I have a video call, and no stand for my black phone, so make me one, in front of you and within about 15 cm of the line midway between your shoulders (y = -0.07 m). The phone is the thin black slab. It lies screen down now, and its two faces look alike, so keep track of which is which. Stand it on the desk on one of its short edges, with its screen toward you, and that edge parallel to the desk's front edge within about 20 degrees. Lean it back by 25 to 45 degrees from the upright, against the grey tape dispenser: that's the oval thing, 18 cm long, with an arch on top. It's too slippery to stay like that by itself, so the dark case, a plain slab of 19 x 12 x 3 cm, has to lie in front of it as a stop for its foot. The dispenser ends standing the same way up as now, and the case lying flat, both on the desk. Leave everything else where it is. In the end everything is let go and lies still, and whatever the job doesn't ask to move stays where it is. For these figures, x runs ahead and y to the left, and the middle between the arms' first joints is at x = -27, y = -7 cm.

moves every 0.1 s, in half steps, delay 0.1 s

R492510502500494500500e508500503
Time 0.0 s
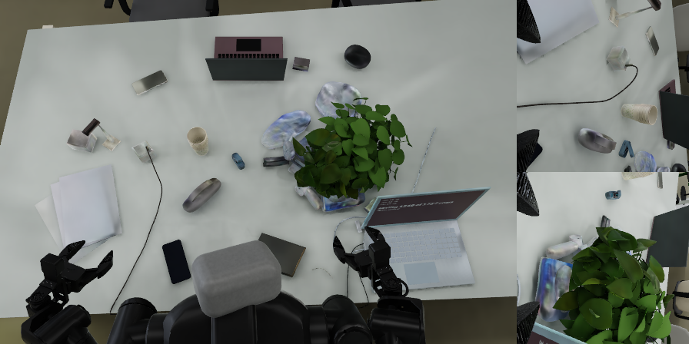C568 R572787315477556579595496530092e570748182 L375791305526557578595499469092e416772198

R468534506496482498500e533502514
R436572504490464495500e562504528
R407604490484446493500e581502543
R391632463477436489500e589498553
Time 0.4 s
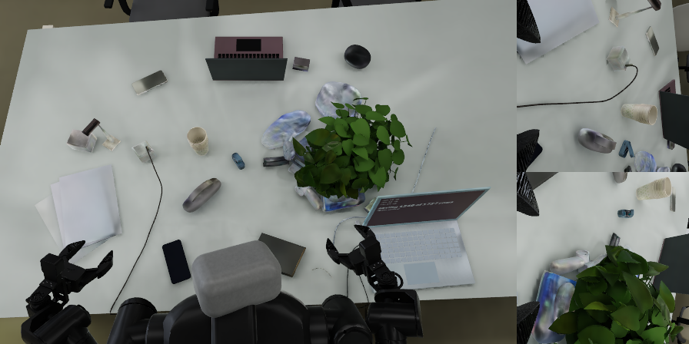C568 R563797316465561571588494548092e577748186 L375791305526557578595499469092e416772198

R394642432475432486500e586492557
R410638405473434484500e574488556
R438614402477446485500e557488547
R466570430485466491500e534490530
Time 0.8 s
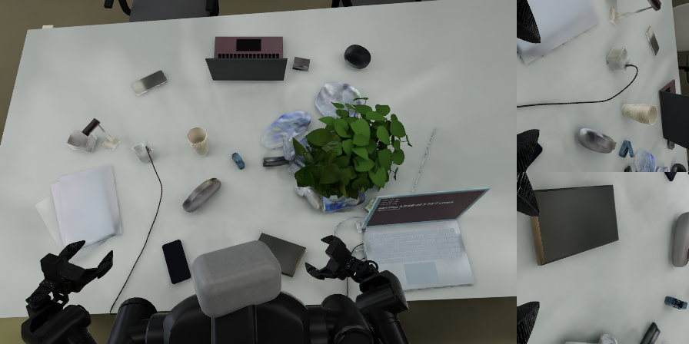C568 R543826299446577535552498585092e593746197 L375791305526557578595499469092e416772198

R488530469492486497500e515496513
R498506492
hold
hold
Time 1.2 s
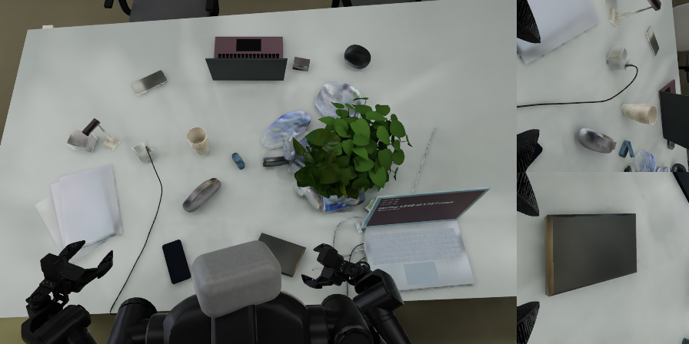C568 R541830295445579529547500588092e597746200 L375791305526557578595499469092e416772198

hold
R496526498500500500485
R490552497500502500485
R480564501500502500488
R471564510500500500495
R477542511
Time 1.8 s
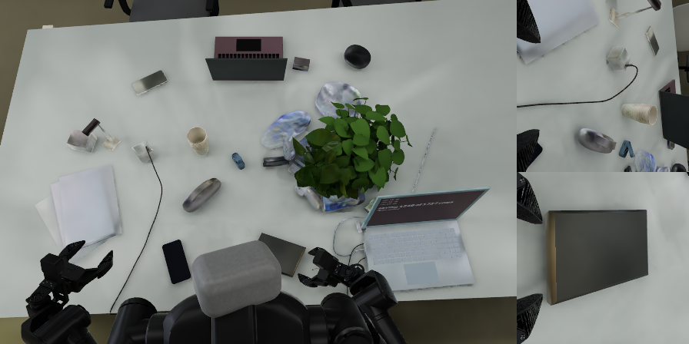C568 R539840295446579529547500588078e596750202 L375791305526557578595499469092e416772198

R471516520500492502500
R464502532500482500500
R458498539502478500500
R456496539502478500500
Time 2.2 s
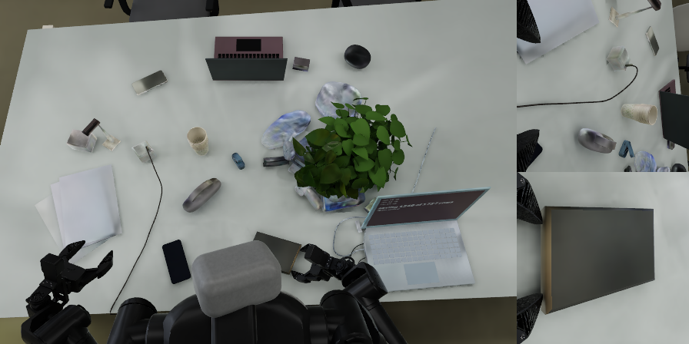C568 R531844301443579523538500592078e596757212 L375791305526557578595499469092e416772198

R456500537500478500500
R454498539502478502500
R485464523502488500500
R516430505
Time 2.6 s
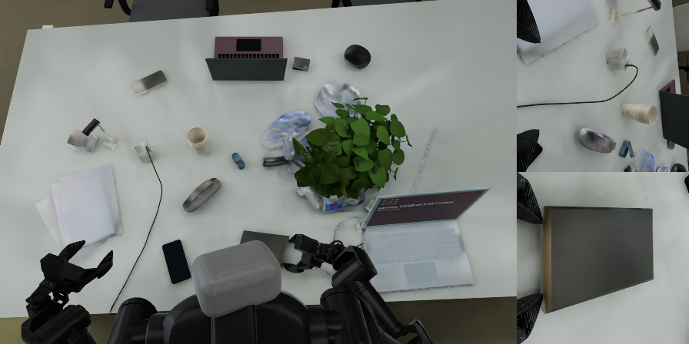C568 R524842306440579515526501597078e598760222 L375791305526557578595499469092e416772198

R520410499502498500508
R512410495502500500508
R508408498502500500512
R508408498500500500509
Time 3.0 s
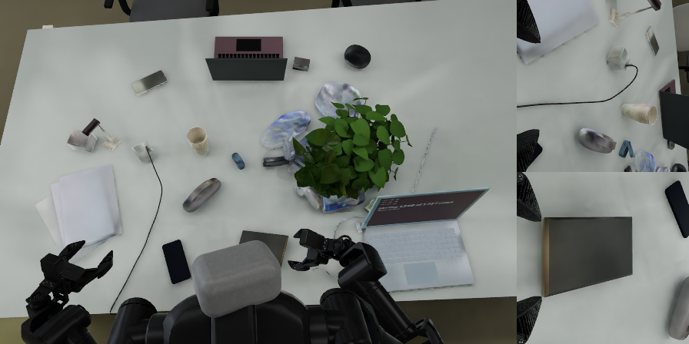C568 R528823305440579515526501597086e602756221 L375791305526557578595499469092e416772198

R506444502502500500506
R500482502
hold
hold
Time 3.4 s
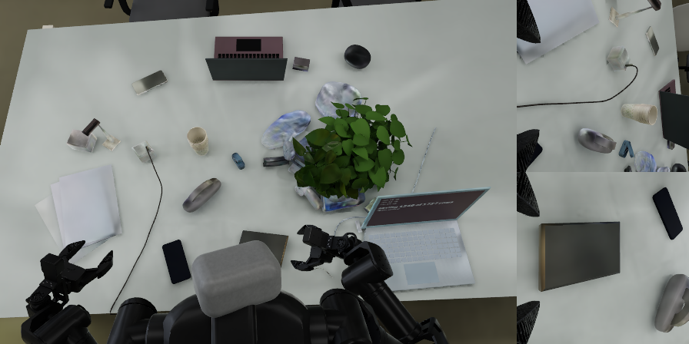C568 R528816306441579516526500597091e603754220 L375791305526557578595499469092e416772198

hold
L502504504e500502504
L513512515500502496500e499508512
L528526532498504492500e496516526
L543536549495508488500e495522540
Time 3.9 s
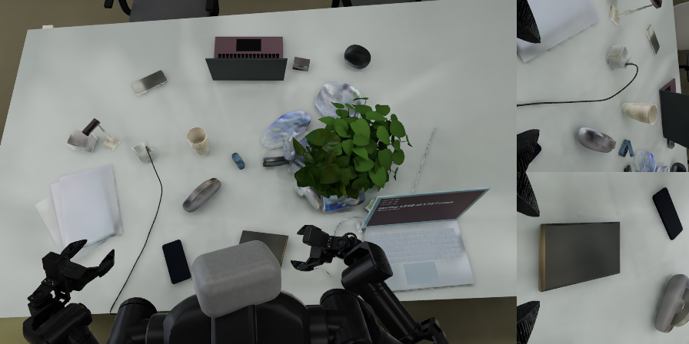C568 R528816305441579516526500597091e603754220 L377793307527558577595497468092e416773200

L562542566495512486500e493526553
L579546579495514484500e494528563
L596548586493518484500e494528572
L608548591491522489500e493526581
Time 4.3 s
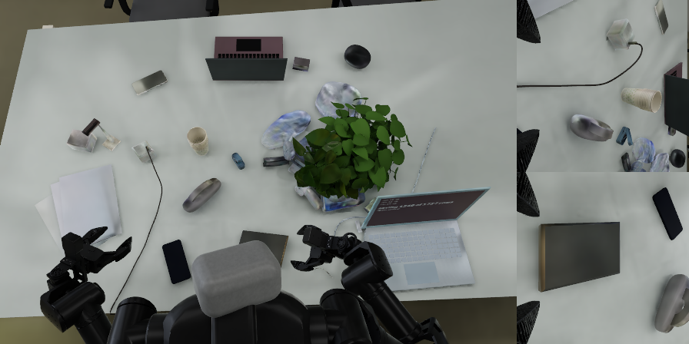C568 R528816305441579516526500597091e603754220 L392804322540558571591486461092e415778212

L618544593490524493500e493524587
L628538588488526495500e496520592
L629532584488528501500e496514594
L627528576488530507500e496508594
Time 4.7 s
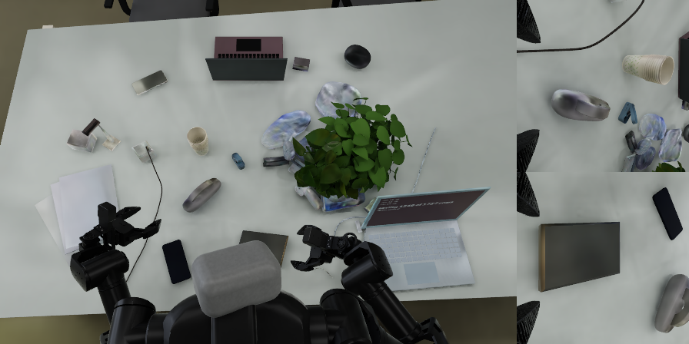C568 R528816305441579516526500597091e603754220 L412812338551562560584480450092e414782227

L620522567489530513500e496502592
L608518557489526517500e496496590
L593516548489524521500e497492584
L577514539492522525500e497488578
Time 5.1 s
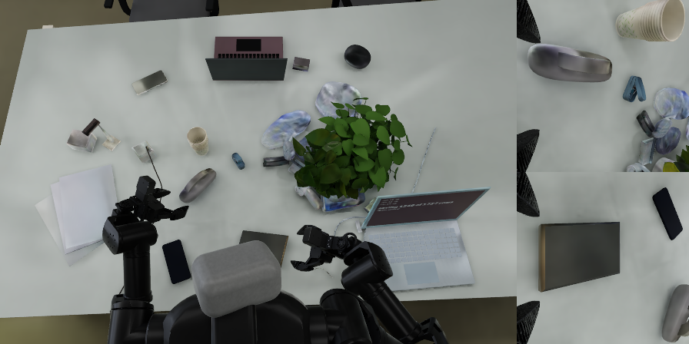C568 R528816305441579516526500597091e603754220 L436817352552574542575484436092e413782247

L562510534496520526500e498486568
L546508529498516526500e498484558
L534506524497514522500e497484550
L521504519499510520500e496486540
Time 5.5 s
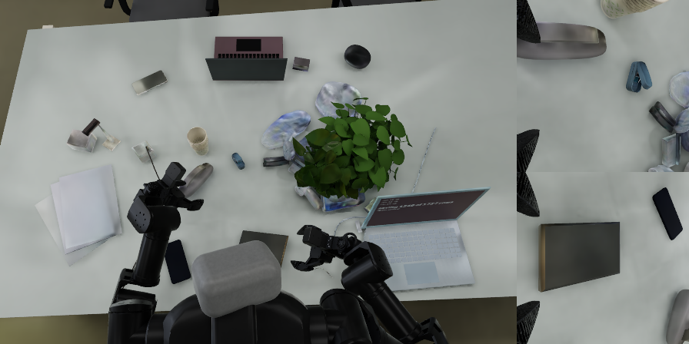C568 R528816305441579516526500597091e603754220 L444819357544583536570494429092e413780258

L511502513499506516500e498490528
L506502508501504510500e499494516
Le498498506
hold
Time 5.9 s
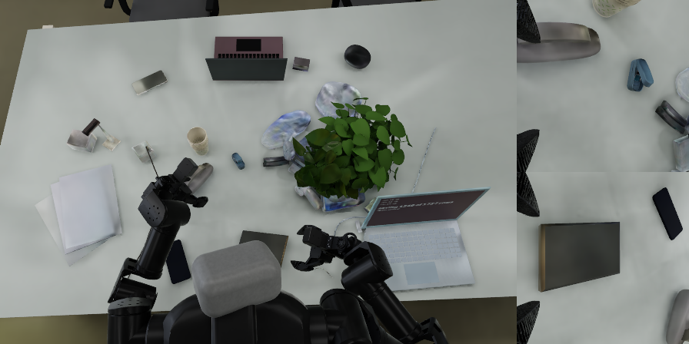C568 R528816305441579516526500597091e603754220 L447819360537586534567500426092e413778264

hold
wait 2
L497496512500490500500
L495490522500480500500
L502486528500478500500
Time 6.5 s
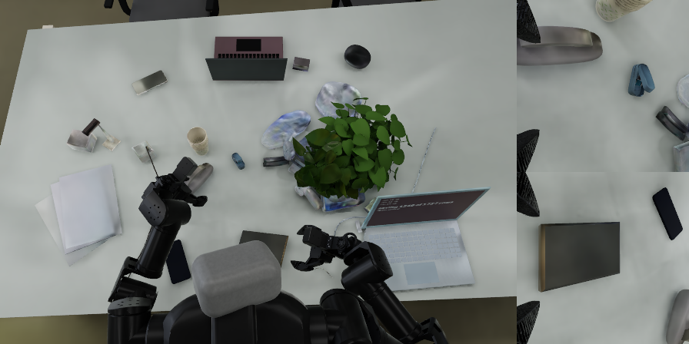C568 R528816305441579516526500597091e603754220 L446819361535587536571500430092e414778265

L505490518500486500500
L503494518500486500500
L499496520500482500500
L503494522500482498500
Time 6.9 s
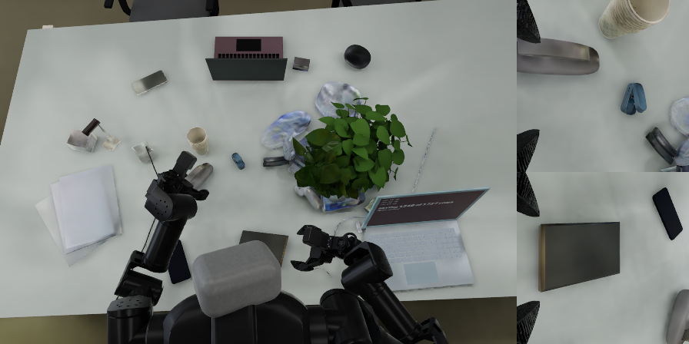C568 R528816305441579516526500597091e603754220 L445817365530587540580500440092e418777269

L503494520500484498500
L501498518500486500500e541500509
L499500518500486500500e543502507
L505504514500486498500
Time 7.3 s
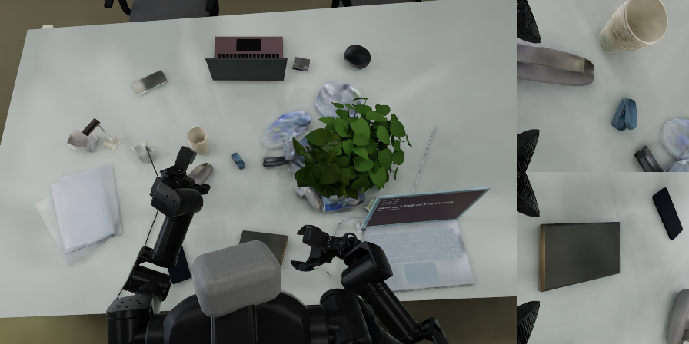C568 R528816305441579516526500597091e603754220 L445817369524587543586501449092e424777272

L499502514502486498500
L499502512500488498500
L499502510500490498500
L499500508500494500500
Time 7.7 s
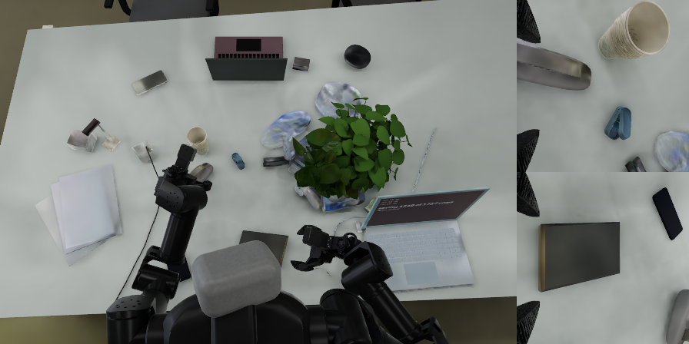C568 R528816305441579516526500597091e603754220 L445818372521587545591500458092e430776273

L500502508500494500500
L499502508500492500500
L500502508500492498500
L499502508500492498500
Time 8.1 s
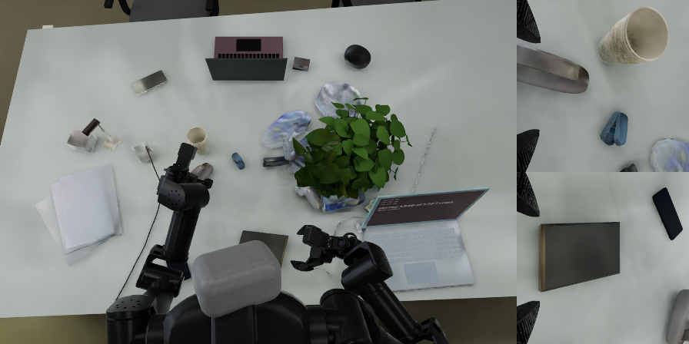C568 R528816305441579516526500597091e603754220 L444818373519587546592501461092e433776274

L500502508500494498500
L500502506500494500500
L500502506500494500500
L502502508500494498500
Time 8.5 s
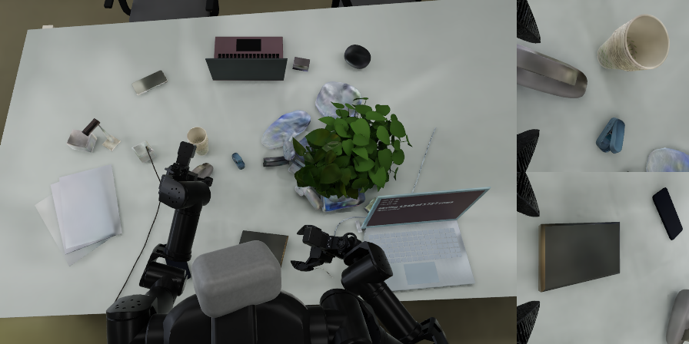C568 R528816305441579516526500597091e603754220 L444819375517587547594501465092e435775275

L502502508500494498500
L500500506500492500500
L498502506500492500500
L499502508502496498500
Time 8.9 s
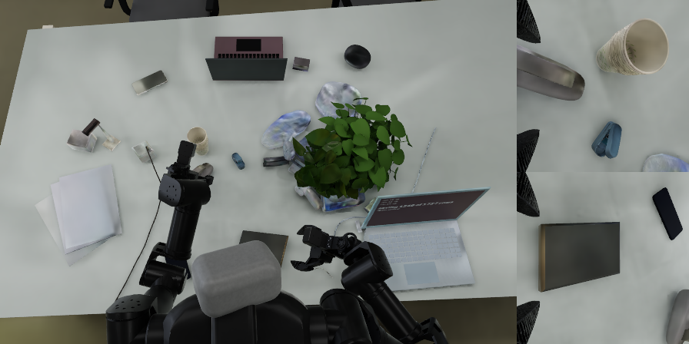C568 R528816305441579516526500597091e603754220 L444819377515586548595501469092e435775276

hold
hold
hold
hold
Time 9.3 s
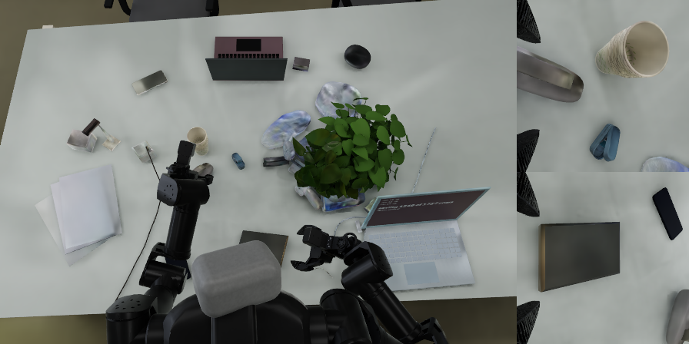C568 R528816305441579516526500597091e603754220 L444820377515586548595500470092e434775276

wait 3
L494504498500516500500
L486510497502530500500
L470518496502534502500
L475522492500534500500
L476528494500524502500
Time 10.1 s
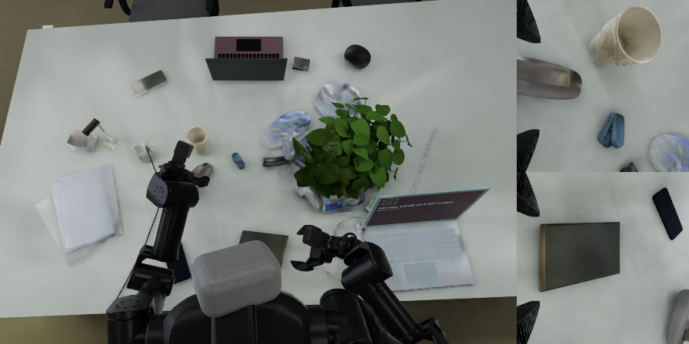C568 R528816305441579516526500597091e603754220 L442821377528585545585499448092e424776274

L480534493500516502500
L488536493498514500500
L484536493498514500500
L488536495500508502500e473498492
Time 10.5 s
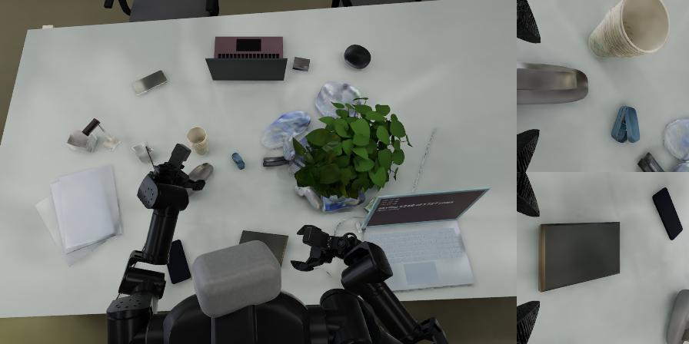C568 R528816305441579516526500597091e603754220 L440826377534584542578500438092e419776272

L490538493e479500491
L496536492
L500536494
L500536494
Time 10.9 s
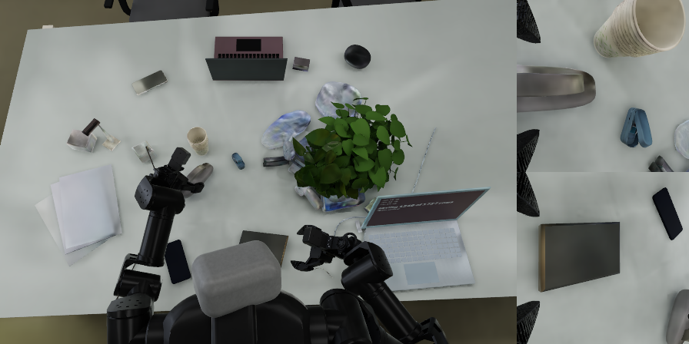C568 R528816305441579516526500597091e603754220 L439832377533584543578501438092e417776270

L500534494
L500532494e490498499
L500528494e486496501
L492518495498500502460
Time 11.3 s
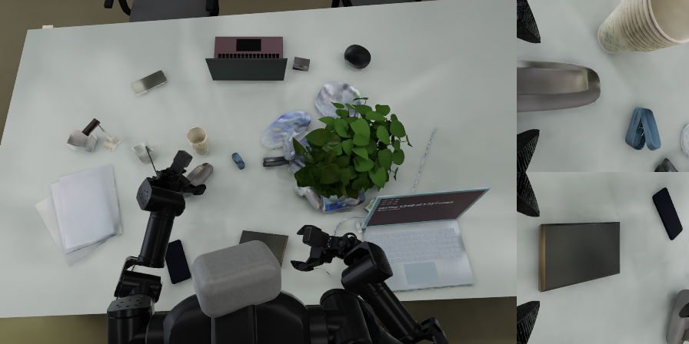C568 R528816305441579516526500597091e603754220 L439837377534584543578500438092e417776270

L496508496498500500460
L500506496498500500460
L498504498498500500471
L498504498498502502484
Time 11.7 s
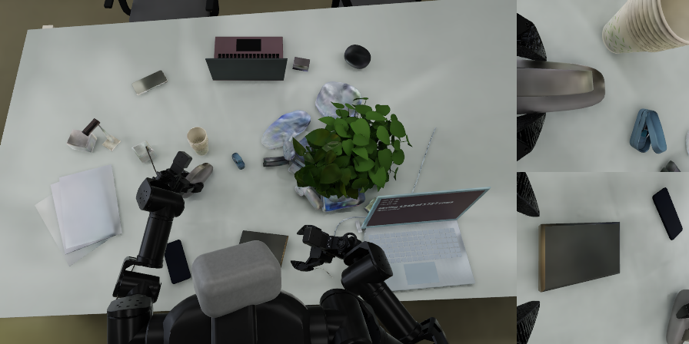C568 R528816305441579516526500597091e603754220 L439839377533584542578500438057e416776270

L498504498500502502484
L500504498500500500483
L498462498
L498422498
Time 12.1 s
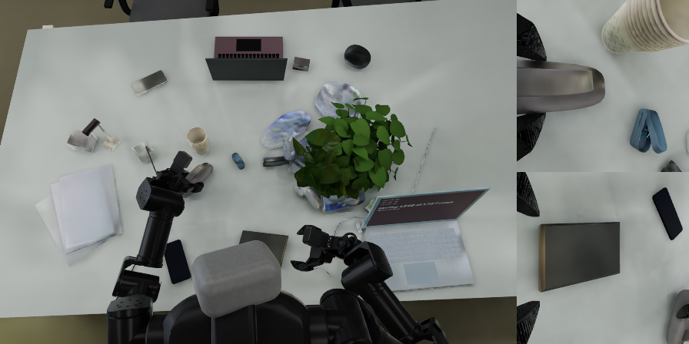C568 R528816305441579516526500597091e603754220 L439838376533585541578499438057e416776270

L501434510
L503468512
L502496502
L502496502
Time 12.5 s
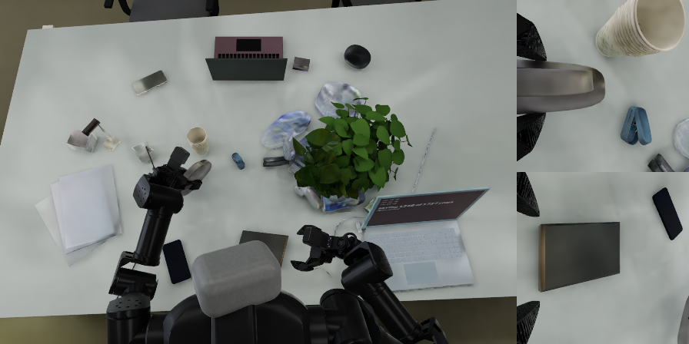C568 R528816305441579516526500597091e603754220 L439830376533585541579499438057e414775271

L500496502
L500496502
L500496502
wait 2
L516496501500506500490e500498504
L558492502502518500490e503494512
L610488499506536500490e507492520
L655488484506552500490e510488525
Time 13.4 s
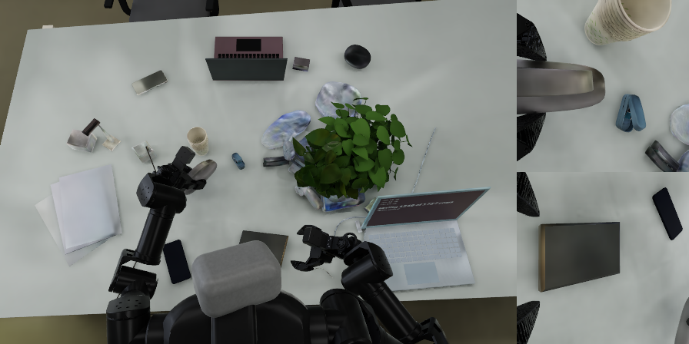C568 R528816305441579516526500597091e603754220 L450828376539584539569501428057e414774274

L680492461504560500490e510484531
L686498436502566502490e510482533
L673510413500568504490e510482533
L650520396498566504490e510482529
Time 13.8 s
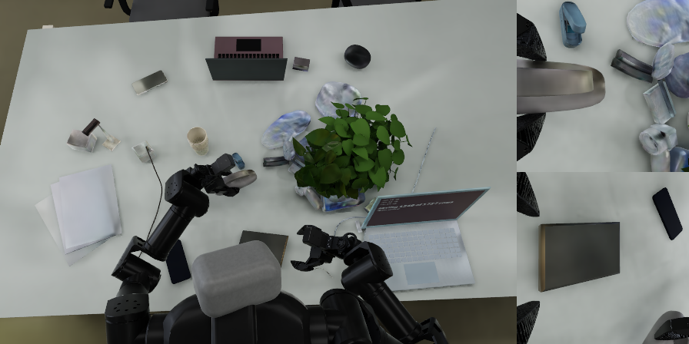C568 R528816305441579516526500597091e603754220 L488827364553583519529503404057e416771279

L619528388496562504490e506482526
L584530397496552504490e503484522
L551528419496536506490e503488516
L525520450496520504490e503492510
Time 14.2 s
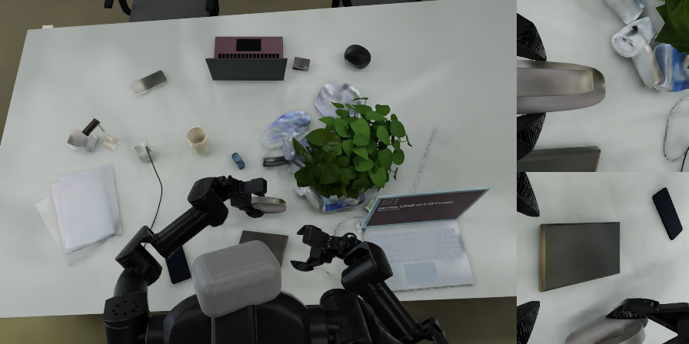C568 R528816305441579516526500597091e603754220 L506831345554584498495501400057e417768283

L511508481498508502490e500496506
hold
hold
hold
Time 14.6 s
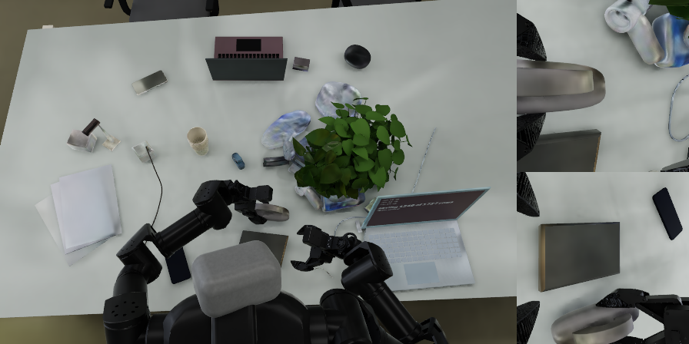C568 R528816305441579516526500597091e603754220 L508833341552585494489500401057e417767285

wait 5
L500504500
L500508500
L500512498
L500512496
L502512496
L502510496
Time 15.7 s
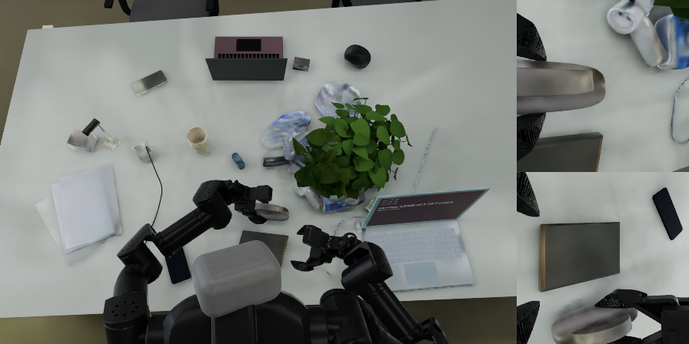C568 R528816305441579516526500597091e603754220 L508835341552585494489500401057e418767285

L502508496
L500508496
L500510496
L502510494e494496504
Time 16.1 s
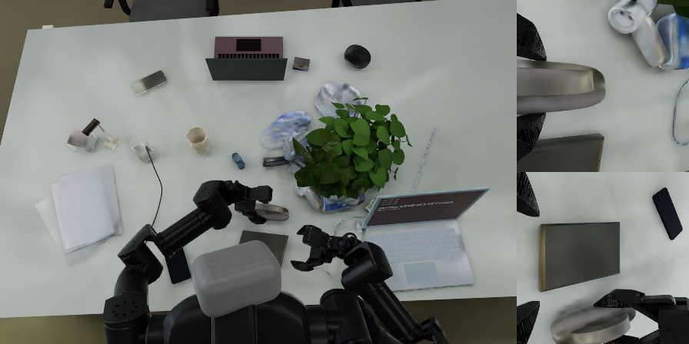C568 R528816305441579516526500597091e603754220 L508836341552585494489500401057e418767284

L502510494e494494504
L494510500
L494510502
L496510500
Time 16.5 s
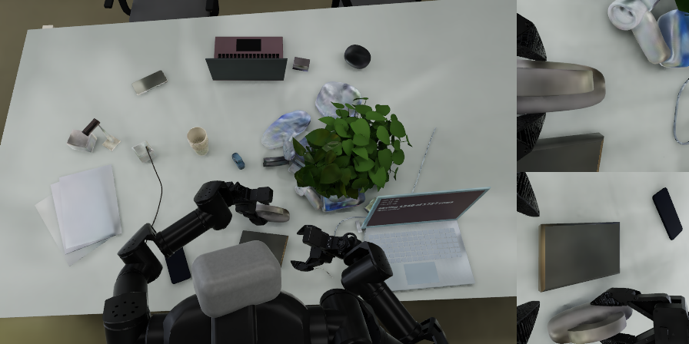C568 R528816305441579516526500597091e603754220 L509838341553585494489500401057e418767285

L498510498
L500508498
L500506496500502500536
L500504496500502500536
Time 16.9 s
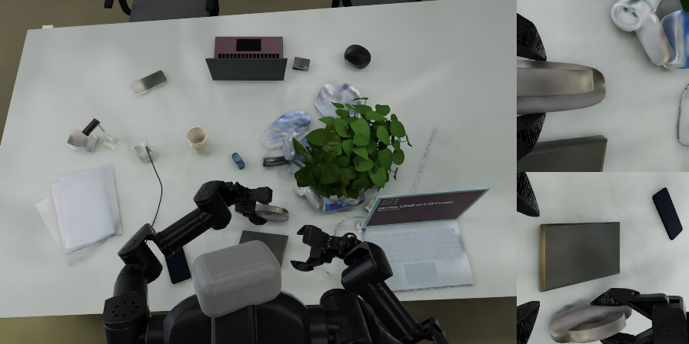C568 R528816305441579516526500597091e603754220 L509839341553585494489500401059e418767285

L498504496500500500530
L498506496500500500513
L498506496
L496504496
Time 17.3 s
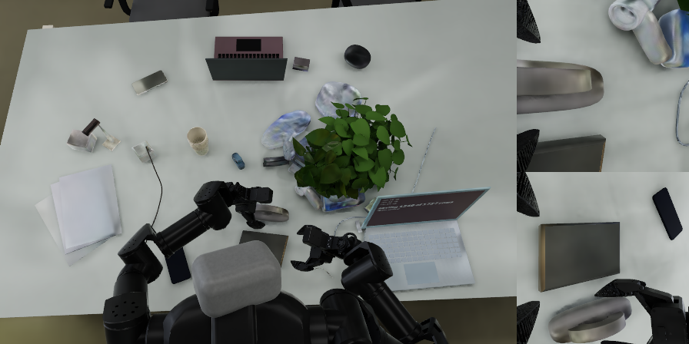C568 R528816305441579516526500597091e603754220 L509839341553585494488501401092e418767285

L496504498
hold
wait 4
L476462503
L452426505
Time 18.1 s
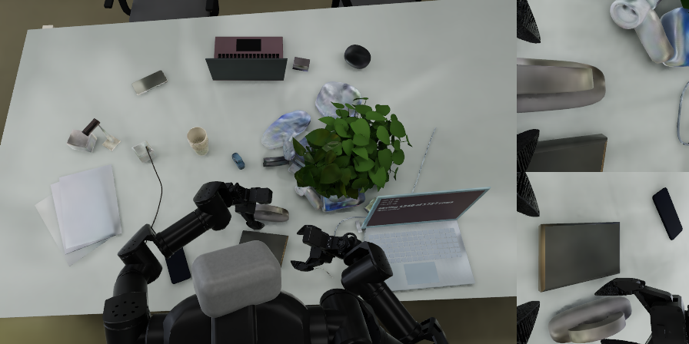C568 R528816305441579516526500597091e603754220 L508838340553585494488500401092e416767285

L443402516
L445400517
L469438512
L491476511
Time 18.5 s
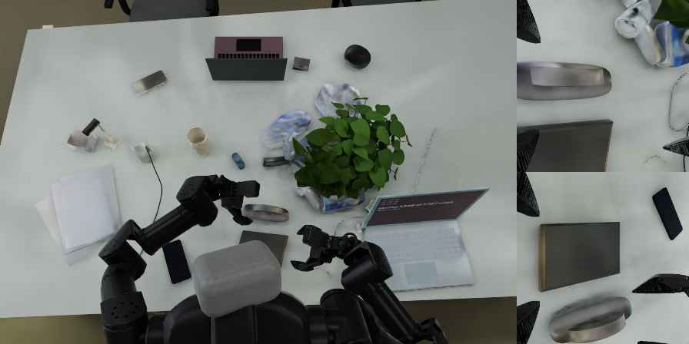C568 R528816305441579516526500597091e603754220 L497821342553585494488501401092e407762285

L502496500
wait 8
L494500502502502502500e496498500
L476506505508506505500e482496495
L446518507519514511500e461490486
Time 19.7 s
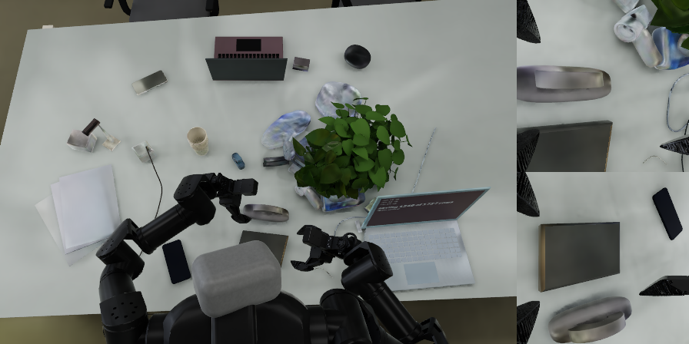C568 R528816305441579516526500597091e603754220 L496821343552585495486503401092e403761285

L420530503525522516500e442486476
L401538494529530520500e430480468
L390542477528538524500e421472461
L377546458526544528500e417464455
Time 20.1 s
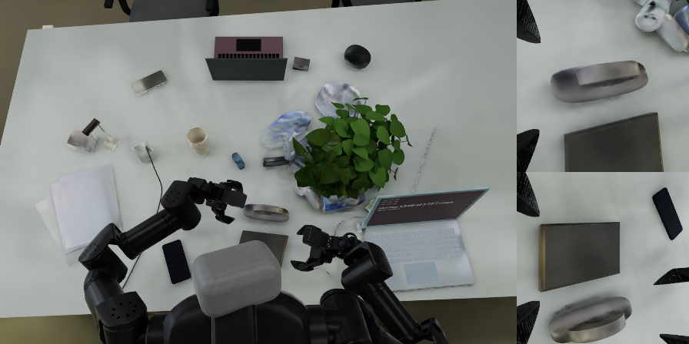C568 R528816305441579516526500597091e603754220 L478826343540592505464521409092e391757279

L370546438522548531500e415458447
L365548420518550533500e418452443
L366544404512552533500e424446441
L369540392504552532500e432444440
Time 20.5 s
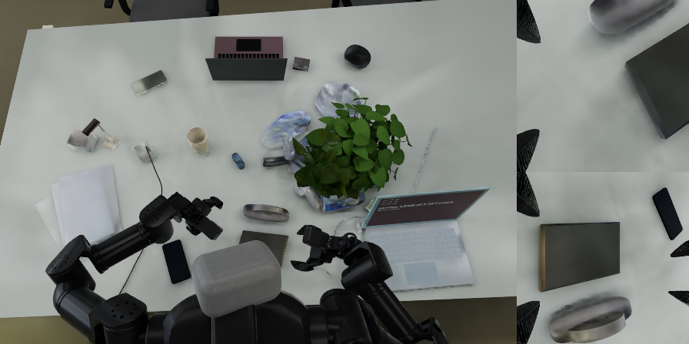C568 R528816305441579516526500597091e603754220 L451834329521598508428520433092e376747269

L377532387498548528500e442444443
L387524393496542524500e453448447
L406518406493536520500e465454456
L427512424493526516500e476466467
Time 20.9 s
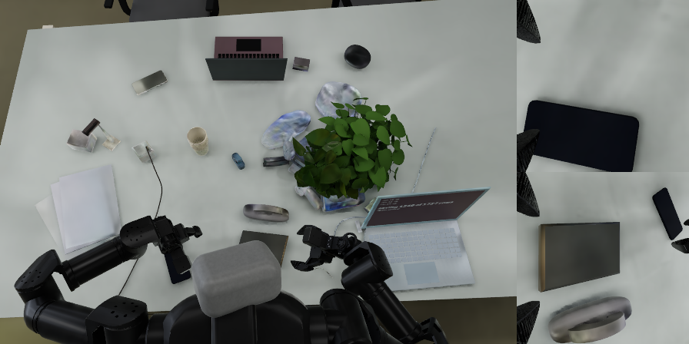C568 R528816305441579516526500597091e603754220 L429839308504600502408505460092e366738259

L455508453497514510500e487478479
L481504477498504504500e493490490
L495504488
L498502496
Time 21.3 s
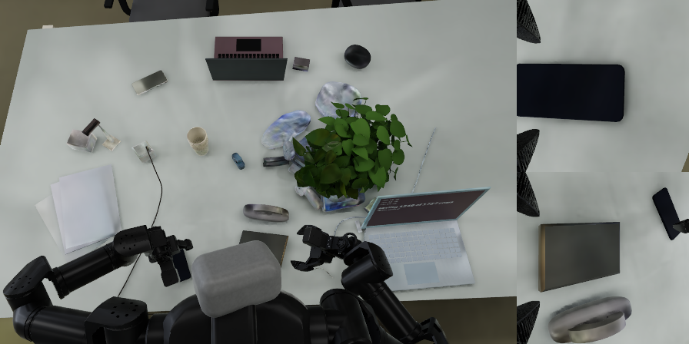C568 R528816305441579516526500597091e603754220 L424839303500600500406500465092e363734256

L498502496
L498502496
L498502496
L498502496
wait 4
L500504498
L500506498
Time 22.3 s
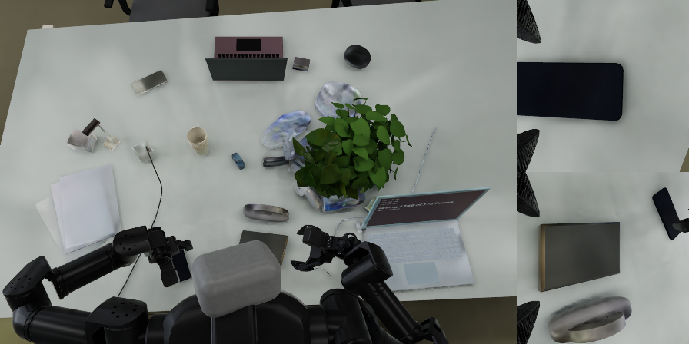C568 R528816305441579516526500597091e603754220 L423839302500600500406500465092e363734256

L500506496
L500508496
L500508496
L502508494
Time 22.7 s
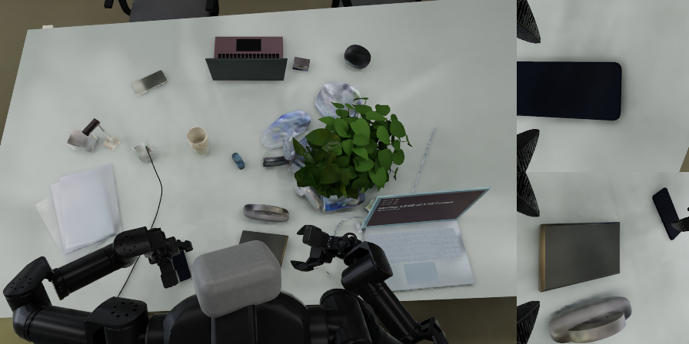C568 R528816305441579516526500597091e603754220 L423840302500600500406500466092e363734256

L502508496
L502508496
L502508496
L502510496500502500500
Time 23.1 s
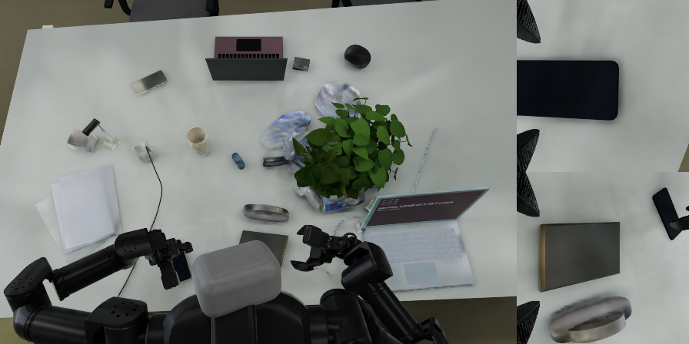C568 R528816305441579516526500597091e603754220 L423842301500600500406500465092e363735255

L502510496
L502508494
L502508494
L502508496
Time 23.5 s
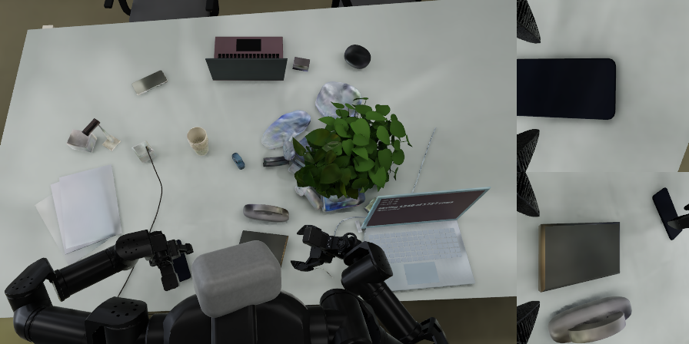C568 R528816305441579516526500597091e603754220 L423843300500600500406500466092e363735255

L502508496
L500508496
L500508496
L500508496
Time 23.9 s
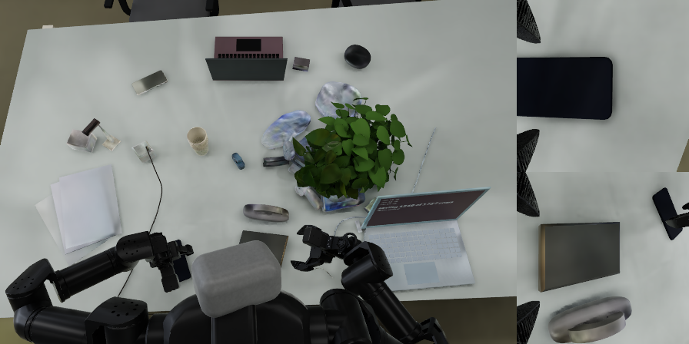C568 R528816305441579516526500597091e603754220 L423844299500600500406500466092e363735255

L502510496
L502510496
L502508496
L500508498
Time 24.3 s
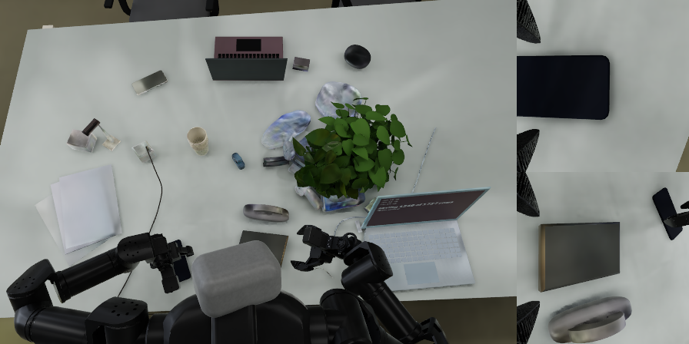C568 R528816305441579516526500597091e603754220 L423845298500600500406500466092e364736255

L502510498
L502510500
L502510500
L500508500
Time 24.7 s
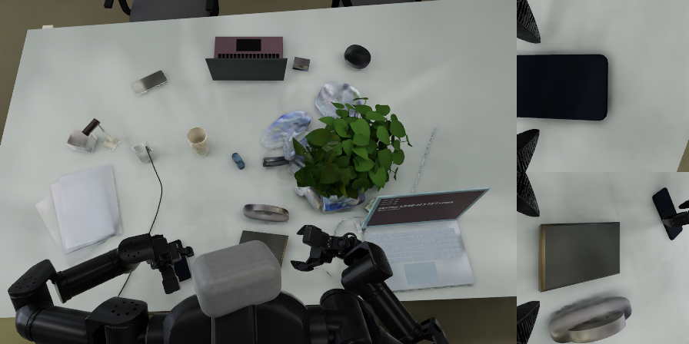C568 R528816305441579516526500597091e603754220 L423847298500600500406500466092e364737255

L500508498
L500510500
L502510500
L502510500
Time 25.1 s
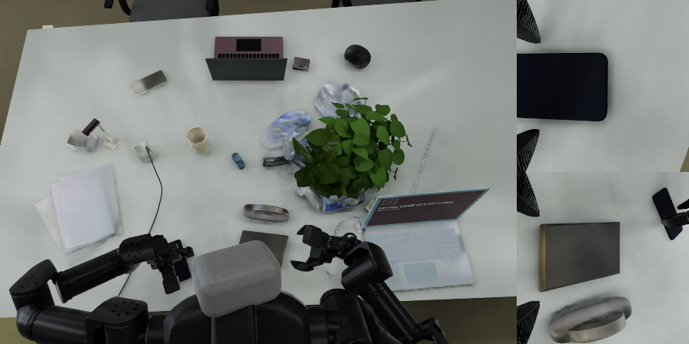C568 R528816305441579516526500597091e603754220 L423848298500600500406500466092e364737255

L502508500
L500508500
L500508500
L500510500
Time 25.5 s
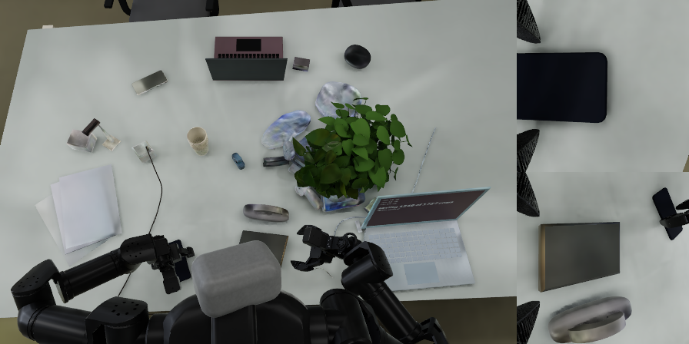C568 R528816305441579516526500597091e603754220 L423850298500600500406500466092e365738255

L502510500
L502510500
L500500500
hold
L500498500
hold
L500488500500500500482
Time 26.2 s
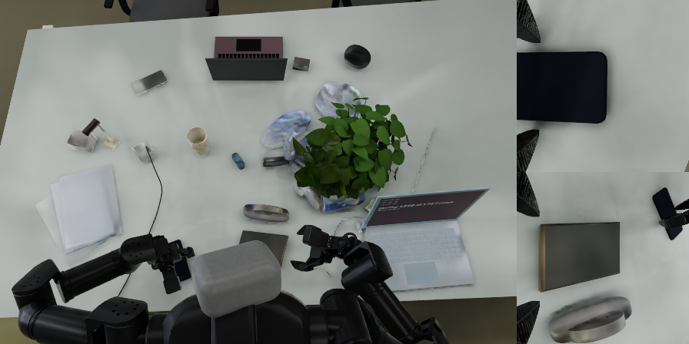C568 R528816305441579516526500597091e603754220 L423850298500600500406500466093e365738256

L500478500500500500483
L498482504500500500466
L498492506502500500474
L498498506502500500484
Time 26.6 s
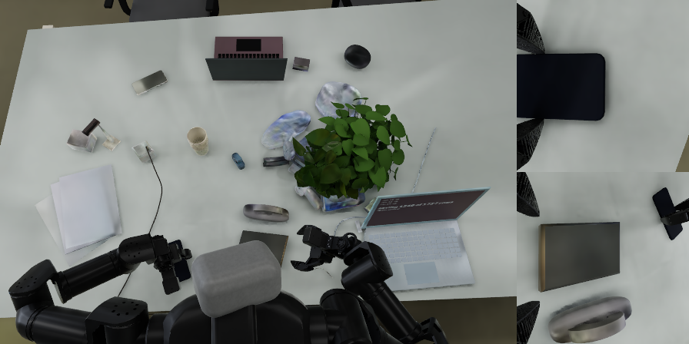C568 R528816305441579516526500597091e603754220 L423847297500600500406500467072e364737255

L500498504500500500484
L500498502500500500484
L502458496
L505418490
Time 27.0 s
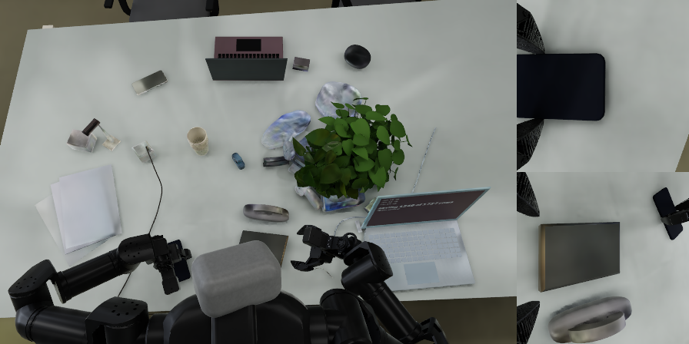C568 R528816305441579516526500597091e603754220 L423846297500600500406500467072e364736255

L506440498
L502480504
hold
hold
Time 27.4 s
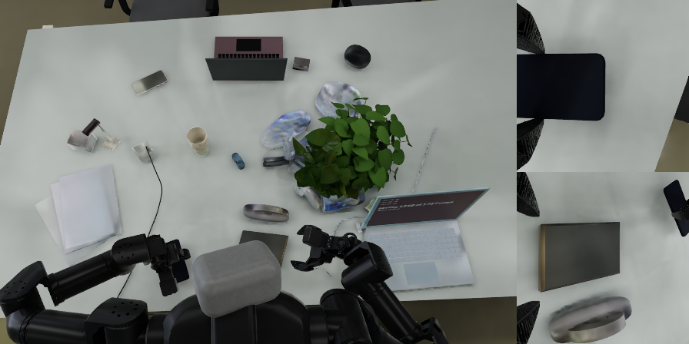C568 R528816305441579516526500597091e603754220 L424837296501600500406501467072e362732253

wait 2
L502498506500498500490e502504502
L511498511498492498490e504510508
L527498518494484492490e509520513
L542494527489480489490e515530519
L553488539485474485490e519538523
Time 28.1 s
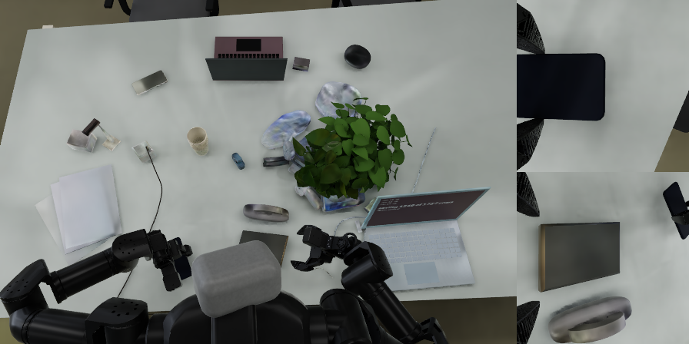C568 R528816305441579516526500597091e603754220 L428836299505600495410502457072e363735255

L567482542483468479490e526544524
L577474545478464473490e529548522
L585464543474462470490e533552522
L591454544472462466490e537554518
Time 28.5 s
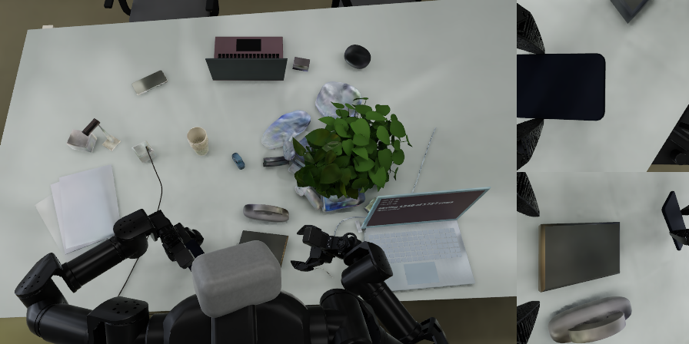C568 R528816305441579516526500597091e603754220 L444830306525595482425508435072e369744259

L595442542467462460490e541556515
L591432540465464458490e543554511
L583422539465466456490e543552507
L572418538465470454490e540548504
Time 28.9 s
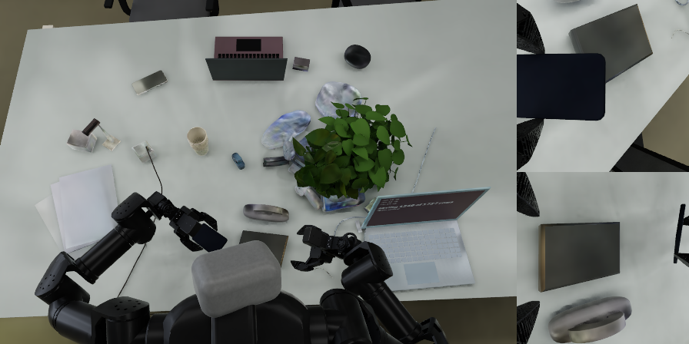C568 R528816305441579516526500597091e603754220 L460818313554579471444508418072e376753262

L558418536467474456490e538542502
L544424533471478460490e534536498
L532434526476482463490e530530496
L519452519482486473490e522524495
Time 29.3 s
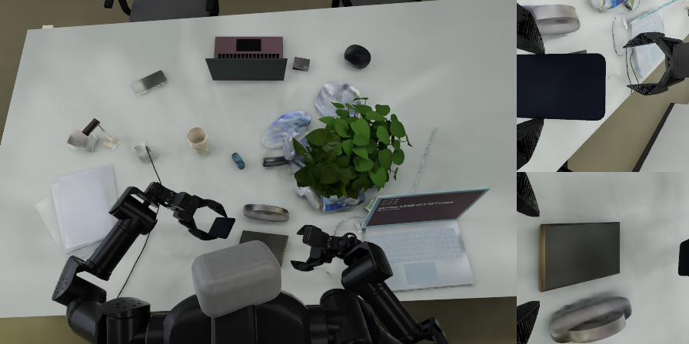C568 R528816305441579516526500597091e603754220 L472800319581548467462502408072e383761262

L509472513489492485490e514514497
L504488506496498492490e508506500
L504496502
hold
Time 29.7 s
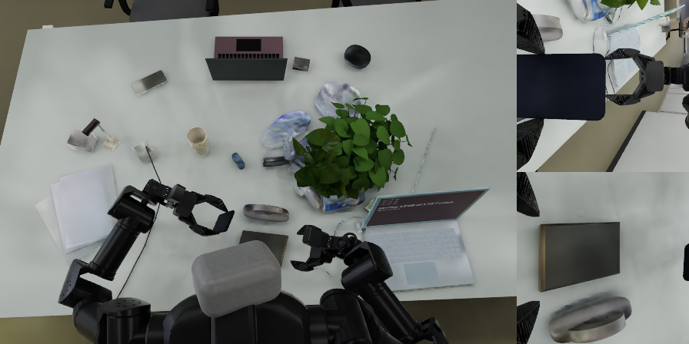C568 R528816305441579516526500597091e603754220 L473797321585542468465500406072e385764262

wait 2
R470490508503500510500e490512501
R396458529512506533500e464542500
R319408551520512557500e432572506
R283360556522510571500e411586518
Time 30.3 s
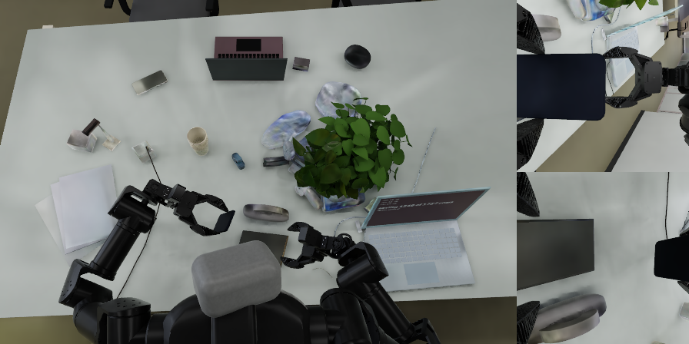C568 R514810310429567523530499596091e598759220 L474796321585541468465500406072e385764262

R303338550522508569500e411576526
R374378532515506547500e437548522
R449446511505502520500e475520512
R490488503
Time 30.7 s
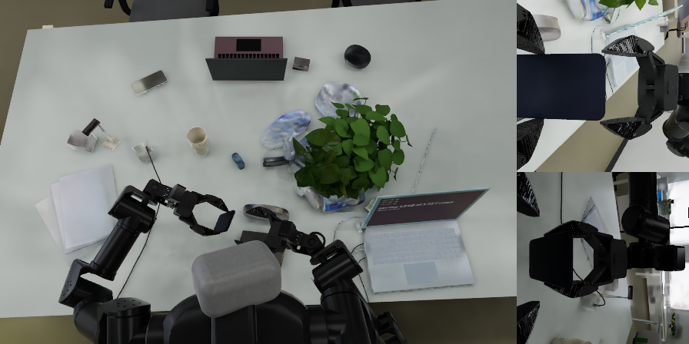C568 R481784318411531534535500594091e584772224 L474796321586541468465500406072e385764262

R500498500
hold
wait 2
R484504507
R471508514
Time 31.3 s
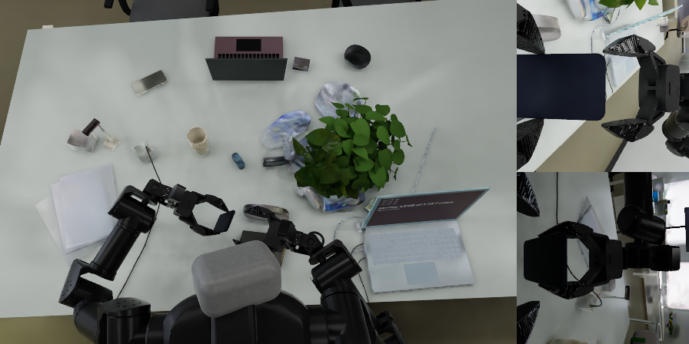C568 R480784319411531534536501593091e583773225 L474796321586541468465500406072e385764262

R469508514
R475504510
R480504507
R484504507
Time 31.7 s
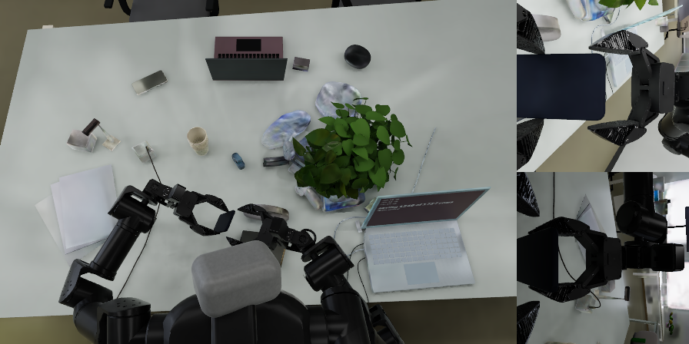C568 R475785321411531533535501594091e580775229 L474796321586541468465500406072e385764262

R488504507
R490504507
R490504507
R490504505
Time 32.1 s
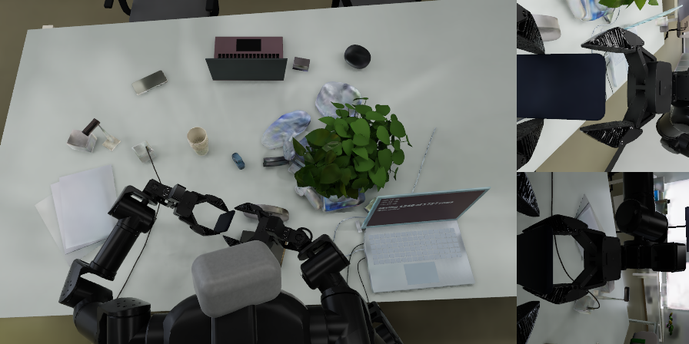C568 R472786322411531533535501594091e578776230 L474796321586541468465500406072e385764262

R488502505
R492502504
R498500502502500500464
R500502502502500500464
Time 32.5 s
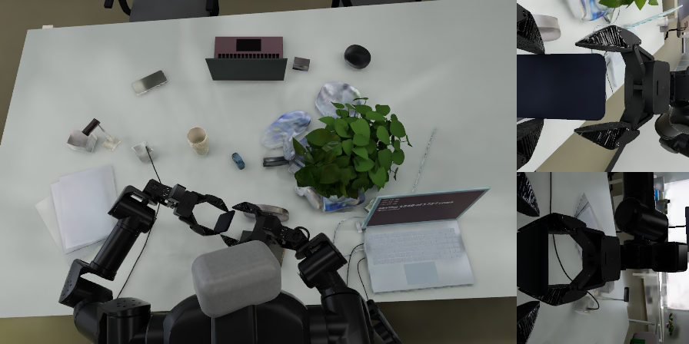C568 R471786322411530534535500594089e577777231 L474796321586541468465500406072e385764262

R500504500500500500470
R500504500500500498484
R500504500500500498484
R500504500500500500484
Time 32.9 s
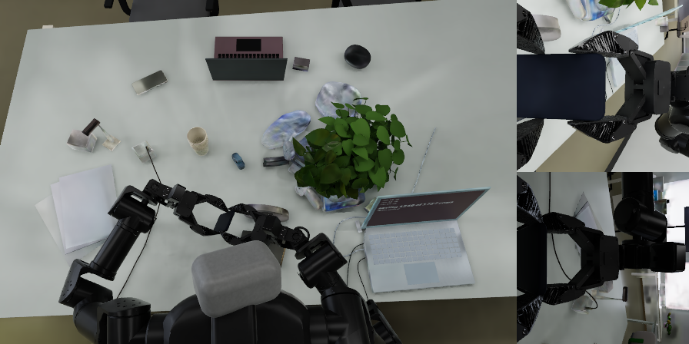C568 R471786322411530534535500594072e577777231 L474796321586541468465500406072e385764262

R502504500
R502504498
R502504498
hold
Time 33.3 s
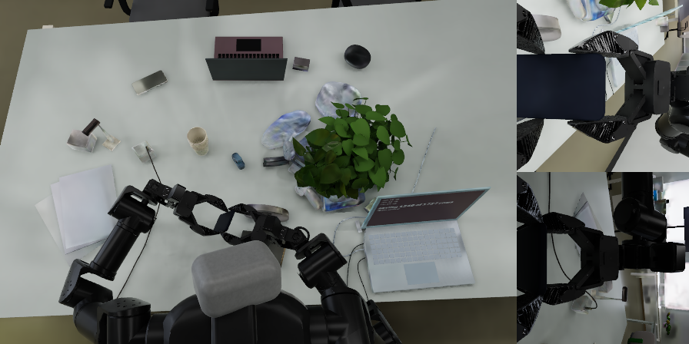C568 R471786322411530534535500594072e577777231 L474797321585541468465500406072e385764262

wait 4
L500500500500500500521
L500500500500500500521
L498502500500500500517
R496490500 L498504500500500502508
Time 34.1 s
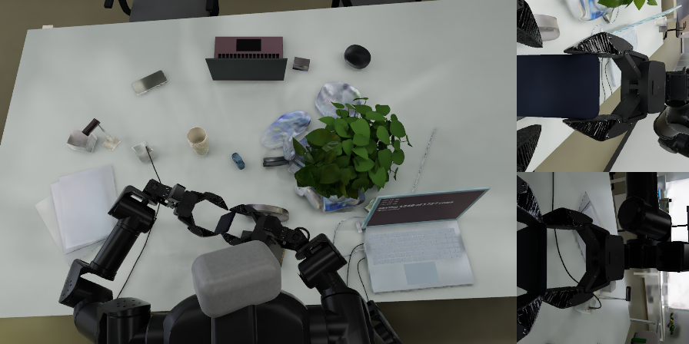C568 R471787322411531534536500593072e578777231 L474796321586540468465500406087e385764262

R496492500 L498504500
R498494500
R498496502
R498496500
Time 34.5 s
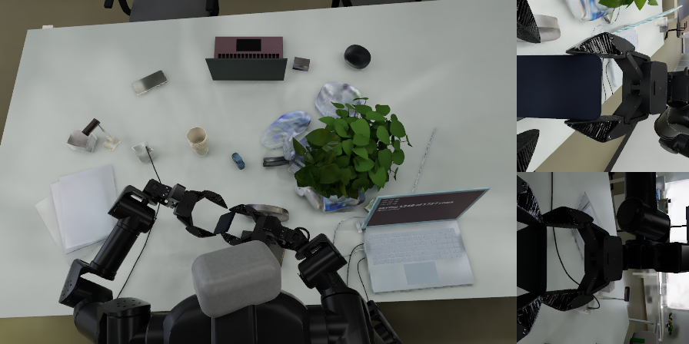C568 R471787322411530534535500594072e578777231 L474796321586541468465500406092e385764262

hold
hold
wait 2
R519504509491510489490
R537506518483518479490
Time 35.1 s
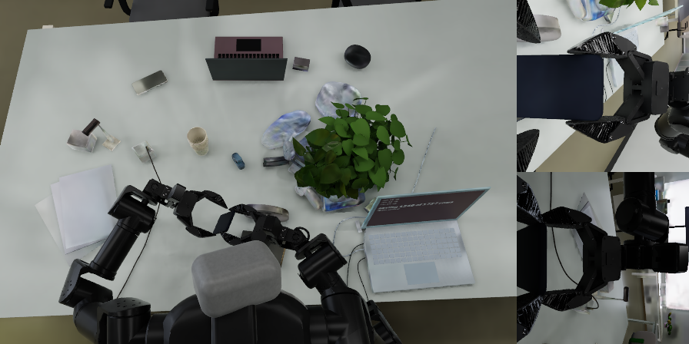C568 R473789322413536535538503592072e577777233 L474796321585541468465500406092e385764262

R542488523485522479490
R542488523487522481490
R540488524487522481490
R542492525485522479490
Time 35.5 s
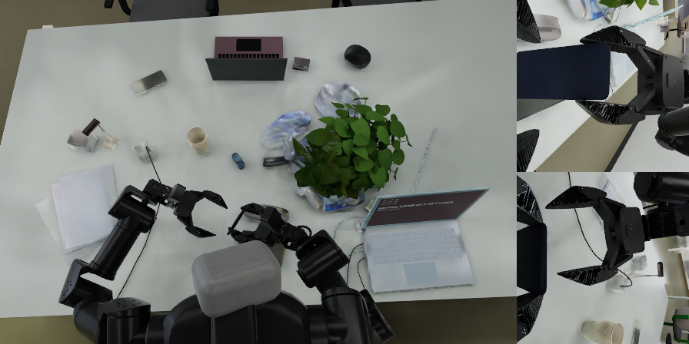C568 R483790326427555541554508584072e572780240 L474796321585541468465500406092e385764262

R540490528493520484490
R521488521500512492490
R508496505494506492490e563466586
R521498511485512483490e575446636
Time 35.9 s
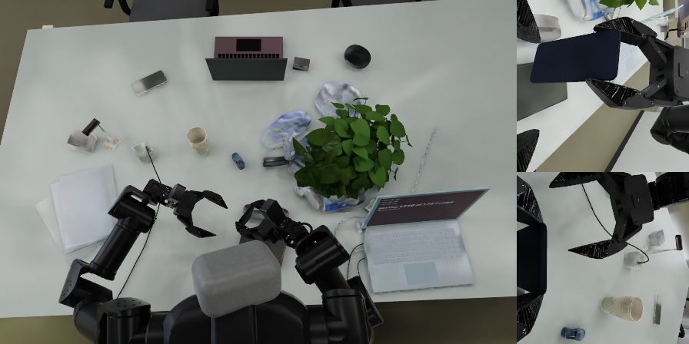C568 R485789328434561544560507579072e569780250 L474796321585541468465500406092e385764262

R554494525480524473490e590422663
R576484529474532468490e607396676
R596478534468540464490e617372679
R619480539461550458490e615358675
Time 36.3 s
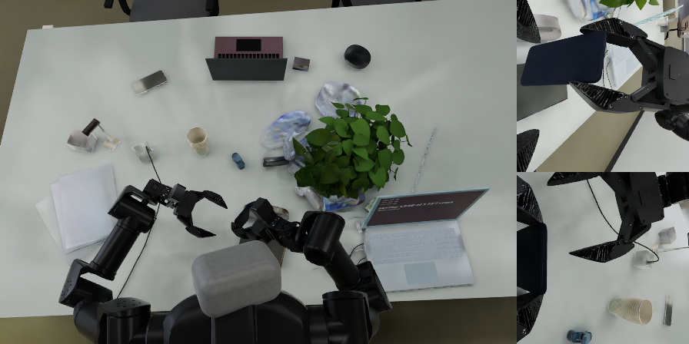C568 R483792329439565544563506578072e575776260 L474796321585541468465500406092e385764262

R639496543453562453490e600358658
R653514549449570449490e581364637
R643522541457560453490e566384602
R626536536461554456490e545410573
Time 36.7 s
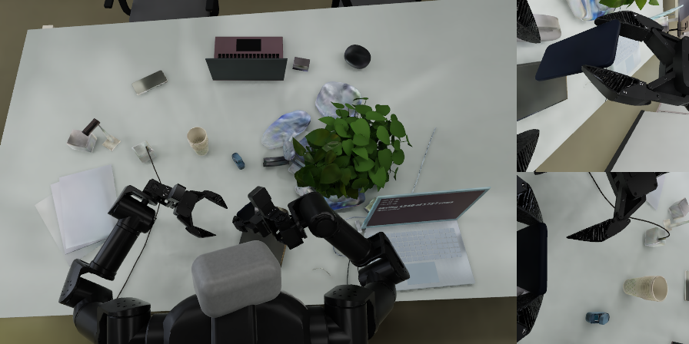C568 R491790333455578544577508563072e585764277 L474796321585541468465500406092e385764262

R582538531474544470490e517448545
R533536522485534485490
R517538517489534491490
R511542515492534495490e503476520
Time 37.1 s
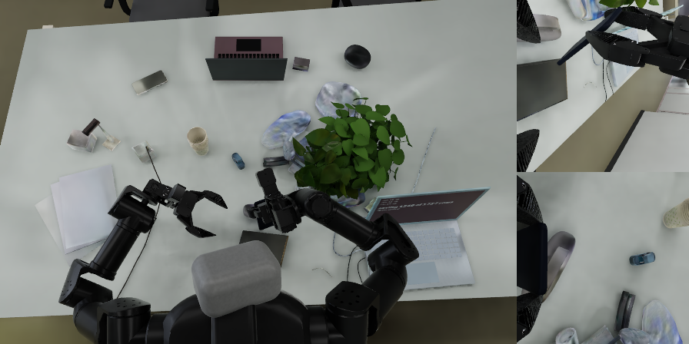C568 R505797338484591538594502534072e589753287 L474796321585541468465500406092e385764262

R513544515494534494490
R511542513494532494490
R505536510494526496490e493486518
R505528512496520496490
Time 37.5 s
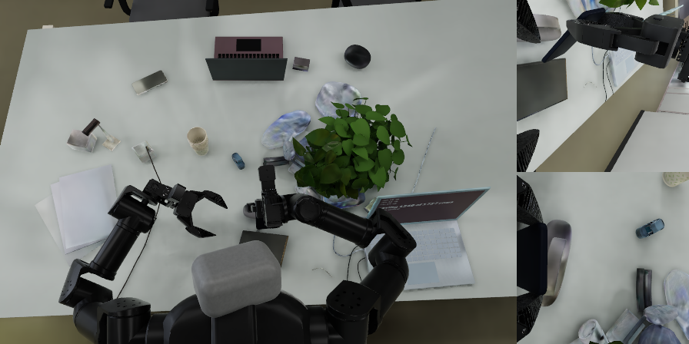C568 R506805341495593535600502509072e588751290 L474796321585541468465500406092e385764262

R505516510500512498490
R504512508500510498490
R504514506498512498490e501480516
R504514506498510498490e501478518
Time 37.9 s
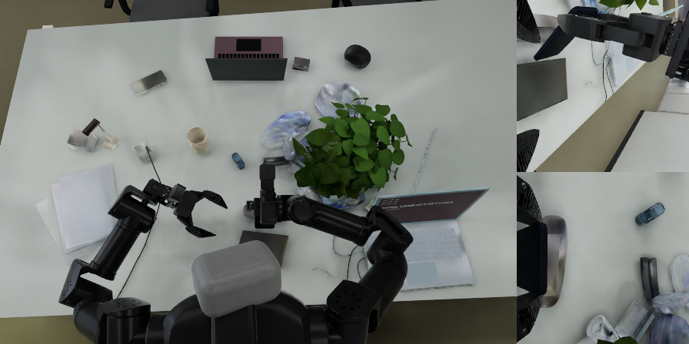C568 R506810342500594533600501498072e587750292 L474796321585541468465500406092e385764262

R506510508500508498490
R506512508500510498490
R504512506500510498490
R504512502498508498490e499478516
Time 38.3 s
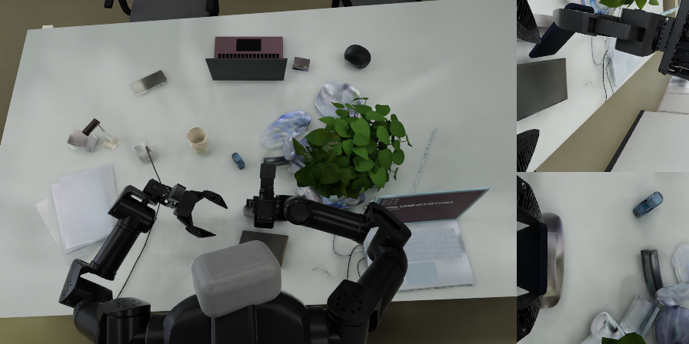C568 R507811343502594533600500492072e586748294 L474796321585541468465500406092e385764262

R504510504498506500490e503468520
R507502510
R506500506
R504500504
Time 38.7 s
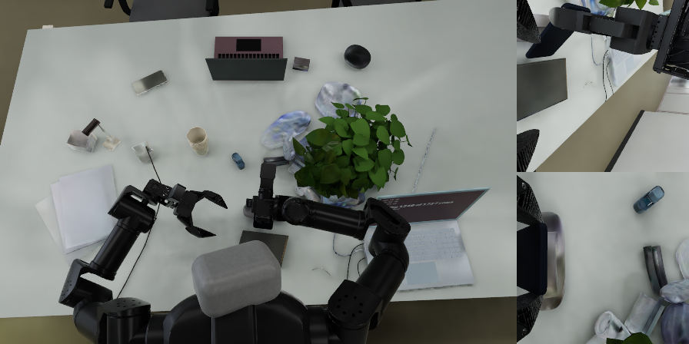C568 R507813343503595532599500489072e586745296 L474796321585541468465500406092e385764262

R504500504
R504500504
R504500504
hold
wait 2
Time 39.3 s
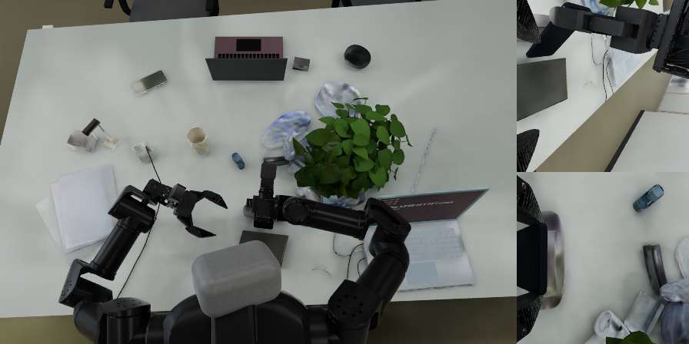C568 R507813344504595532599500489072e587745296 L474796321585541468465500406092e385764262

hold
R500504500
R502508500
R502512496
R502514494e501480512
R502514496e501474516
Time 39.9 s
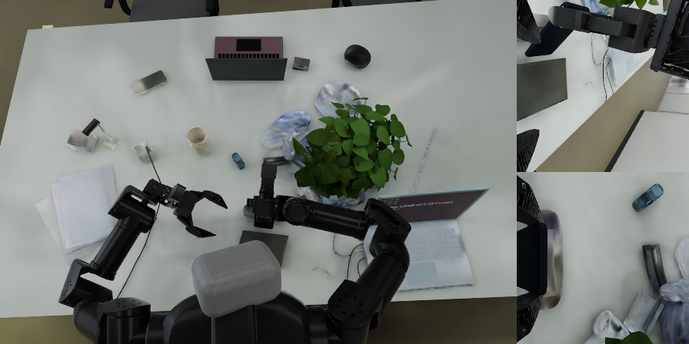C568 R507814344503595532599501488072e587744296 L474796321585541468465500406092e385764262

R504510500
R502510496498500498490
R502512496
R500512496e499482510
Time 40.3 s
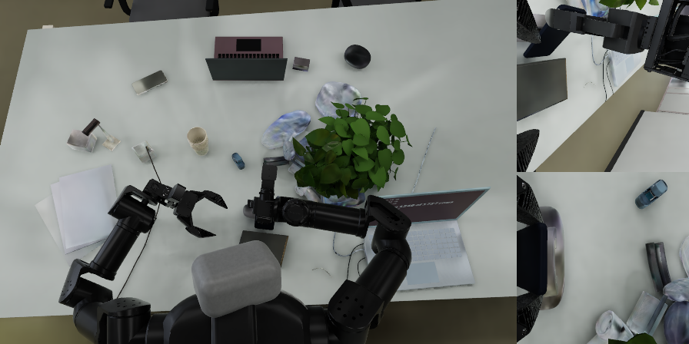C568 R508817343504595531599500488072e587741298 L474796321585541468465500406092e385764262

R500514496e499478512
R502510498
R502510496498500500490
R502512496
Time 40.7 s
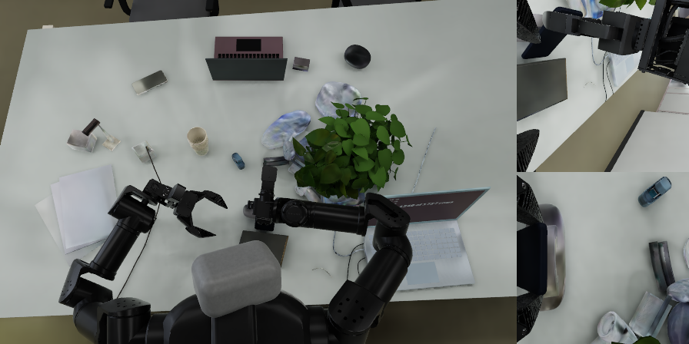C568 R508819343504595531599500488072e587739300 L474796321585541468465500406092e385764262

R502512496e499486508
R502514496e499484510
R502510498498498498490
R500512496
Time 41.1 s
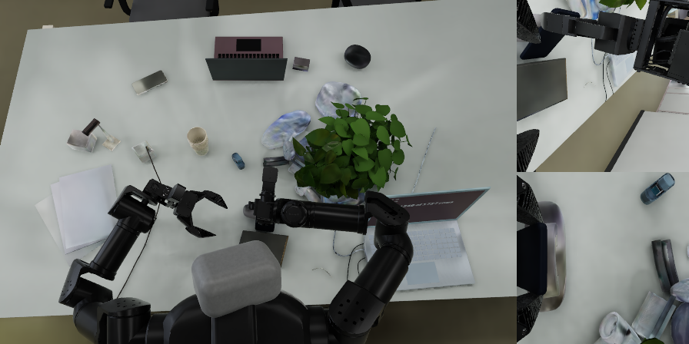C568 R509821343504595530599500488072e587737300 L474796321585541468465500406092e385764262

R500506498
R500508498
R498512498496500500490e495486510
R498510496e495484512
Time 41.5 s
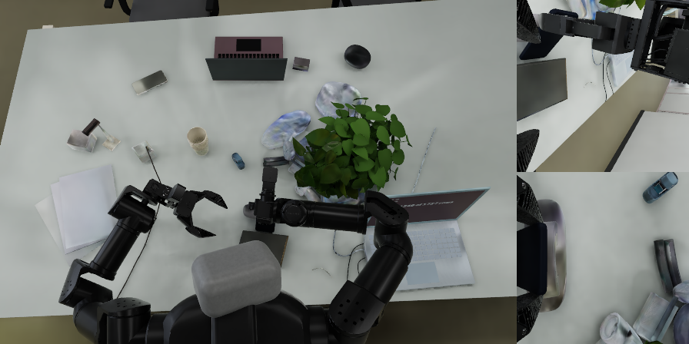C568 R508823342504596528599500488072e586737301 L474796321585541468465500406092e385764262

R500506500498500500490
R500510498496500500490
R500510498
R498504498
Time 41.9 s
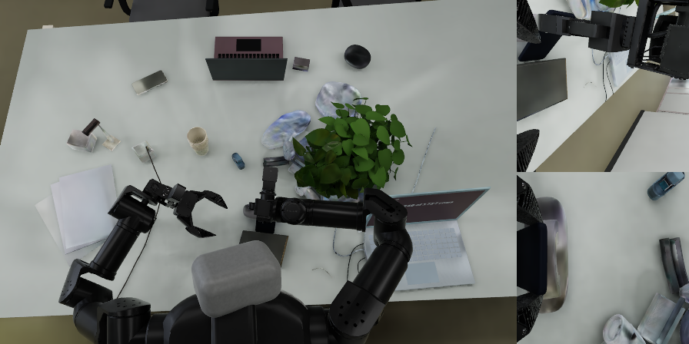C568 R509824343504596527599499488072e586735302 L474796321585541468465500406092e385764262

R498502496e498492504
R498502496e498492504
R498502496
R498502496
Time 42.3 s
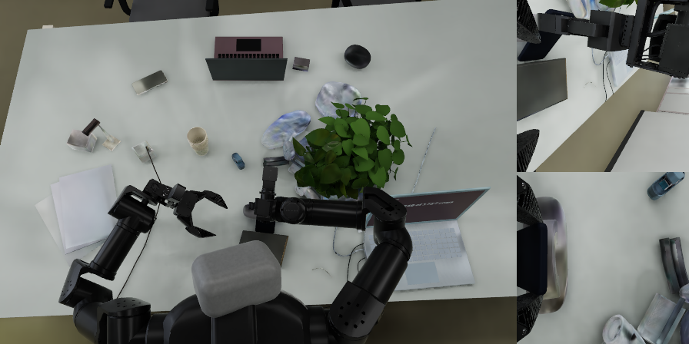C568 R509824343504596527599499488072e585734303 L474796321585541468465500406092e385764262

hold
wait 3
R500502498500500500520
R500502498500500500520
R500500500500500500517
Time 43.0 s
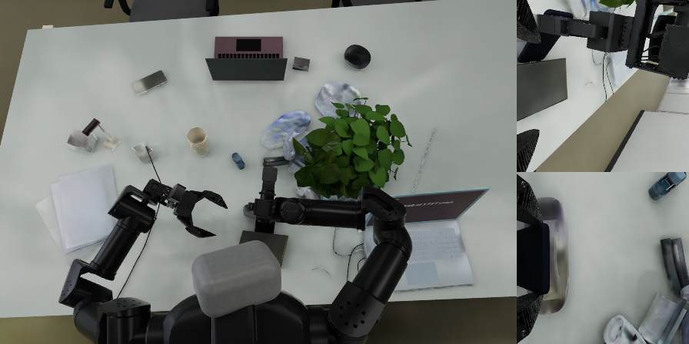C568 R508825342504596526599499488079e585734303 L474796321585541468465500406092e385764262

R500498502500500500507
hold
hold
hold
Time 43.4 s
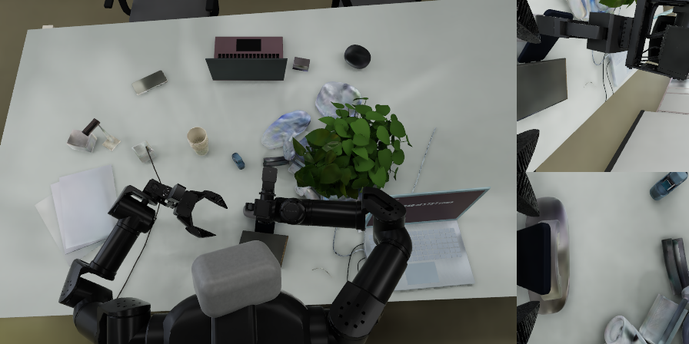C568 R508825342504596526599499489092e585734303 L474796321585541468465500406092e385764262

hold
R499458490
R497418478
R493398478
R495398478
R497440488
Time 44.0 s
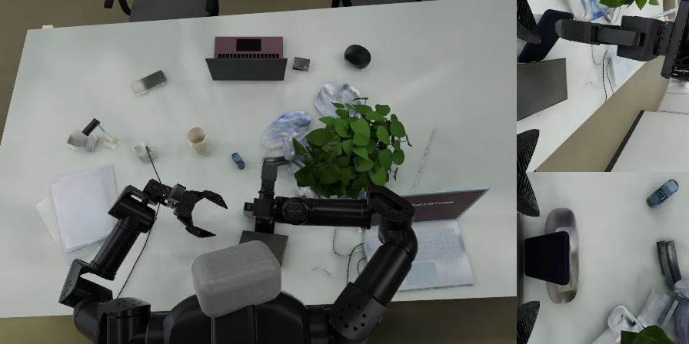C568 R508809338504597526599499488092e588730303 L474796321585541468465500406092e385764262

R498480500e504480504
Re502486502
hold
hold
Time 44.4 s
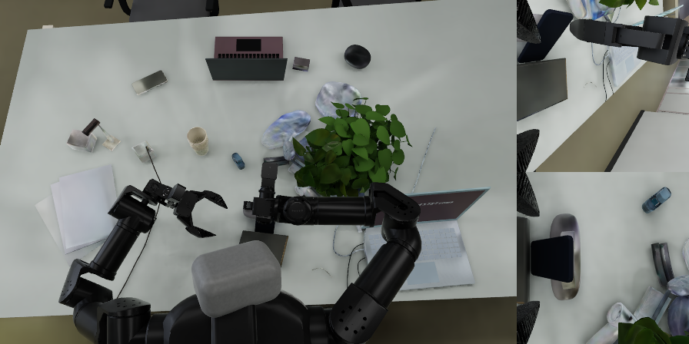C568 R508804337504596527599499489092e589726303 L474796321585541468465500406092e385764262

hold
hold
hold
hold
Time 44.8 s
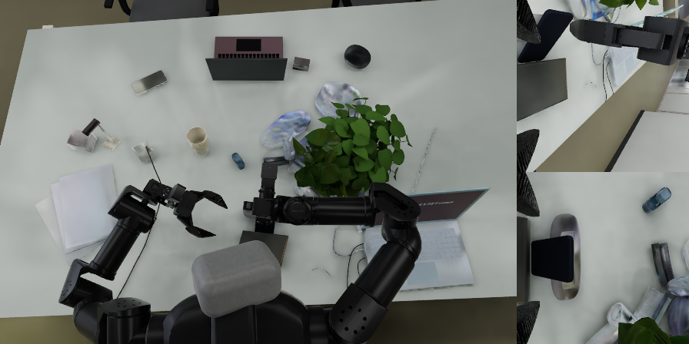C568 R508804337504596527599499489092e589726303 L474796321585541468465500406092e385764262

hold
hold
hold
hold
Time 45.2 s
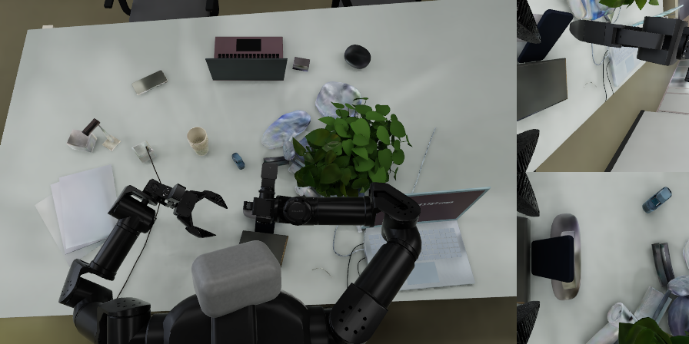C568 R508804337504596526599499489092e589726303 L474796321585541468465500406092e385764262

hold
hold
hold
hold
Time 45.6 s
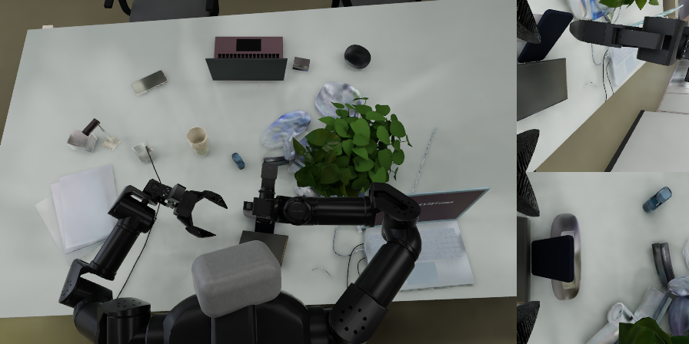C568 R508804337504596526599499489092e589726303 L474796321585541468465500406092e385764262

done
